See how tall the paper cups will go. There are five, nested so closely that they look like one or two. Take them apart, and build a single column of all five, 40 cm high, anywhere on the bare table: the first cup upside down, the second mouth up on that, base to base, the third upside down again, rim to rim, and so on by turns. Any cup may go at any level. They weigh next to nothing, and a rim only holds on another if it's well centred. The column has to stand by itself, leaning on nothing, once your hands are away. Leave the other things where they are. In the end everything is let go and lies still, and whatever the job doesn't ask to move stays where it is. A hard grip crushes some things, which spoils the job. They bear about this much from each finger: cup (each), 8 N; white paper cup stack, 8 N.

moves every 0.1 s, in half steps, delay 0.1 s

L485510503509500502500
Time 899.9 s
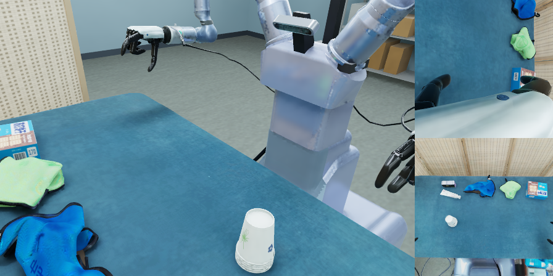C530 R450575508482575437435442450097e497515576 L572575354435576504438450440095e644507387

L471522507517498501500
L451532512526498503500
L442538515532500505500
L459526513520500504500
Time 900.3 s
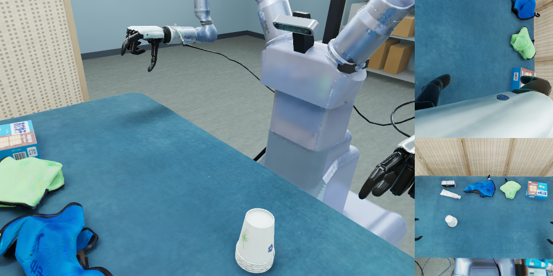C530 R450575508482575437435442450097e497515576 L566581355434574514440458432095e642508385

L460526511520500501494
L449536512529498503494
L456526513520500504500
L456528513523500503500
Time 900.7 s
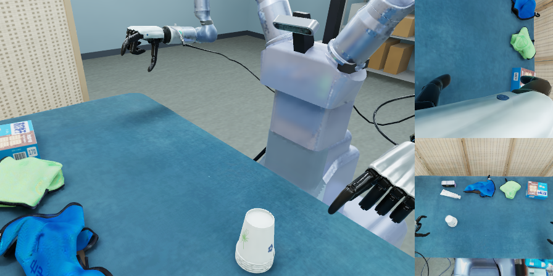C530 R450575508482575437435442450097e497515576 L557587357432569525441470425092e637511383

L447538511530498504500
L457528512520500501500
L461526513519500502500
L458528510523498503500
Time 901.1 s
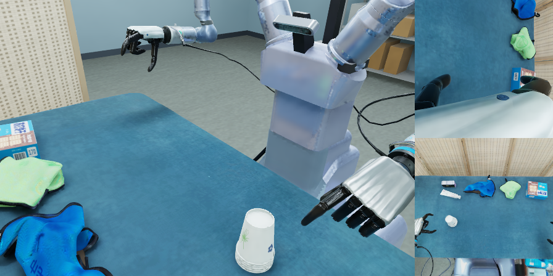C530 R450575508482575437435442450097e497515576 L549593359431563536442482420092e631514381

L460530511522500502500
L475516508512500502500
L482514506510500500493
L481516508512500502493
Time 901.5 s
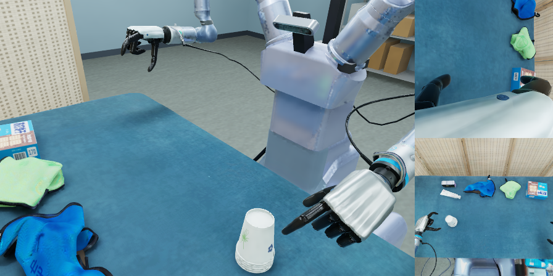C530 R450575508482575437435442450097e497515576 L543597361430557543443491418090e627516380

L481516508510500500500
L484514507509500502500
L485510506507500501500
L488510506506500499500
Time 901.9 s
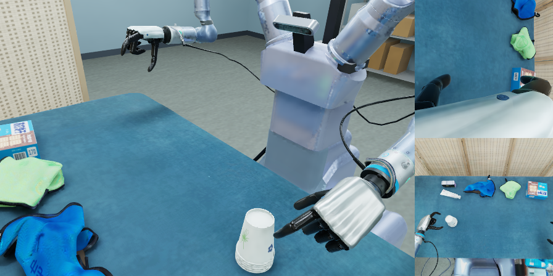C530 R450575508482575437435442450097e497515576 L539601362429553546444497417085e625518380

L486508504506500502500
L488510506507500501500
L489510504506500499500
L493504502
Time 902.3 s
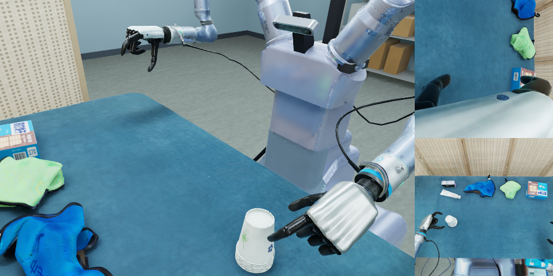C530 R450575508482575437435442450097e497515576 L538602363429551548444500417085e624519380

L496500502
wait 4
L485508509
L473518517
L467520522
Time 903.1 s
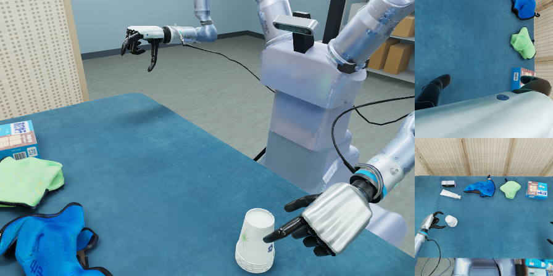C530 R450575508482575437435442450097e497515576 L535604364429551548444501417084e622521380

L468518520
L476514517502500501484
L481512513502500501484
L491506505
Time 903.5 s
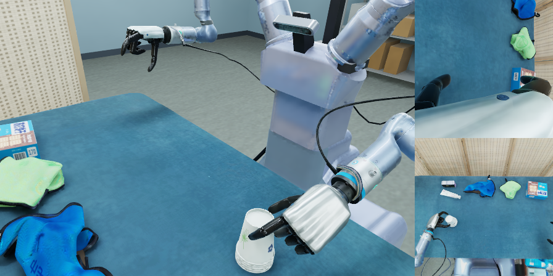C530 R450575508482575437435442450097e497515576 L530607368429550549444501417071e618525381

L494502501
L498500499500500500488
L498500499500500500488
hold
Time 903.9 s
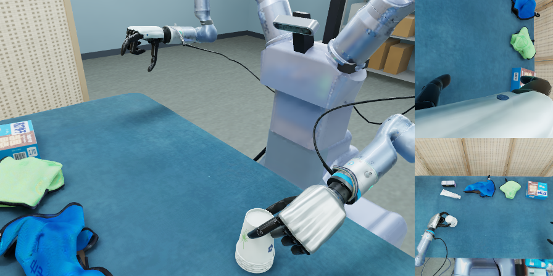C530 R450575508482575437435442450097e497515576 L529608368429550549444501417059e618526381

hold
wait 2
L500490500
L500482500
L500468500
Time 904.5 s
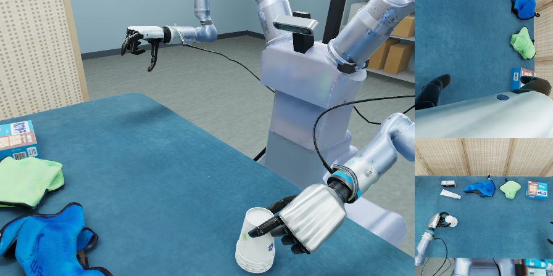C530 R450575508482575437435442450097e497515576 L529607368429550549444502417057e618524381

L500460497
L500446497
L500436497
L500422497
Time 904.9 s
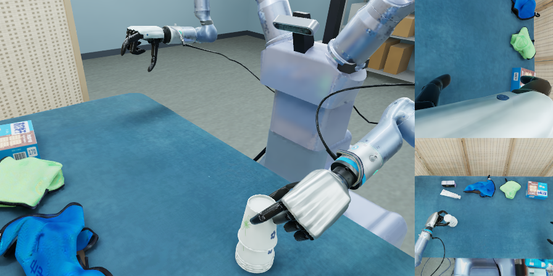C530 R450575508482575437435442450097e497515576 L529599369429550549444502417057e619518379

L500412497
L500444497
L498480499
hold
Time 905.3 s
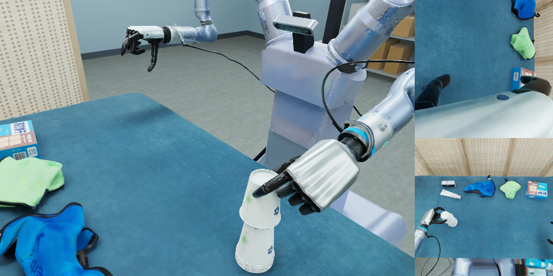C530 R450575508482575437435442450097e497515576 L529586368429550549444501417057e621507377

hold
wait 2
L503480525500502500500
L502460548500504500500
L501476565500506500500
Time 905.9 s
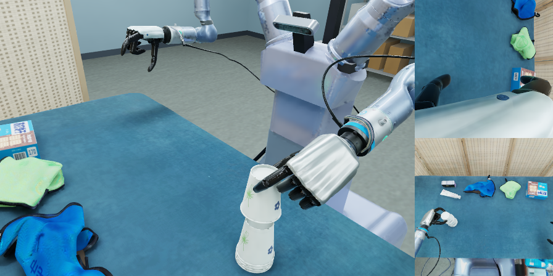C530 R450575508482575437435442450097e497515576 L529582373430551550443501418057e621507377

L500500570
L501514575504504501500
L500520572504504501500
L503528569502504501500
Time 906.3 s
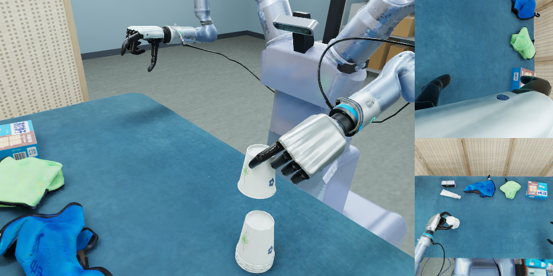C530 R450575508482575437435442450097e497515576 L529583385431551552440501420057e620510378

L502532571503504503500
L503538569504504501500
L503540567503504500500
L502542564
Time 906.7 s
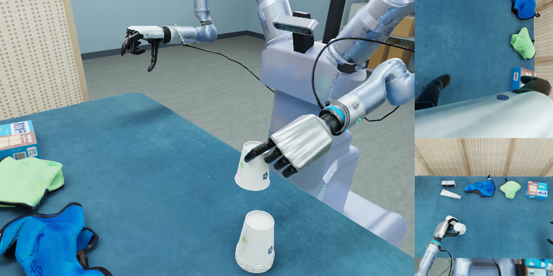C530 R450575508482575437435442450097e497515576 L529590400433551555437500423057e618524381

L501546562503504500500
L500548560
L502546551501504498500
L501530537
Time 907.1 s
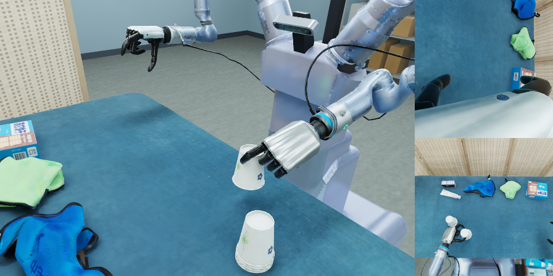C530 R450575508482575437435442450097e497515576 L529599412435550557435501424057e617535386

L501528524
L500530518500502500500
L502532520
L500526516
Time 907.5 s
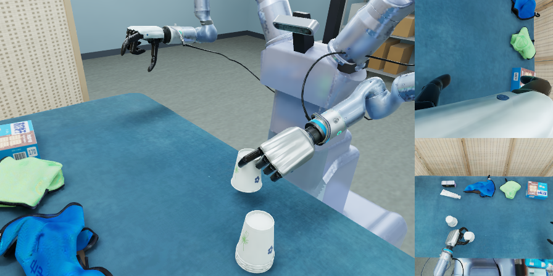C530 R450575508482575437435442450097e497515576 L529604416436551558434501425057e616540389

L501520514
L501516511
L501514511
L501514508502502501500
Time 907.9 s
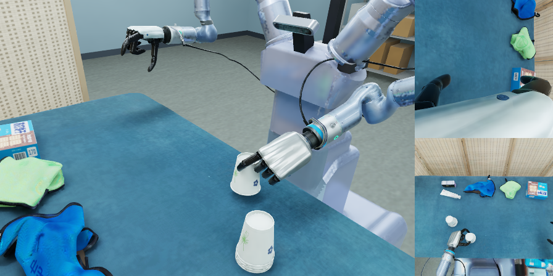C530 R450575508482575437435442450097e497515576 L529608418436551558433501425057e615543391

L501514508
L502516510
L501510508
L502504504
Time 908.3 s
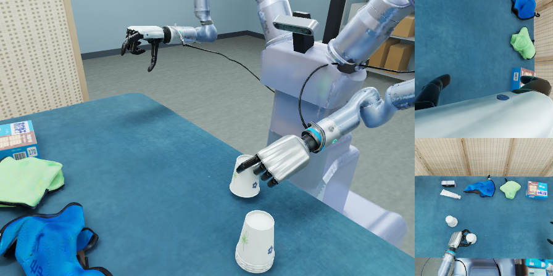C530 R450575508482575437435442450097e497515576 L529610419436550558433501426057e615545392

hold
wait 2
L502506504
L502512504
L502516504
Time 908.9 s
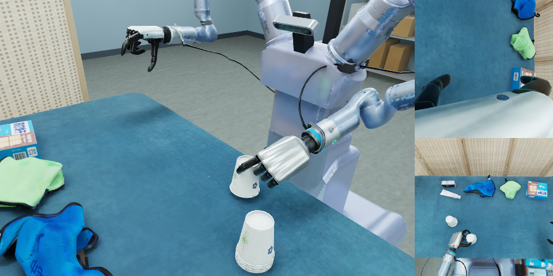C530 R450575508482575437435442450097e497515576 L530611419436550559433501426057e615545393

L502510504
L500508503
L499510502
L502508501
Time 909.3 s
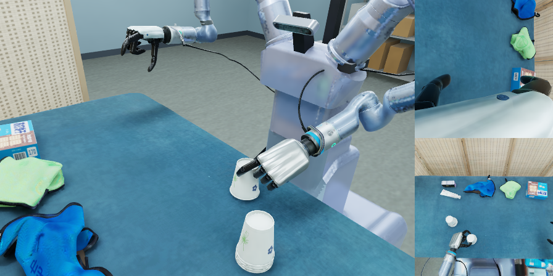C530 R450575508482575437435442450097e497515576 L530613419436550558433501426057e615546394

hold
hold
hold
hold
L499500502498500499527
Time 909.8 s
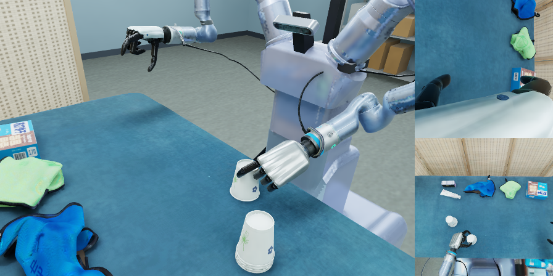C530 R450575508482575437435442450097e497515576 L530613419436550559433501426057e615547394

L499500502498500499527
L497498500500500500513
hold
hold
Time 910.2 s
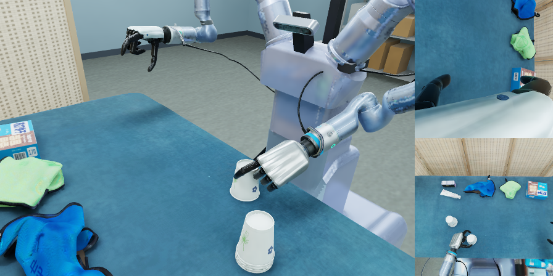C530 R450575508482575437435442450097e497515576 L530614420437551558433501426074e615546394

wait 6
L512488489
L522476479
L534458458505494507500
L541446443509488515500
L542446423509484518500
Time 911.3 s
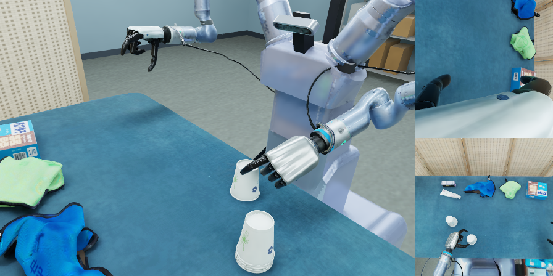C530 R450575508482575437435442450097e497515576 L535604412431544558436500423074e621540390

L537448417510482519500
L527462419509484515500
L518476424506488512500
L514482429506488512500
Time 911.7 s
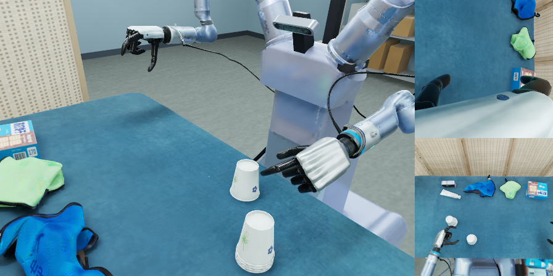C530 R450575508482575437435442450097e497515576 L539596399421531553444499417074e627533387

L514498429506488512505
L511512429507488513505
L511520429506488512500
L508530437506488512500
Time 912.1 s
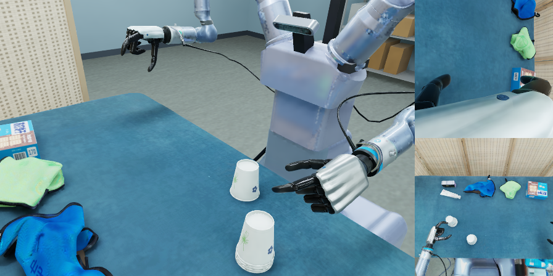C530 R450575508482575437435442450097e497515576 L541595384414518547452499412076e629532387

L504540441507488513500
L504540451507490511500
L502530468503494505500
L498528477503496505500
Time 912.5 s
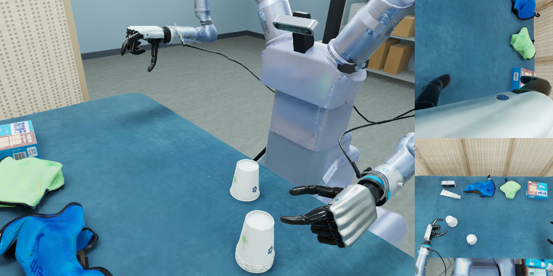C530 R450575508482575437435442450097e497515576 L542602371409508540459500409076e627540391

L493528484504494508500
L492528488503494505500
L492524491503496505500
L495518491
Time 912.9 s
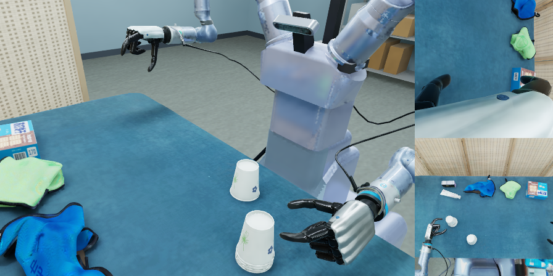C530 R450575508482575437435442450097e497515576 L541606368407502537463500407076e624545395

L494516495502498501500
L494514495502498504500
L494514495
L495514496502498501500
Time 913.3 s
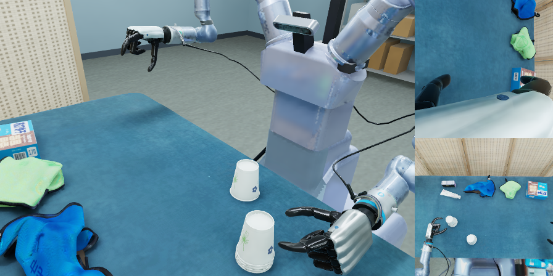C530 R450575508482575437435442450097e497515576 L540609366407500536464500407076e621549398

L495512496
L497508500
L499504502
hold
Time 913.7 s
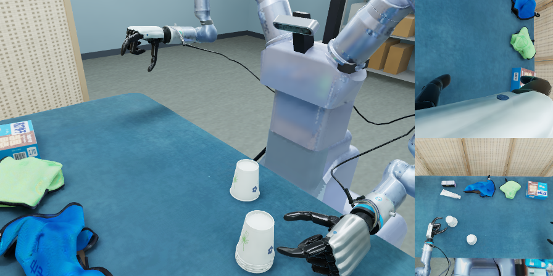C530 R450575508482575437435442450097e497515576 L540610365406499535465501406076e620550399

hold
L482502506502500501500
L467500512
L459500516
L462500515
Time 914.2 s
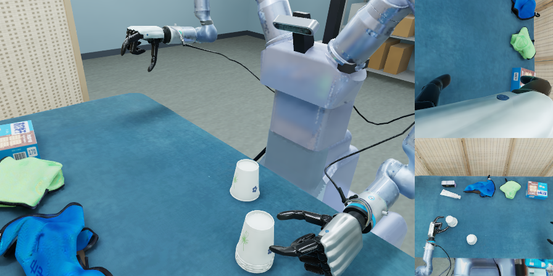C530 R450575508482575437435442450097e497515576 L536611366406499535465500406076e618551399

L469500513502500501488
L476500511502500501488
L487500507502500501495
L493500505
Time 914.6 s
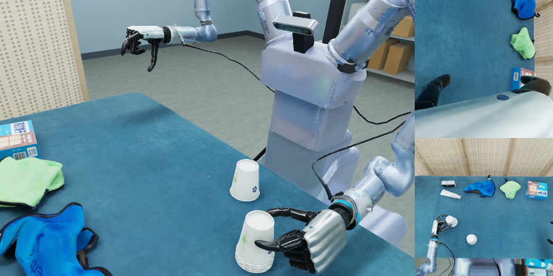C530 R450575508482575437435442450097e497515576 L530610368406498535465501406069e615552400

L499502502500500500486
L500502503500500500486
hold
hold
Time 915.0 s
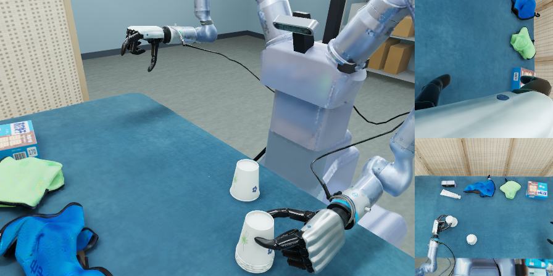C530 R450575508482575437435442450097e497515576 L530610368406498535465501406055e615552400

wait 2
L500492500
L500482500
L501468496
L502460494
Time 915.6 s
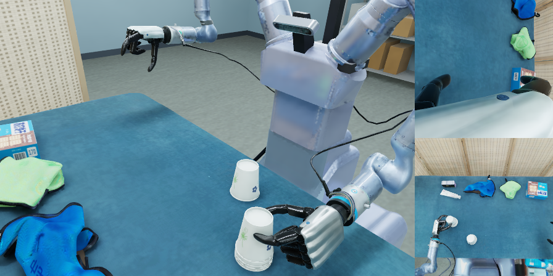C530 R450575508482575437435442450097e497515576 L529608369406498535465501406055e617549397

L502446494
L502436494
L503420493
L503412493
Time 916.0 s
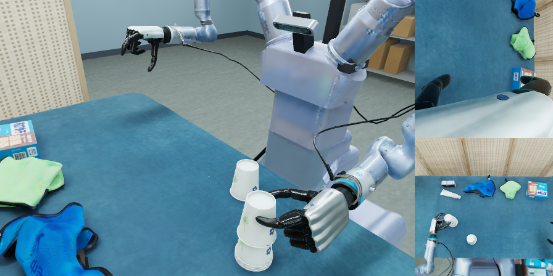C530 R450575508482575437435442450097e497515576 L530598369406499535465501406055e620543392

L502444494
L501480496
hold
L503500497
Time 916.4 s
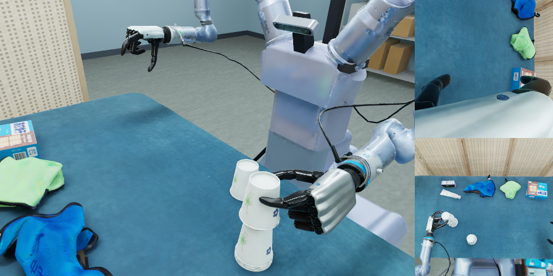C530 R450575508482575437435442450097e497515576 L530589369406498535465501406055e624536388

hold
hold
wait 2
L500488503485500496500
L499478504469500493500
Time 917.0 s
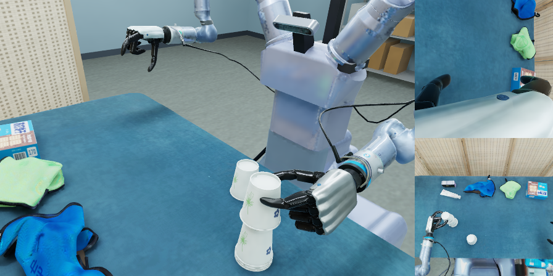C530 R450575508482575437435442450097e497515576 L530588369406502535465497406055e624536388

L500472510463500495500
L500478518463500495500
L500484526465500495500
L500488526465500495500
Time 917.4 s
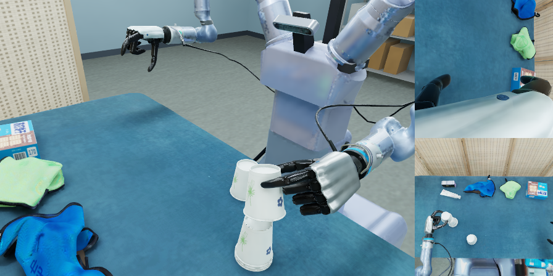C530 R450575508482575437435442450097e497515576 L530583371407516532464472411055e623538389

L499490527465500495500
L500492528464500494500
L500494531464500494500
L500496528464500494500
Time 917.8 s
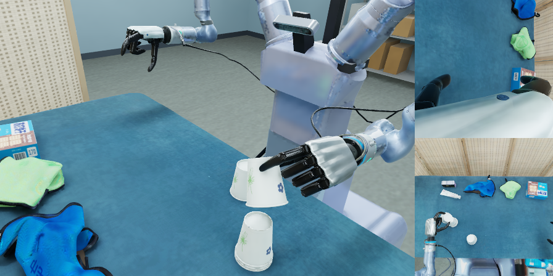C530 R450575508482575437435442450097e497515576 L530582377408530526462450422055e621543392

L499498530465502495500
L499500530465502495500
L499502530464500494500
L498500532463500495500
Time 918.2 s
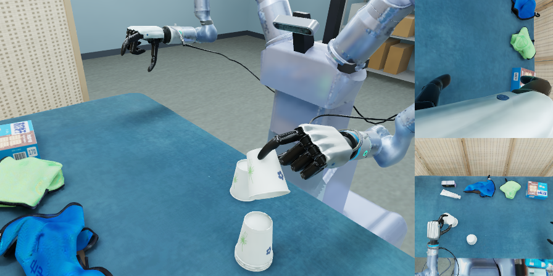C530 R450575508482575437435442450097e497515576 L530582381410539517459435436055e620546395

L498500534463502495500
L498502532464502494500
L498502532464502494500
L498502532464502494500
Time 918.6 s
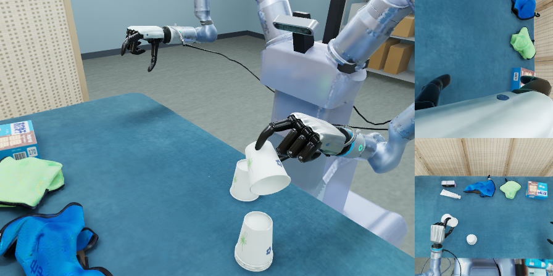C530 R450575508482575437435442450097e497515576 L530582387412548503455421459055e617550399

L498504532464502494500
L498506532464502494500
L498506532464502494500
L498506532464502494500
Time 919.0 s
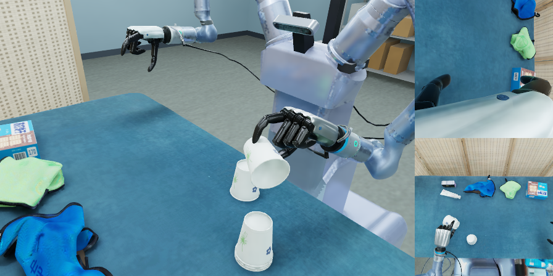C530 R450575508482575437435442450097e497515576 L530583393415552489450415482055e615553402

L498506532464502494500
L499506533464502494500e502514520
L498508532464502494500e505512519
L500512526464500494500
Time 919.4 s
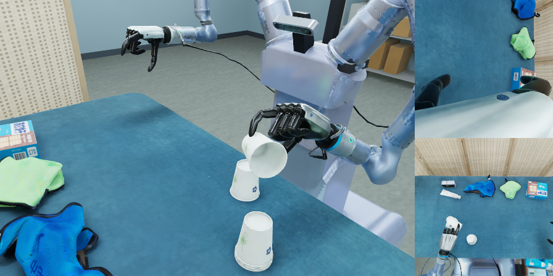C530 R450575508482575437435442450097e497515576 L530585399418551475446416506055e614555405

L499510527464502494500
L499510530464502494500
L499510530464502494500
L499512530464502494500
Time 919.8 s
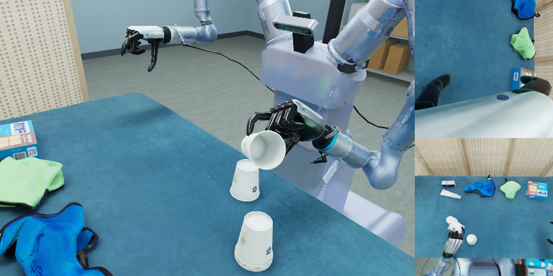C530 R450575508482575437435442450097e497515576 L530587403421546460441424529055e613557407

L497512529464502491500
L496514530464502491500
L499514530465504492500
L499514530465502492500
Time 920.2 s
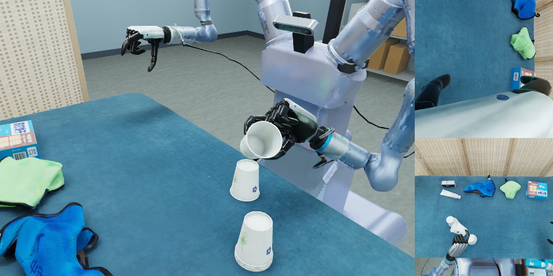C530 R450575508482575437435442450097e497515576 L531589408423538448437439548055e613557408

L497514529465502492500
L497516529465504492500
L499518527462504493500e507500501
L498518524462502493500e508498499
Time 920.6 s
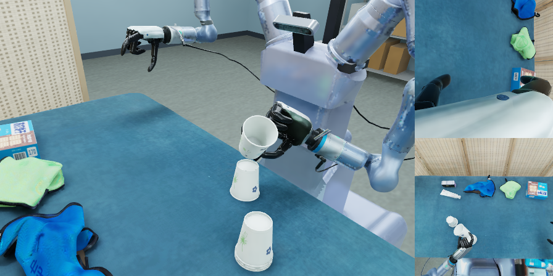C530 R450575508482575437435442450097e497515576 L530592414424526441435458564055e613557407

L500518516464498491500
L501518521465500492500
L500522523465502492500
L499522520468502492500
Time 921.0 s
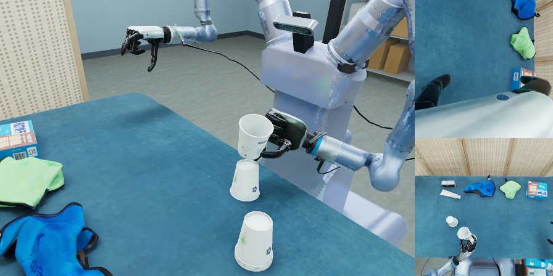C530 R450575508482575437435442450097e497515576 L530595417426514434433478571055e614557407

L500514513481502495500
L500512510488502496500
L501512508490502497500
L500514510490502497500
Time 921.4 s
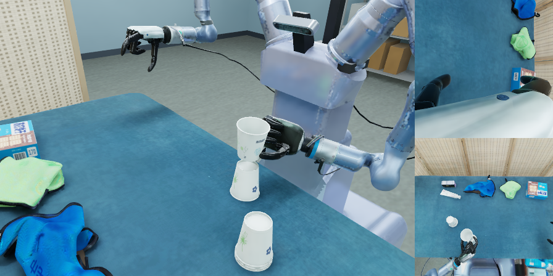C530 R450575508482575437435442450097e497515576 L530598419426507433433492573055e614557407

L498514509488502498500
L500514510491502498500
L501512508491500498500
L499508507
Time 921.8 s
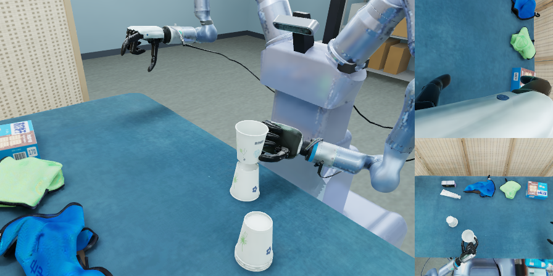C530 R450575508482575437435442450097e497515576 L530601420426503433433498574055e613557408

L501504506
L499500504
L499500504
hold
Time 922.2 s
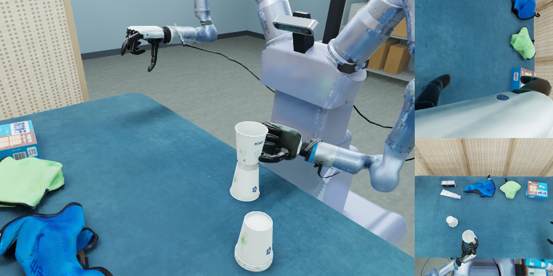C530 R450575508482575437435442450097e497515576 L530601420426503432432499574055e613558408

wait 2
L500506503
L502512501
L502514501
L502514501
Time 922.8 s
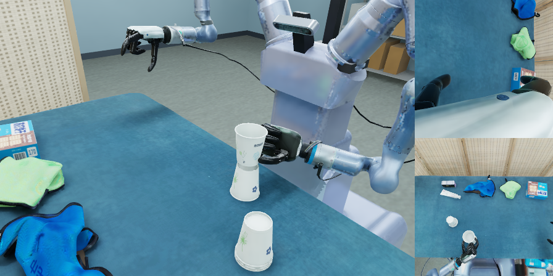C530 R450575508482575437435442450097e497515576 L530603420426503433433499574055e613559410

L502508501
L502506501
L502508501
L502504501
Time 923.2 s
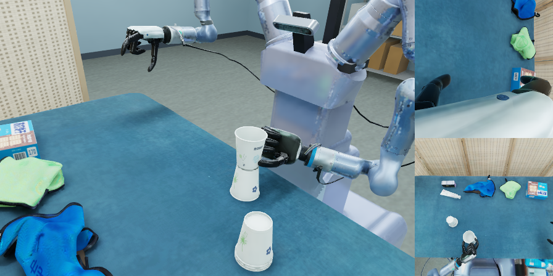C530 R450575508482575437435442450097e497515576 L531605421426503433433499574055e612561413

hold
hold
hold
hold
L501500498500498500528
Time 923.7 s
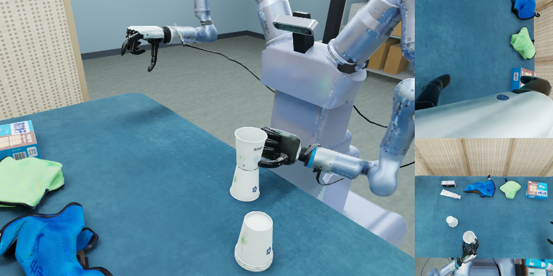C530 R450575508482575437435442450097e497515576 L531605421426503433433499574055e612561414

L501500498500498500528
L498502499500500500513
L498502499
hold
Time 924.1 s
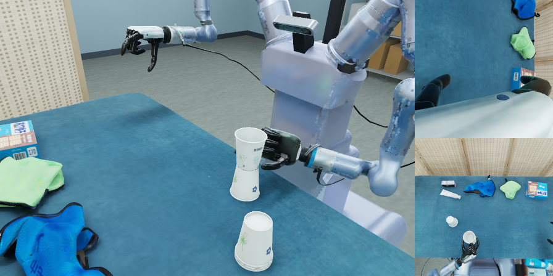C530 R450575508482575437435442450097e497515576 L531605420426503433433499574074e612561415

hold
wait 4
L514498511
L529496524
L551494529
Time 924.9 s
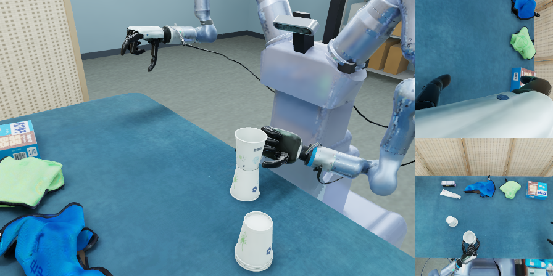C530 R450575508482575437435442450097e497515576 L533604423426502433433499574074e614561415

L564492526
L553494520
L550490492507494495500
L556484469510490490500
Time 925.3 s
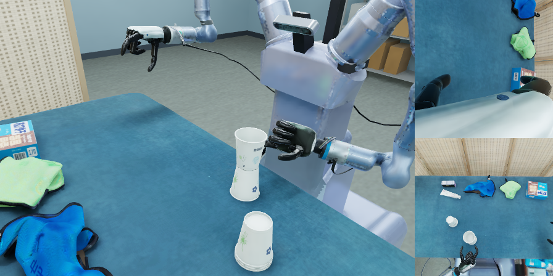C530 R450575508482575437435442450097e497515576 L544602427427504432432498573074e622558412

L556486463510490490500
L537490448510490490500
L520492434512490489500
L514492429509490489500
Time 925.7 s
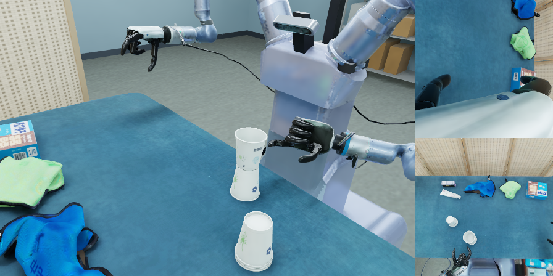C530 R450575508482575437435442450097e497515576 L551600417433515427426497568074e628552405

L507492428509490489505
L500496428510490490505
L497496428509490492500
L490498430508490491500
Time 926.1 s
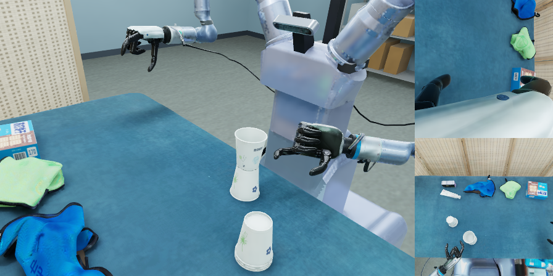C530 R450575508482575437435442450097e497515576 L552599404439524425422497562075e629546398

L483500429509490489500
L483498432509492492500
L472502439509492492500
L461508443509490489500
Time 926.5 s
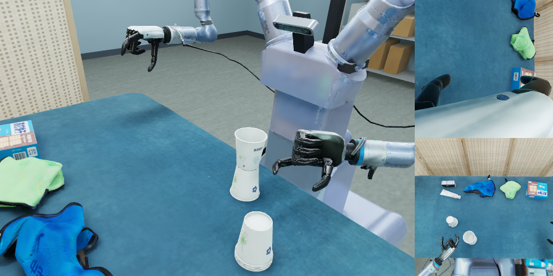C530 R450575508482575437435442450097e497515576 L548599388447535423417497555075e627540391

L459508452508492491500
L474504471504496495500e495490491
L477508484e494502501
L477516487501498498500
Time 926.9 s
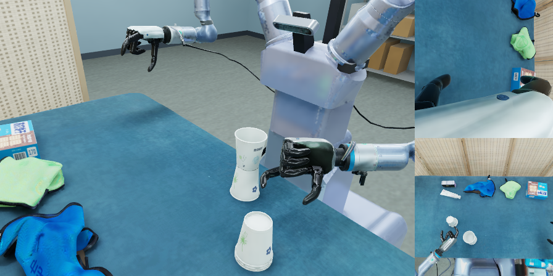C530 R450575508482575437435442450097e497515576 L541601382452540422415499552075e624538389

L476518488
L479514491501498498500
L484510492
L487508494
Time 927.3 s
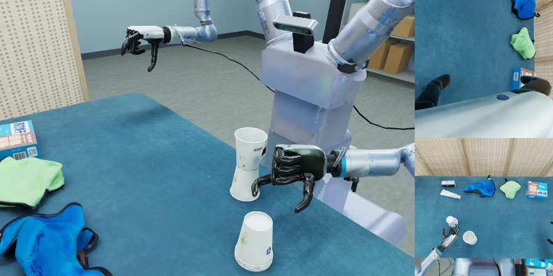C530 R450575508482575437435442450097e497515576 L537603380453541422414499551075e621539389

L488508496
L488508496
L488508496501500498500
L489508494
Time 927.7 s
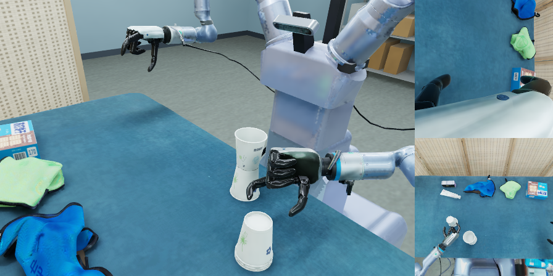C530 R450575508482575437435442450097e497515576 L535605379453542422414499551075e619540390

L493504497
hold
hold
hold
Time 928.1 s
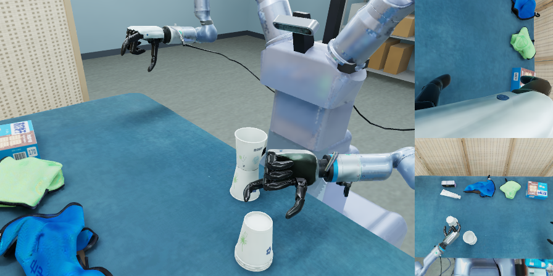C530 R450575508482575437435442450097e497515576 L534606378453542422414499551075e618541390

L493510487
L486516473
L480514468
L478514470
L483512476500500500488
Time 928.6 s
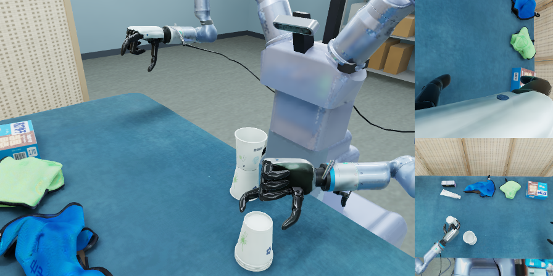C530 R450575508482575437435442450097e497515576 L530609372454543422414499551075e615543391

L488508483500500500488
L493502489499500502495
L498500496
L500500500500500500484
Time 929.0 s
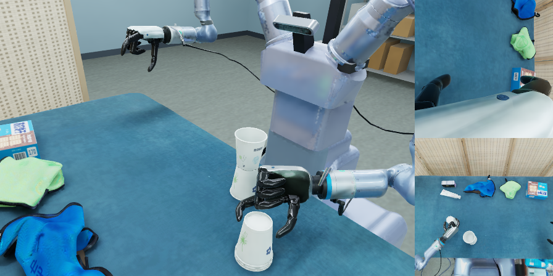C530 R450575508482575437435442450097e497515576 L529610370454542422414499551069e613545392

L500500500500500500484
L500500500498500499495
hold
hold
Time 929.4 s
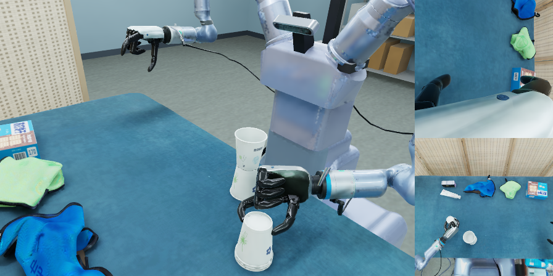C530 R450575508482575437435442450097e497515576 L529610370454542422414499551054e612545392

hold
L501490498
L501482498
L500470497
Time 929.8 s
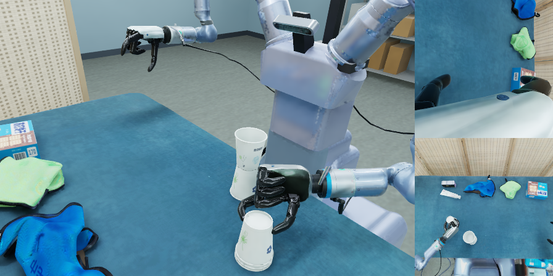C530 R450575508482575437435442450097e497515576 L529609370454542422414499551054e613543391

L498462499
L500448500
L500440500
L501426498
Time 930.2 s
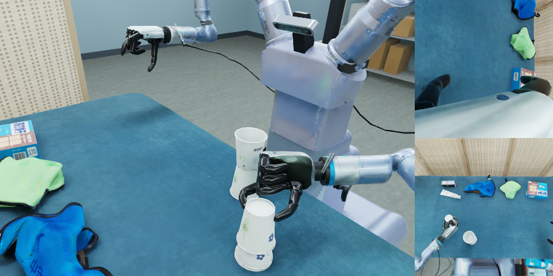C530 R450575508482575437435442450097e497515576 L529600370454542422414500551054e616535386

L501416498
L501448498
L500482500
hold
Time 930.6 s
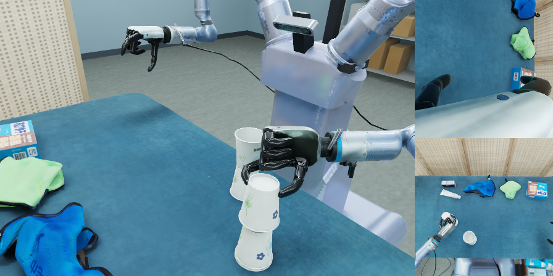C530 R450575508482575437435442450097e497515576 L529588370454542422414499551054e618524381

hold
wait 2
L501470514500510500500
L501440527500518500500
L502428548500524500500
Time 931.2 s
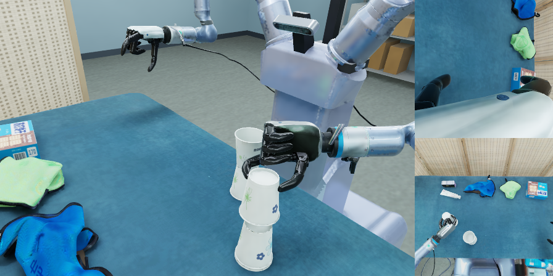C530 R450575508482575437435442450097e497515576 L529582373449542425417499556053e619519379

L504430568500526500500
L504446571500524500500
L504460562500520500500
L503468557500518500500
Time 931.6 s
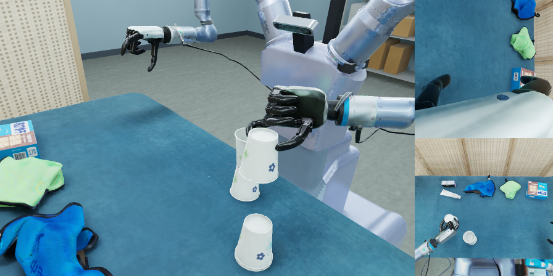C530 R450575508482575437435442450097e497515576 L529571387437542435428499570053e619507377

L504474562500518500500
L504478565500518500500
L504480565501518498500
L504486565501518498500
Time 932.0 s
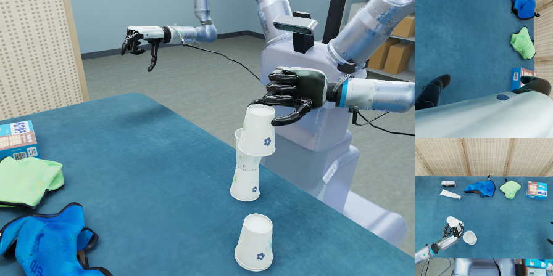C530 R450575508482575437435442450097e497515576 L529566400429542444438499578053e618503377

L504494565500518500500
L503498559500516500500
L502498542501510498500
L502508533501508498500
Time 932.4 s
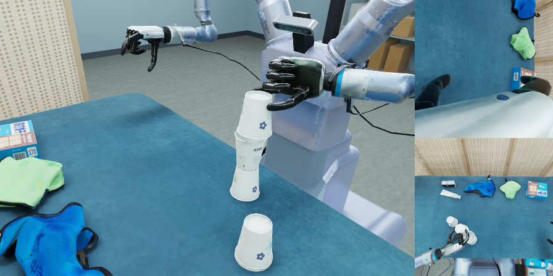C530 R450575508482575437435442450097e497515576 L530564410423542451446499584053e616502376

L503516528501508498500
L501518527500508500500
L502514523
L502514520501504498500
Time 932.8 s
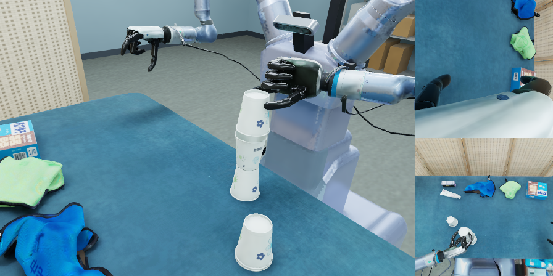C530 R450575508482575437435442450097e497515576 L530566415421542455450499587053e615504376

L503512515503504500500
L501510514
L501510514501504498500
L501510514
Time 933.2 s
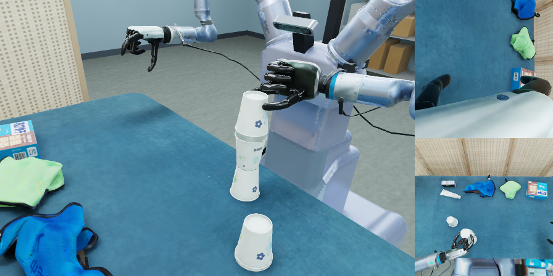C530 R450575508482575437435442450097e497515576 L530569418420543458453498588053e614507376

L501508511
L502506507
L502502504
L502502501
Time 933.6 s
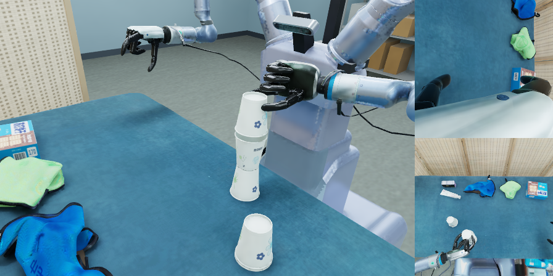C530 R450575508482575437435442450097e497515576 L530569420420543458453499588053e613508376

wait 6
L500506500
L502512501
L500512503
L500510503
L500510500
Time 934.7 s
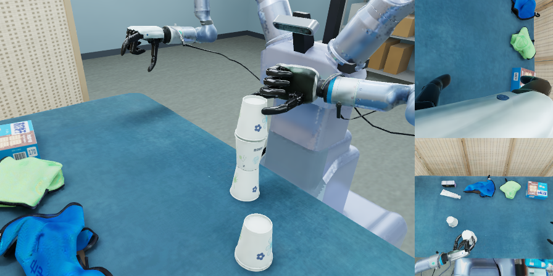C530 R450575508482575437435442450097e497515576 L530572420420543458453499588053e613510377

L500504500
hold
hold
hold
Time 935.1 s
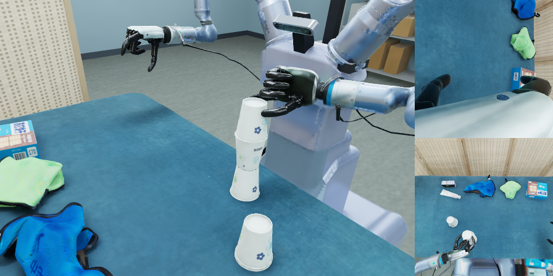C530 R450575508482575437435442450097e497515576 L530573420420543458453499588053e613511377

L499498502499500502530
L499498502499500502530
L500500500500500500515
L500500500500500500505
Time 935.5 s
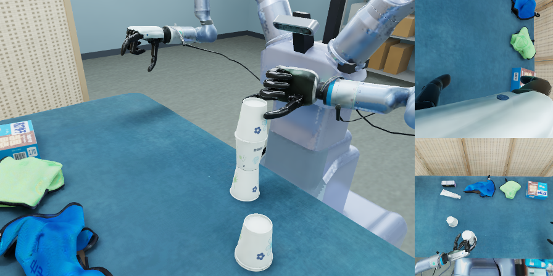C530 R450575508482575437435442450097e497515576 L530573420420543458453499588074e613511377

hold
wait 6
L516488505
L532474511
L540474502516496500500
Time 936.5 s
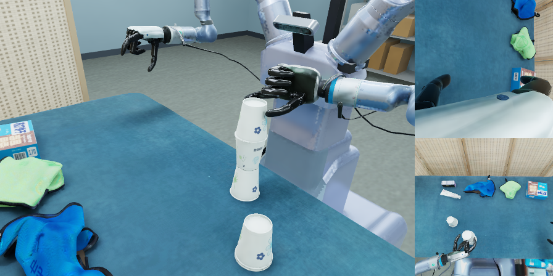C530 R450575508482575437435442450097e497515576 L533570422419542458453499589074e615510377

L537476489530492501500
L530486476534490502500
L524492468537490502500
L518498465539490503500
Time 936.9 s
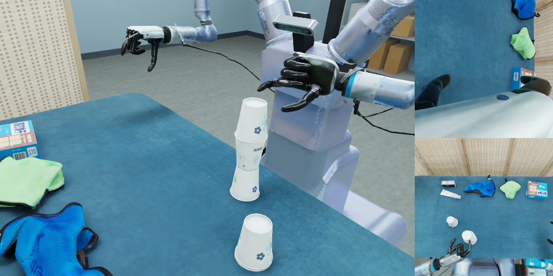C530 R450575508482575437435442450097e497515576 L539566418422552465448476582074e620511378

L515504463537490505500
L510510462536490503500
L506512461536490503500
L505512463536492503500
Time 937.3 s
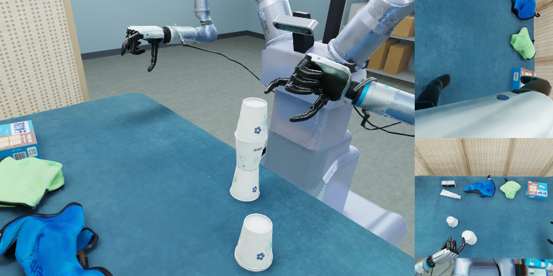C530 R450575508482575437435442450097e497515576 L542568410423559476444454568074e621518379

L503514464537492505500
L502514463537490505500
L501516464536490503500
L502518466536490503500
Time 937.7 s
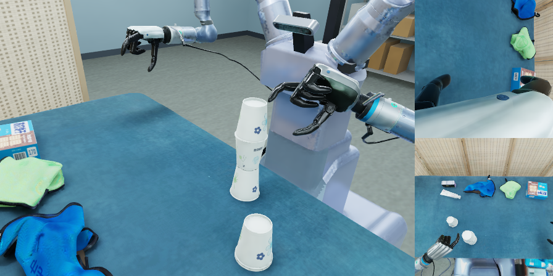C530 R450575508482575437435442450097e497515576 L542571404423562487441437551074e622525382

L502520466536490503500
L501520467536490503500
L500520469537490505500
L500522469537490505500
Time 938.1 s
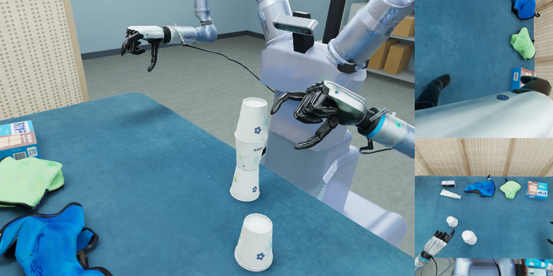C530 R450575508482575437435442450097e497515576 L542575397422563500440425527074e623533385

L500524469536490503500
L501524470536490503500
L501526470536490503500e513532529
L500526472536490503500e513530529
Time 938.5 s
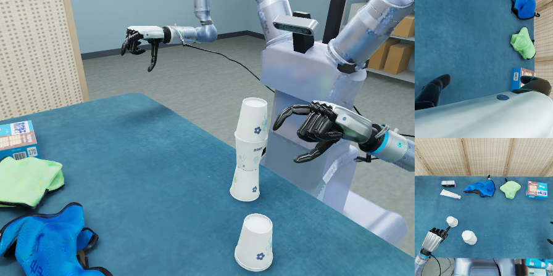C530 R450575508482575437435442450097e497515576 L542580391420559513440420501074e623540390

L500528469534488502500
L500528472536488501500
L501530473537490502500
L500530474537490502500
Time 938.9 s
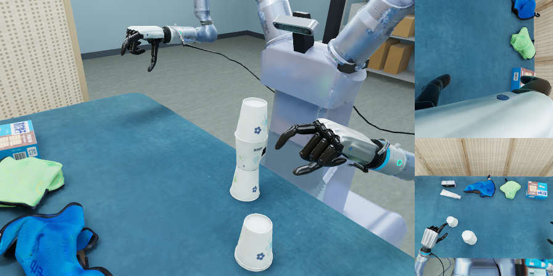C530 R450575508482575437435442450097e497515576 L543585385418553523443422474074e625545395

L499532473536490501500
L500530474537490502505
L500532474537490502505
L499532476539490503500
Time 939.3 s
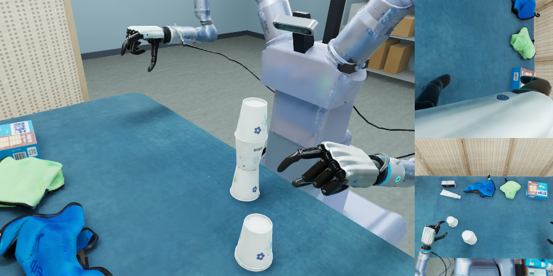C530 R450575508482575437435442450097e497515576 L543592379415542532447434446076e625548398

L497532475537490502500
L499532476537492502500
L499532476537492502500
L499534476536490501500
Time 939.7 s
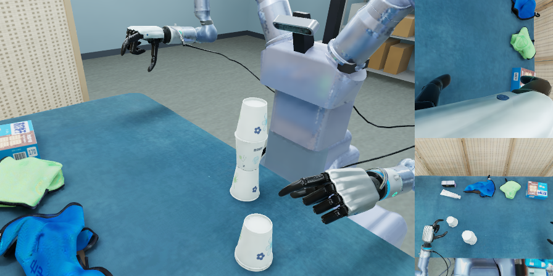C530 R450575508482575437435442450097e497515576 L542598374412530537452451427076e624550400

L498532477537490502500
L495532481539492503500
L495532481537492502500
L496520489521494499500
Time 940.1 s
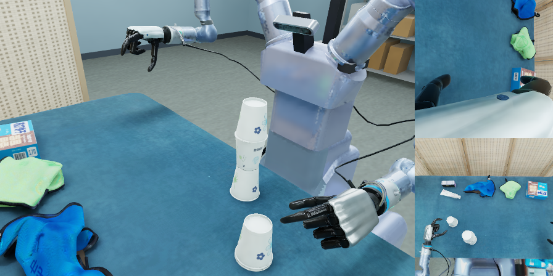C530 R450575508482575437435442450097e497515576 L542604370409520538458471414076e624550400

L495516491518496500500
L494518488523496503500
L496518486522496502500
L496512492513496500500
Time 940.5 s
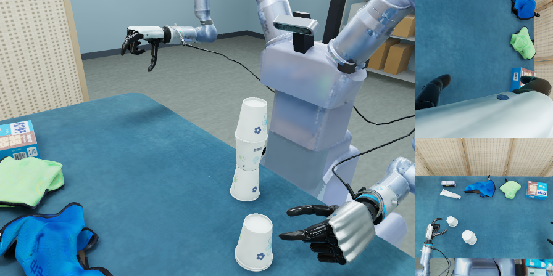C530 R450575508482575437435442450097e497515576 L541609367408512537462487409076e623550400

L494508495510498500500
L492508494513498500500
L492510494513496500500
L493510497514496501500
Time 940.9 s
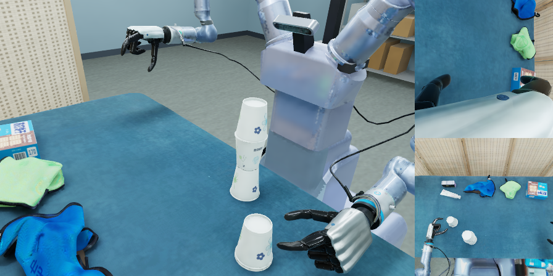C530 R450575508482575437435442450097e497515576 L540611366407509536464494407076e623550399

L491510498514498501500
L491508498510498500500
L497502495
L498498499
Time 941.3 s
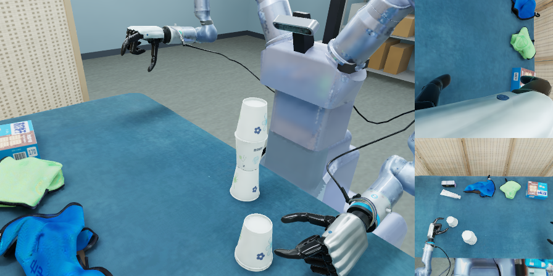C530 R450575508482575437435442450097e497515576 L539613366406506534466501406076e622549399

hold
hold
L501498496
hold
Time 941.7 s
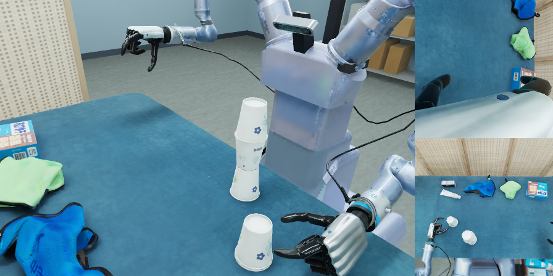C530 R450575508482575437435442450097e497515576 L539613366406506534466501406076e622549398

hold
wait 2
L483500505
L468500510
L459502518
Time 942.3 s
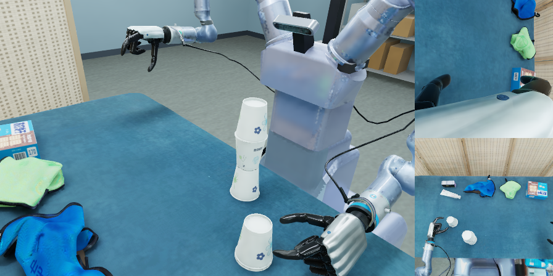C530 R450575508482575437435442450097e497515576 L537612366406507534466500406076e620550398

L461504520
L468504518502502501487
L476502514502502501487
L487502507502500501495
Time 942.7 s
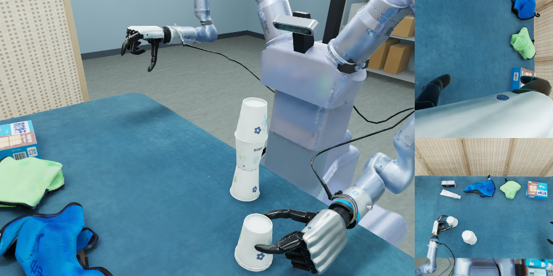C530 R450575508482575437435442450097e497515576 L530613369406506535465501406069e617551399

L493502505
L497502503500500500484
L497502503500500500483
L497502503500500500494
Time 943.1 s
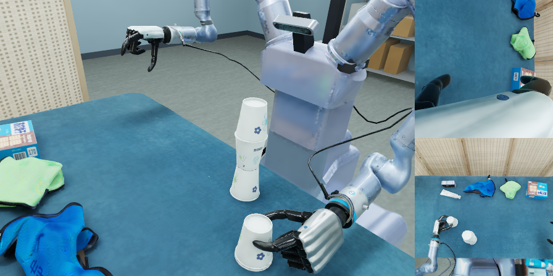C530 R450575508482575437435442450097e497515576 L530613369406505535465501406055e617551400

L497502503
hold
hold
L500492503
L500482503
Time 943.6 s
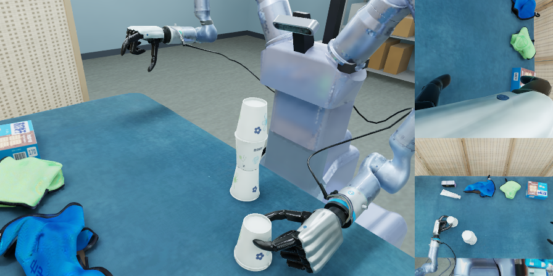C530 R450575508482575437435442450097e497515576 L529613370406506535465501406052e617551399

L503468497
L503460493
L503446493
L504436495
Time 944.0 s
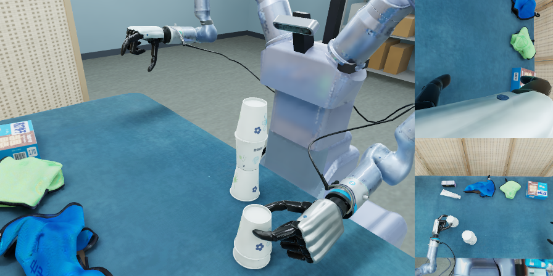C530 R450575508482575437435442450097e497515576 L529607370407506535465501406052e620547395

L502420494
L502412494
L503442493
L505480494
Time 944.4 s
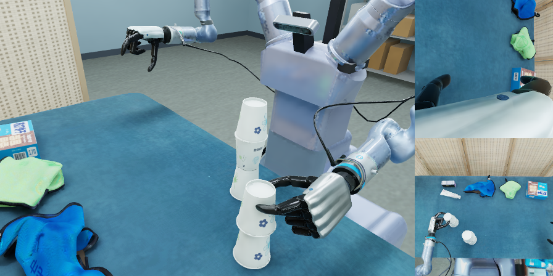C530 R450575508482575437435442450097e497515576 L529592370407506535465501406052e625538389

L505500497
hold
hold
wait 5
L500488503485500496500
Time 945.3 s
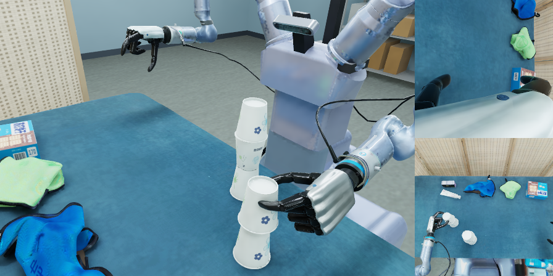C530 R450575508482575437435442450097e497515576 L529591369406505535465501406052e626537389

L499476504469500490500
L498470509464500491500
L498470512465500492500
L499472517465500492500
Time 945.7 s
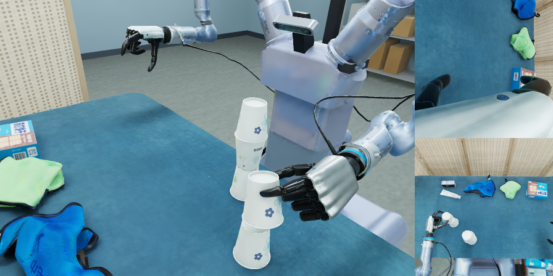C530 R450575508482575437435442450097e497515576 L530586370407522531465479409052e626537389

L498474519465500492500
L496476520467500493500
L498478522465500492500
L497478523465502492500
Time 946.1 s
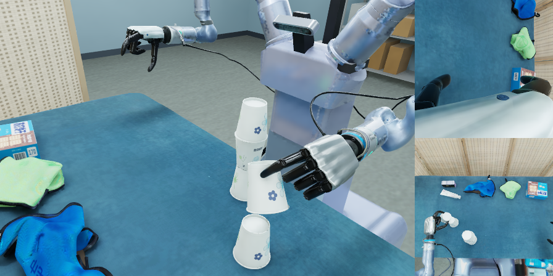C530 R450575508482575437435442450097e497515576 L530582373409534524463460416052e625539390

L497478523465502492500
L497478523465500492500
L497478526465500492500
L497480526465502492500
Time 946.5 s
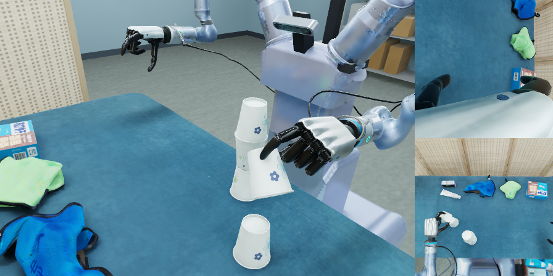C530 R450575508482575437435442450097e497515576 L530577378413548511458439432052e623541391

L497480526465502492500
L498482524464500491500
L497482526465502492500
L497482526465502492500
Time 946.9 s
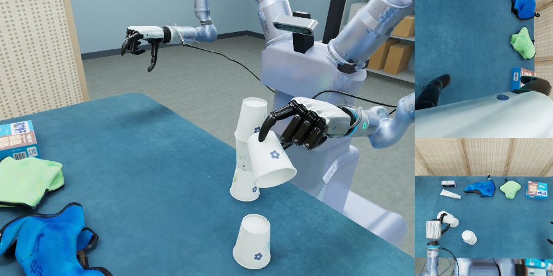C530 R450575508482575437435442450097e497515576 L530573382416554499454428448052e622543392

L497484526464500491500
L497484526466500491500
L497484526466502491500
L497484529465502492500
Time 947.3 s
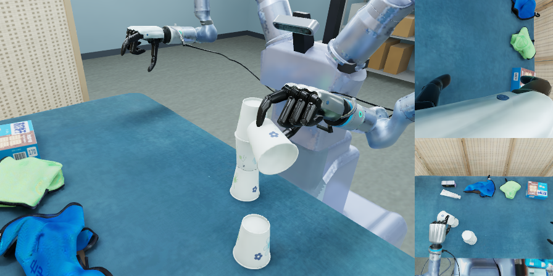C530 R450575508482575437435442450097e497515576 L530570387421558482447420472052e620543392

L497484529464502491500
L497486529464502491500
L499486527465502492500
L499486527466502491500
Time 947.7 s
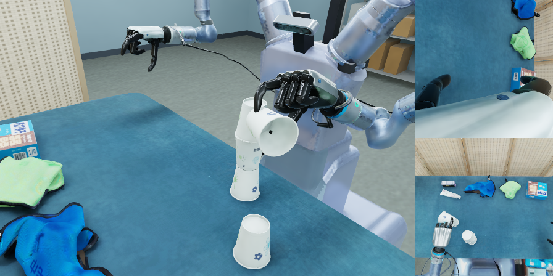C530 R450575508482575437435442450097e497515576 L530567392424557468442419492052e619544392

L497486529465502489500
L497488529465502489500
L497488529464502491500
L497488529464502491500
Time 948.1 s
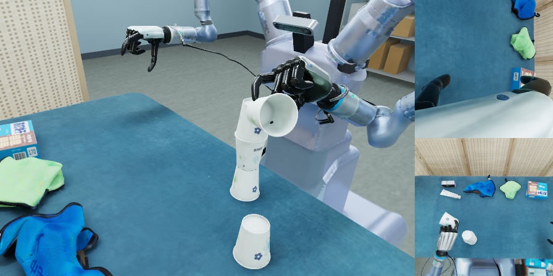C530 R450575508482575437435442450097e497515576 L530564397428551453436424514052e618543391

L497490529465502489500
L497490529465502489500
L497490529465502489500
L498492532465502489500
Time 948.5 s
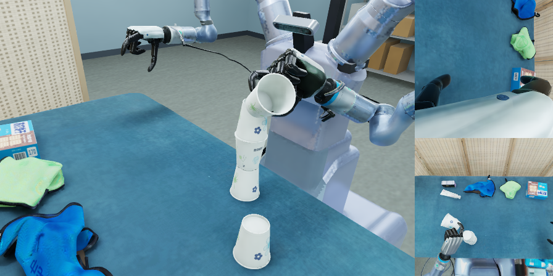C530 R450575508482575437435442450097e497515576 L530561402432542440431436533052e618542390

L498492532464502491500
L498494532465502489500
L499494530463502488500
L499494530465502489500
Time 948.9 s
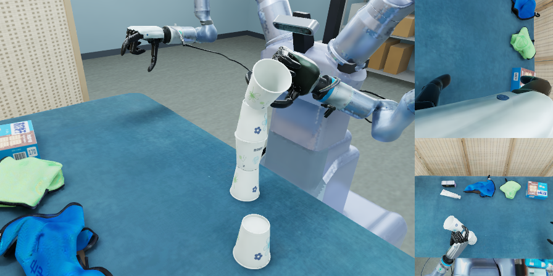C530 R450575508482575437435442450097e497515576 L530559408435528430427453549052e618540389

L499496530465502489500
L498498532465502489500
L498498532465502489500
L500502531465502489500
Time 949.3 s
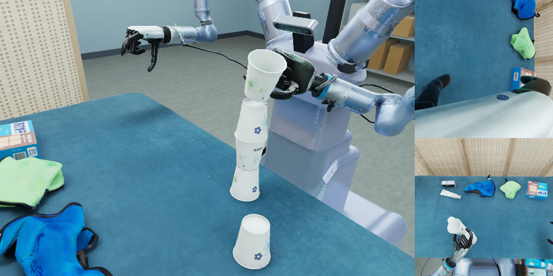C530 R450575508482575437435442450097e497515576 L530558414436513424424473559051e619538388

L501506527469502490500
L499506517481502492500
L498508512487500494500
L500510510488500496500
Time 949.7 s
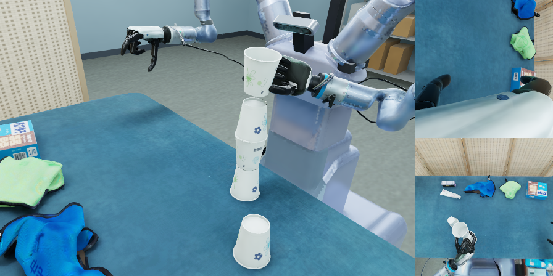C530 R450575508482575437435442450097e497515576 L530558418436500423423491564051e620538388

L500512510490500497500
L500514510490500497500
L498514512490500497500
L500512510491500498500
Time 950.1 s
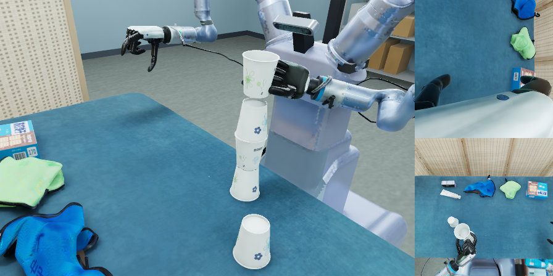C530 R450575508482575437435442450097e497515576 L530560420436496423423497564051e620538388

L499508507
L499502504
hold
hold
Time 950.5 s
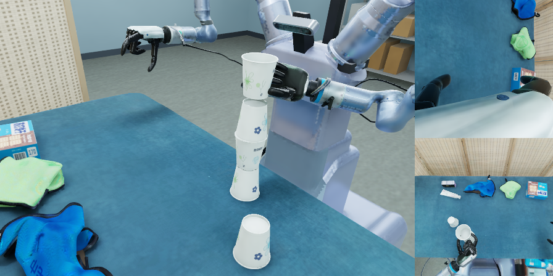C530 R450575508482575437435442450097e497515576 L530561421436495423423499564051e620539389

hold
L499506502
L502512501
L502514501
L502512501
L500510500
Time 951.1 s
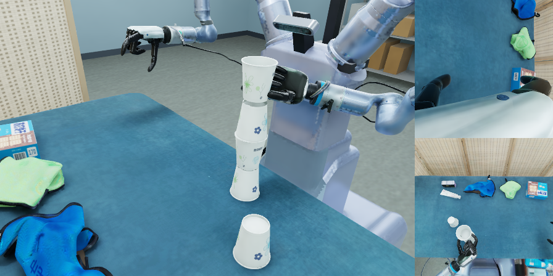C530 R450575508482575437435442450097e497515576 L530564421436495423423499564051e620540390

L500510500
L500506500
hold
hold
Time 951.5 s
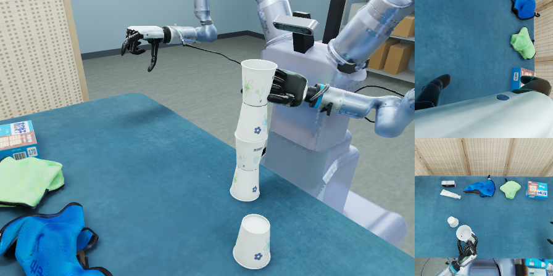C530 R450575508482575437435442450097e497515576 L530565421436495423423499564051e620541390

hold
L500500500500500500531
L500500500500500500531
L500500500500500500516
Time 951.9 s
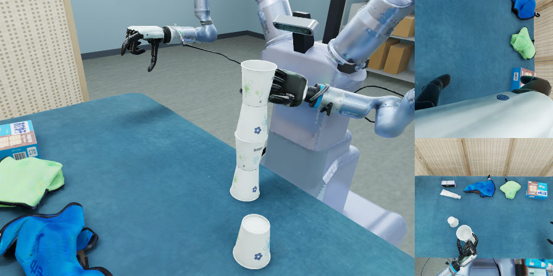C530 R450575508482575437435442450097e497515576 L530565421436495423423499564072e620541390

L500500500500500500505
hold
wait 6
L516500515
L530498530
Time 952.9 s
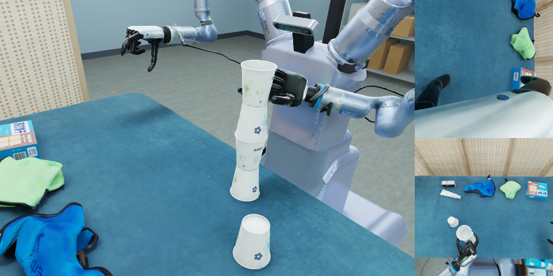C530 R450575508482575437435442450097e497515576 L532565422436494423423500564074e621542391

L548494533
L560490528
L559492522
L563496502504498495500
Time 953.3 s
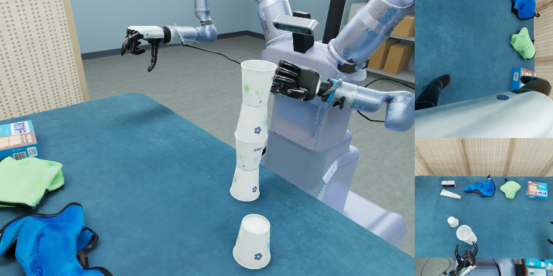C530 R450575508482575437435442450097e497515576 L541563428436494423423499564074e627542393

L568496486505498494500
L570496480505498494500
L543498486
L532510470504496495500
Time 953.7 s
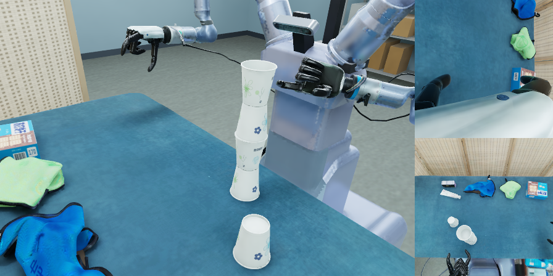C530 R450575508482575437435442450097e497515576 L554562426436499423423499564074e635537393

L536520452508494494500
L543524444509494492500
L526514465504498495500
L513520462502498494500
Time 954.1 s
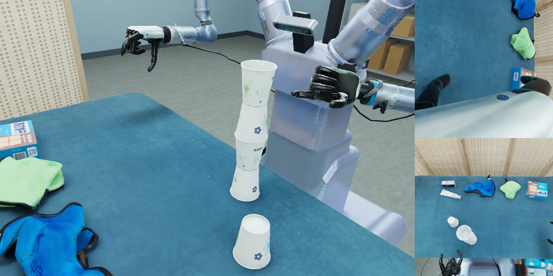C530 R450575508482575437435442450097e497515576 L561566418439507421421498561074e637534392

L510534449508496494500
L511538439508496494500
L504522460
L499524460501498496500
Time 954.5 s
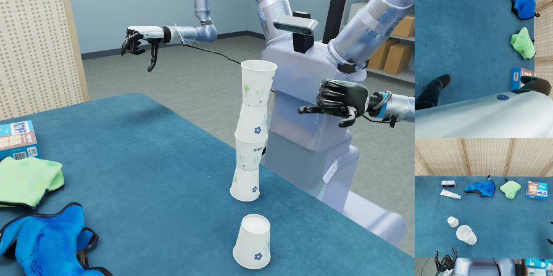C530 R450575508482575437435442450097e497515576 L563573409441515421419498559074e636532390

L494536451508496494500
L491540441506496492500
L493524464
L488526464504498495505
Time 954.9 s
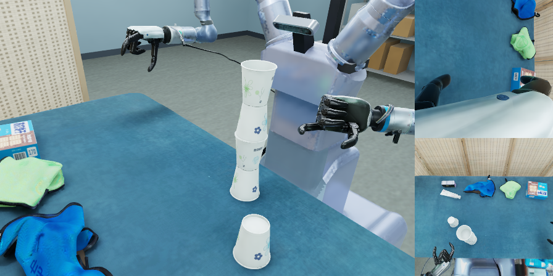C530 R450575508482575437435442450097e497515576 L562580399444522420418499557074e633532388

L480538455509496495505
L474544450508496494500
L483528471504498495500
L475526474504498495500
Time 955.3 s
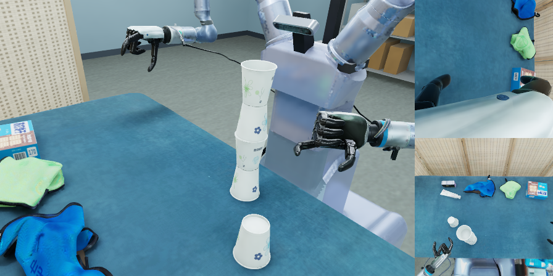C530 R450575508482575437435442450097e497515576 L559588391447530421416498555076e630532388

L461538468508496494500
L454542465508496494500
L470528480505498497500
L463524485503498497500
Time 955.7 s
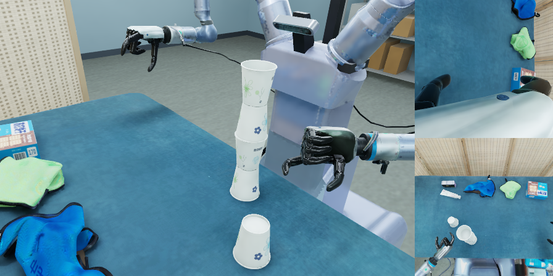C530 R450575508482575437435442450097e497515576 L552595385451537421415499552076e624535387

L449534484507498495500
L443534485507498495500
L459524490
L465520492
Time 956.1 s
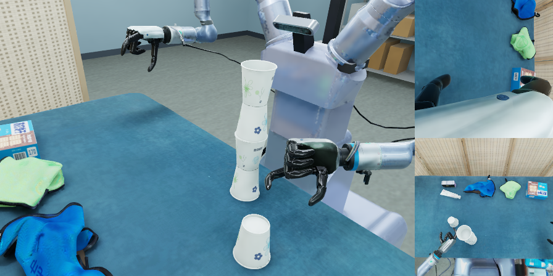C530 R450575508482575437435442450097e497515576 L544601382454542422414499551076e620537387

L468520492
L469516493
L474514494
L478512495
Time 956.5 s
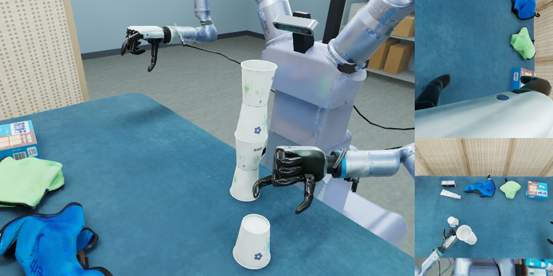C530 R450575508482575437435442450097e497515576 L538606381454542422414499551076e616540389

L483510496
L485508496
L485506496
L485506496
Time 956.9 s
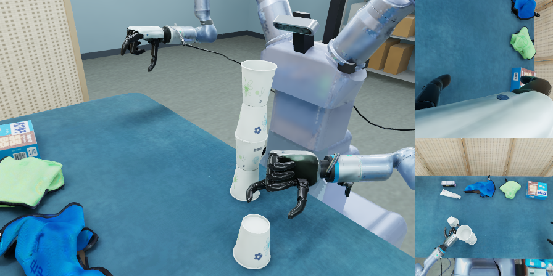C530 R450575508482575437435442450097e497515576 L535608380454542422414499551076e614542390

L487506497
L490504497
L494502498
hold
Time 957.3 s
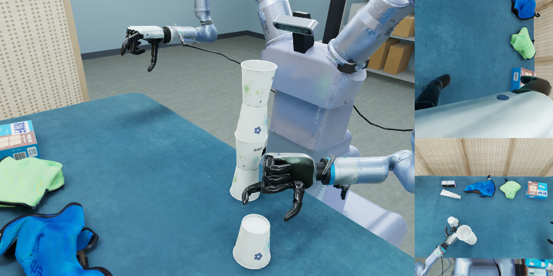C530 R450575508482575437435442450097e497515576 L533609380453542422414499551076e613543391

hold
hold
L489506486
L481512472
L480514468
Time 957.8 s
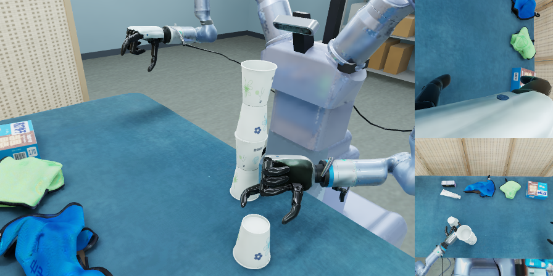C530 R450575508482575437435442450097e497515576 L532610377454542422414499551076e611544392

L480514468
L483512476500500500488
L487508481500500500488
L492504491499500502495
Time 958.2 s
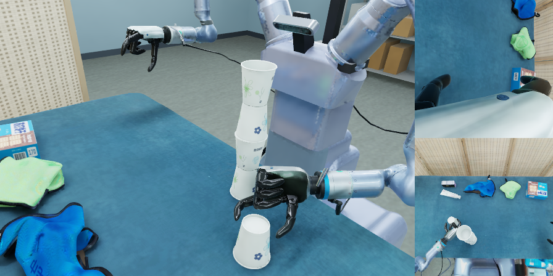C530 R450575508482575437435442450097e497515576 L529613372454543422414499551072e609546394

L495502496
L499500502500500500481
L500500500500500500481
L503500497500500500494
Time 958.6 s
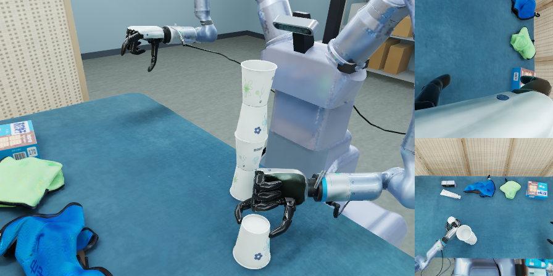C530 R450575508482575437435442450097e497515576 L528613371454542422414499551050e608548395

L501498498
hold
hold
L500490497
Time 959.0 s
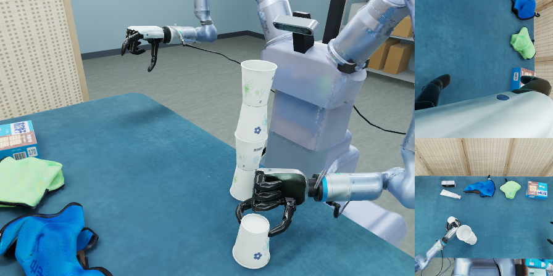C530 R450575508482575437435442450097e497515576 L528613371453542422414498551050e608547394

L500482497
L500466497
L500454500
L500468497
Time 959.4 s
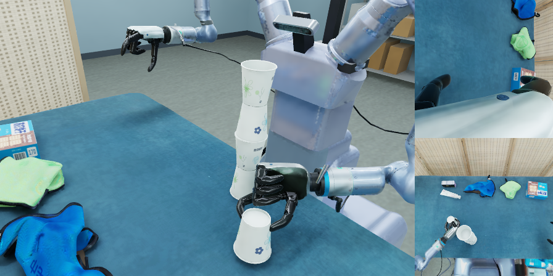C530 R450575508482575437435442450097e497515576 L528608371453542422414499551050e609543391

L500490497
hold
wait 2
L507466498
L514432496
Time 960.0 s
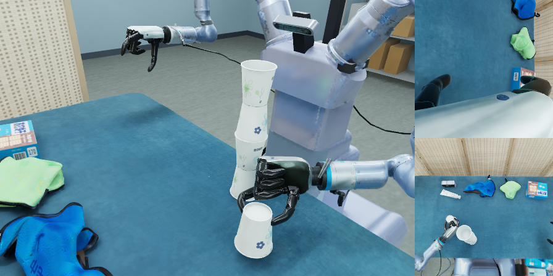C530 R450575508482575437435442450097e497515576 L529603372453542422414499551050e610536386

L524406489500504500500
L533400491500508500500
L538396495498516499500
L536396501498522499500
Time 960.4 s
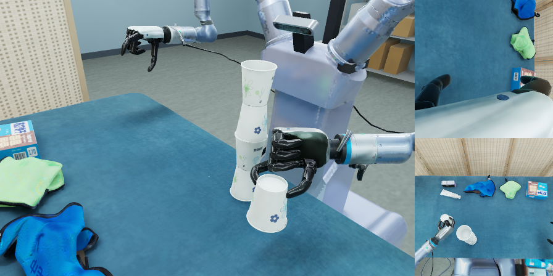C530 R450575508482575437435442450097e497515576 L534584371448543426418498557050e614518379

L533396507497524500500
L530396514497526500500
L526396521497526500500
L523396526496524502500
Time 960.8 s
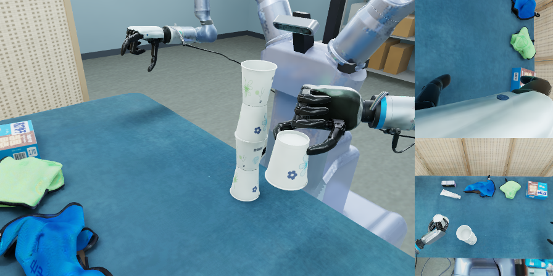C530 R450575508482575437435442450097e497515576 L540563375435543437430498571050e616497377

L518400535497526500500
L514402540497526500500
L509402543496524502500
L508404548499526502500
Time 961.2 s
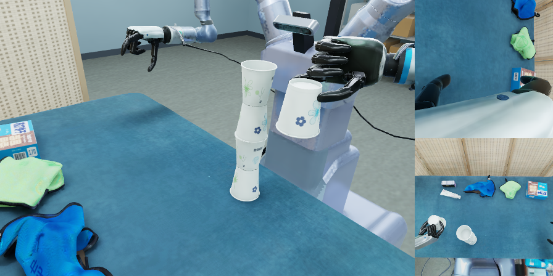C530 R450575508482575437435442450097e497515576 L543546383425543449443499582050e617481380

L504404552499526502500
L501406555496526502500
L496412562497526503500
L493414566497526503500
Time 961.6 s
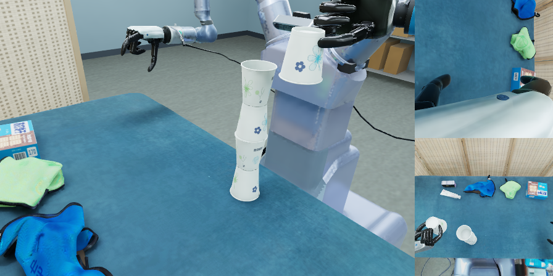C530 R450575508482575437435442450097e497515576 L543525396416543466461498592050e617466388

L485434565497524503500
L481454562497520503500
L479468558499518502500
L471496554499512502500
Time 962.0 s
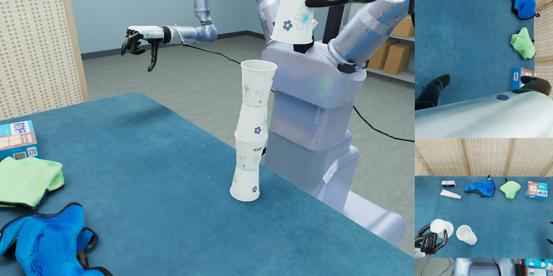C530 R450575508482575437435442450097e497515576 L540515407412542477474498597050e617459393

L465522549500508500500
L466532545501506498500
L479520529
L486524517
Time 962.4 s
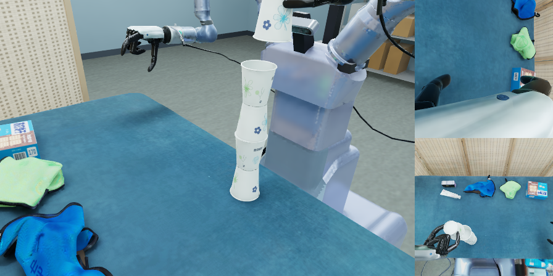C530 R450575508482575437435442450097e497515576 L534519416411541482480499598050e613461392

L487530510
L490532510
L494526508
L495522506
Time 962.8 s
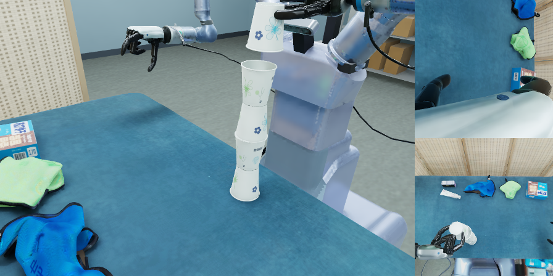C530 R450575508482575437435442450097e497515576 L532525418411541482480499598050e611464389

L495518503
L495514503
L495514503
L495514503
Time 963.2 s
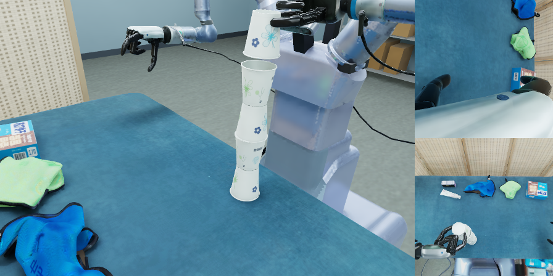C530 R450575508482575437435442450097e497515576 L531527419411541482480499598050e609466388

L497514503
L499508502
L500504500
hold
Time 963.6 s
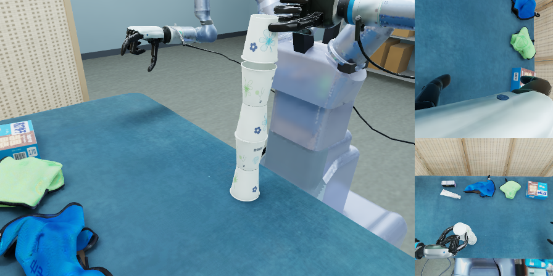C530 R450575508482575437435442450097e497515576 L530529419411541482480499598050e609467386

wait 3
L499506502
L499512502
L499514502
L500512500
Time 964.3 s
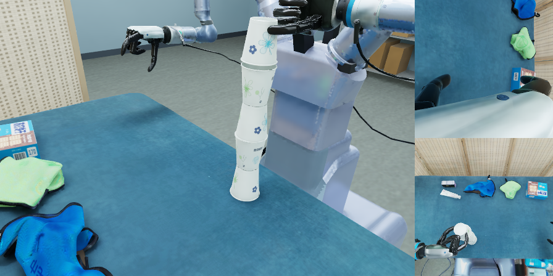C530 R450575508482575437435442450097e497515576 L530531419411541482480499598050e608469386

L500510500
L500506500
hold
hold
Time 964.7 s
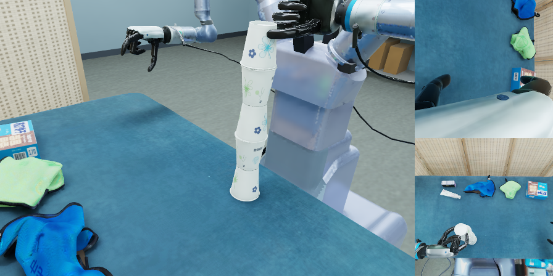C530 R450575508482575437435442450097e497515576 L530532419411541482480499598050e608470385

hold
L500500500500500497533
L500500500500500497533
L500498500500500500516
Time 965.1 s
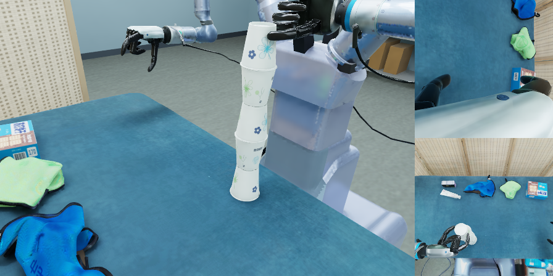C530 R450575508482575437435442450097e497515576 L530532419411542482480499598067e608470385

L502500501500500500505
hold
hold
hold
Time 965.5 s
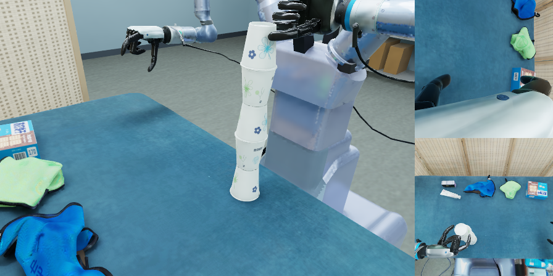C530 R450575508482575437435442450097e497515576 L530532420411542482480499598074e609469386

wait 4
L513492503
L527482504
L545472508
L556466510
L539476506
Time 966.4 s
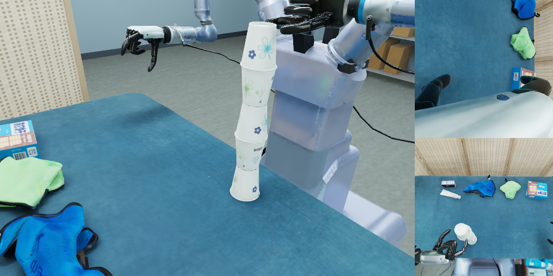C530 R450575508482575437435442450097e497515576 L539528422411542483481499598074e613465388

L542488506
L556496510
L556496510
L529498503
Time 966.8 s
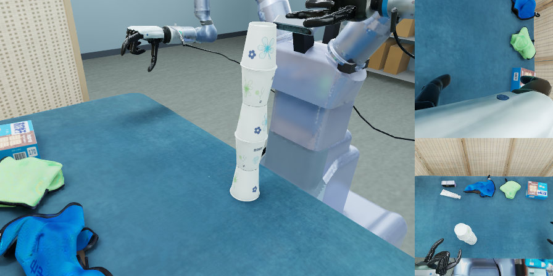C530 R450575508482575437435442450097e497515576 L549526424411542483480499598074e618462391

L523504500
L527508504
L526510506
L522508505
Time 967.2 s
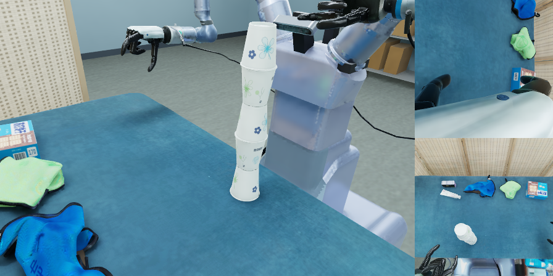C530 R450575508482575437435442450097e497515576 L553527424411542482480500598074e620462391

L517506504503498500500
L513506503
L513504503
L513504503
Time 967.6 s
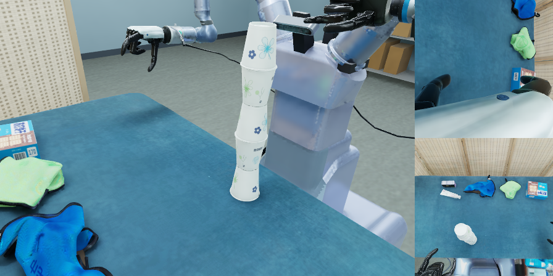C530 R450575508482575437435442450097e497515576 L557529425411542482479499598074e621463391

L512504502
L509504502
L504502501
hold
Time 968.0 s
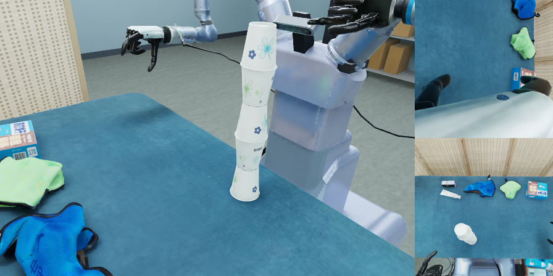C530 R450575508482575437435442450097e497515576 L559530425411542482479499598074e622464390

hold
hold
hold
hold
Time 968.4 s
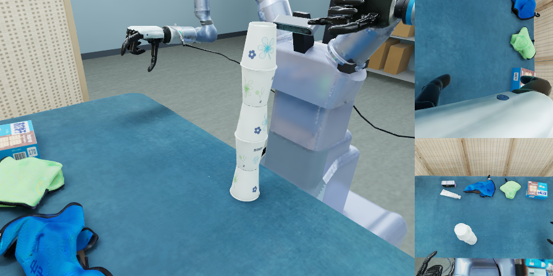C530 R450575508482575437435442450097e497515576 L559530425411542482479499598074e622464390

hold
hold
hold
hold
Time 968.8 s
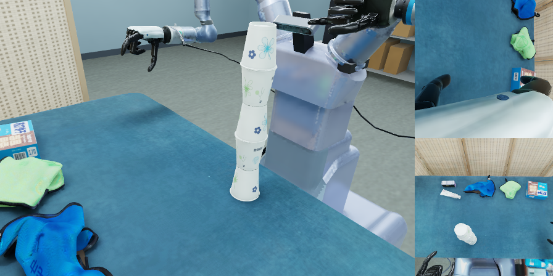C530 R450575508482575437435442450097e497515576 L559530425411542482479499598074e622464390

hold
hold
hold
hold
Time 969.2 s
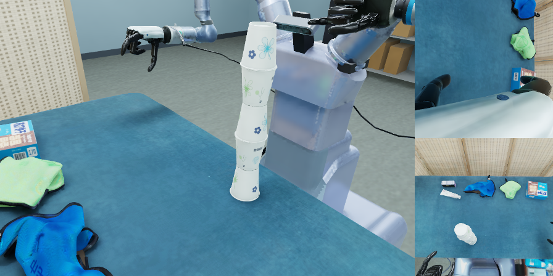C530 R450575508482575437435442450097e497515576 L559530425411542482479499598074e622464390

done
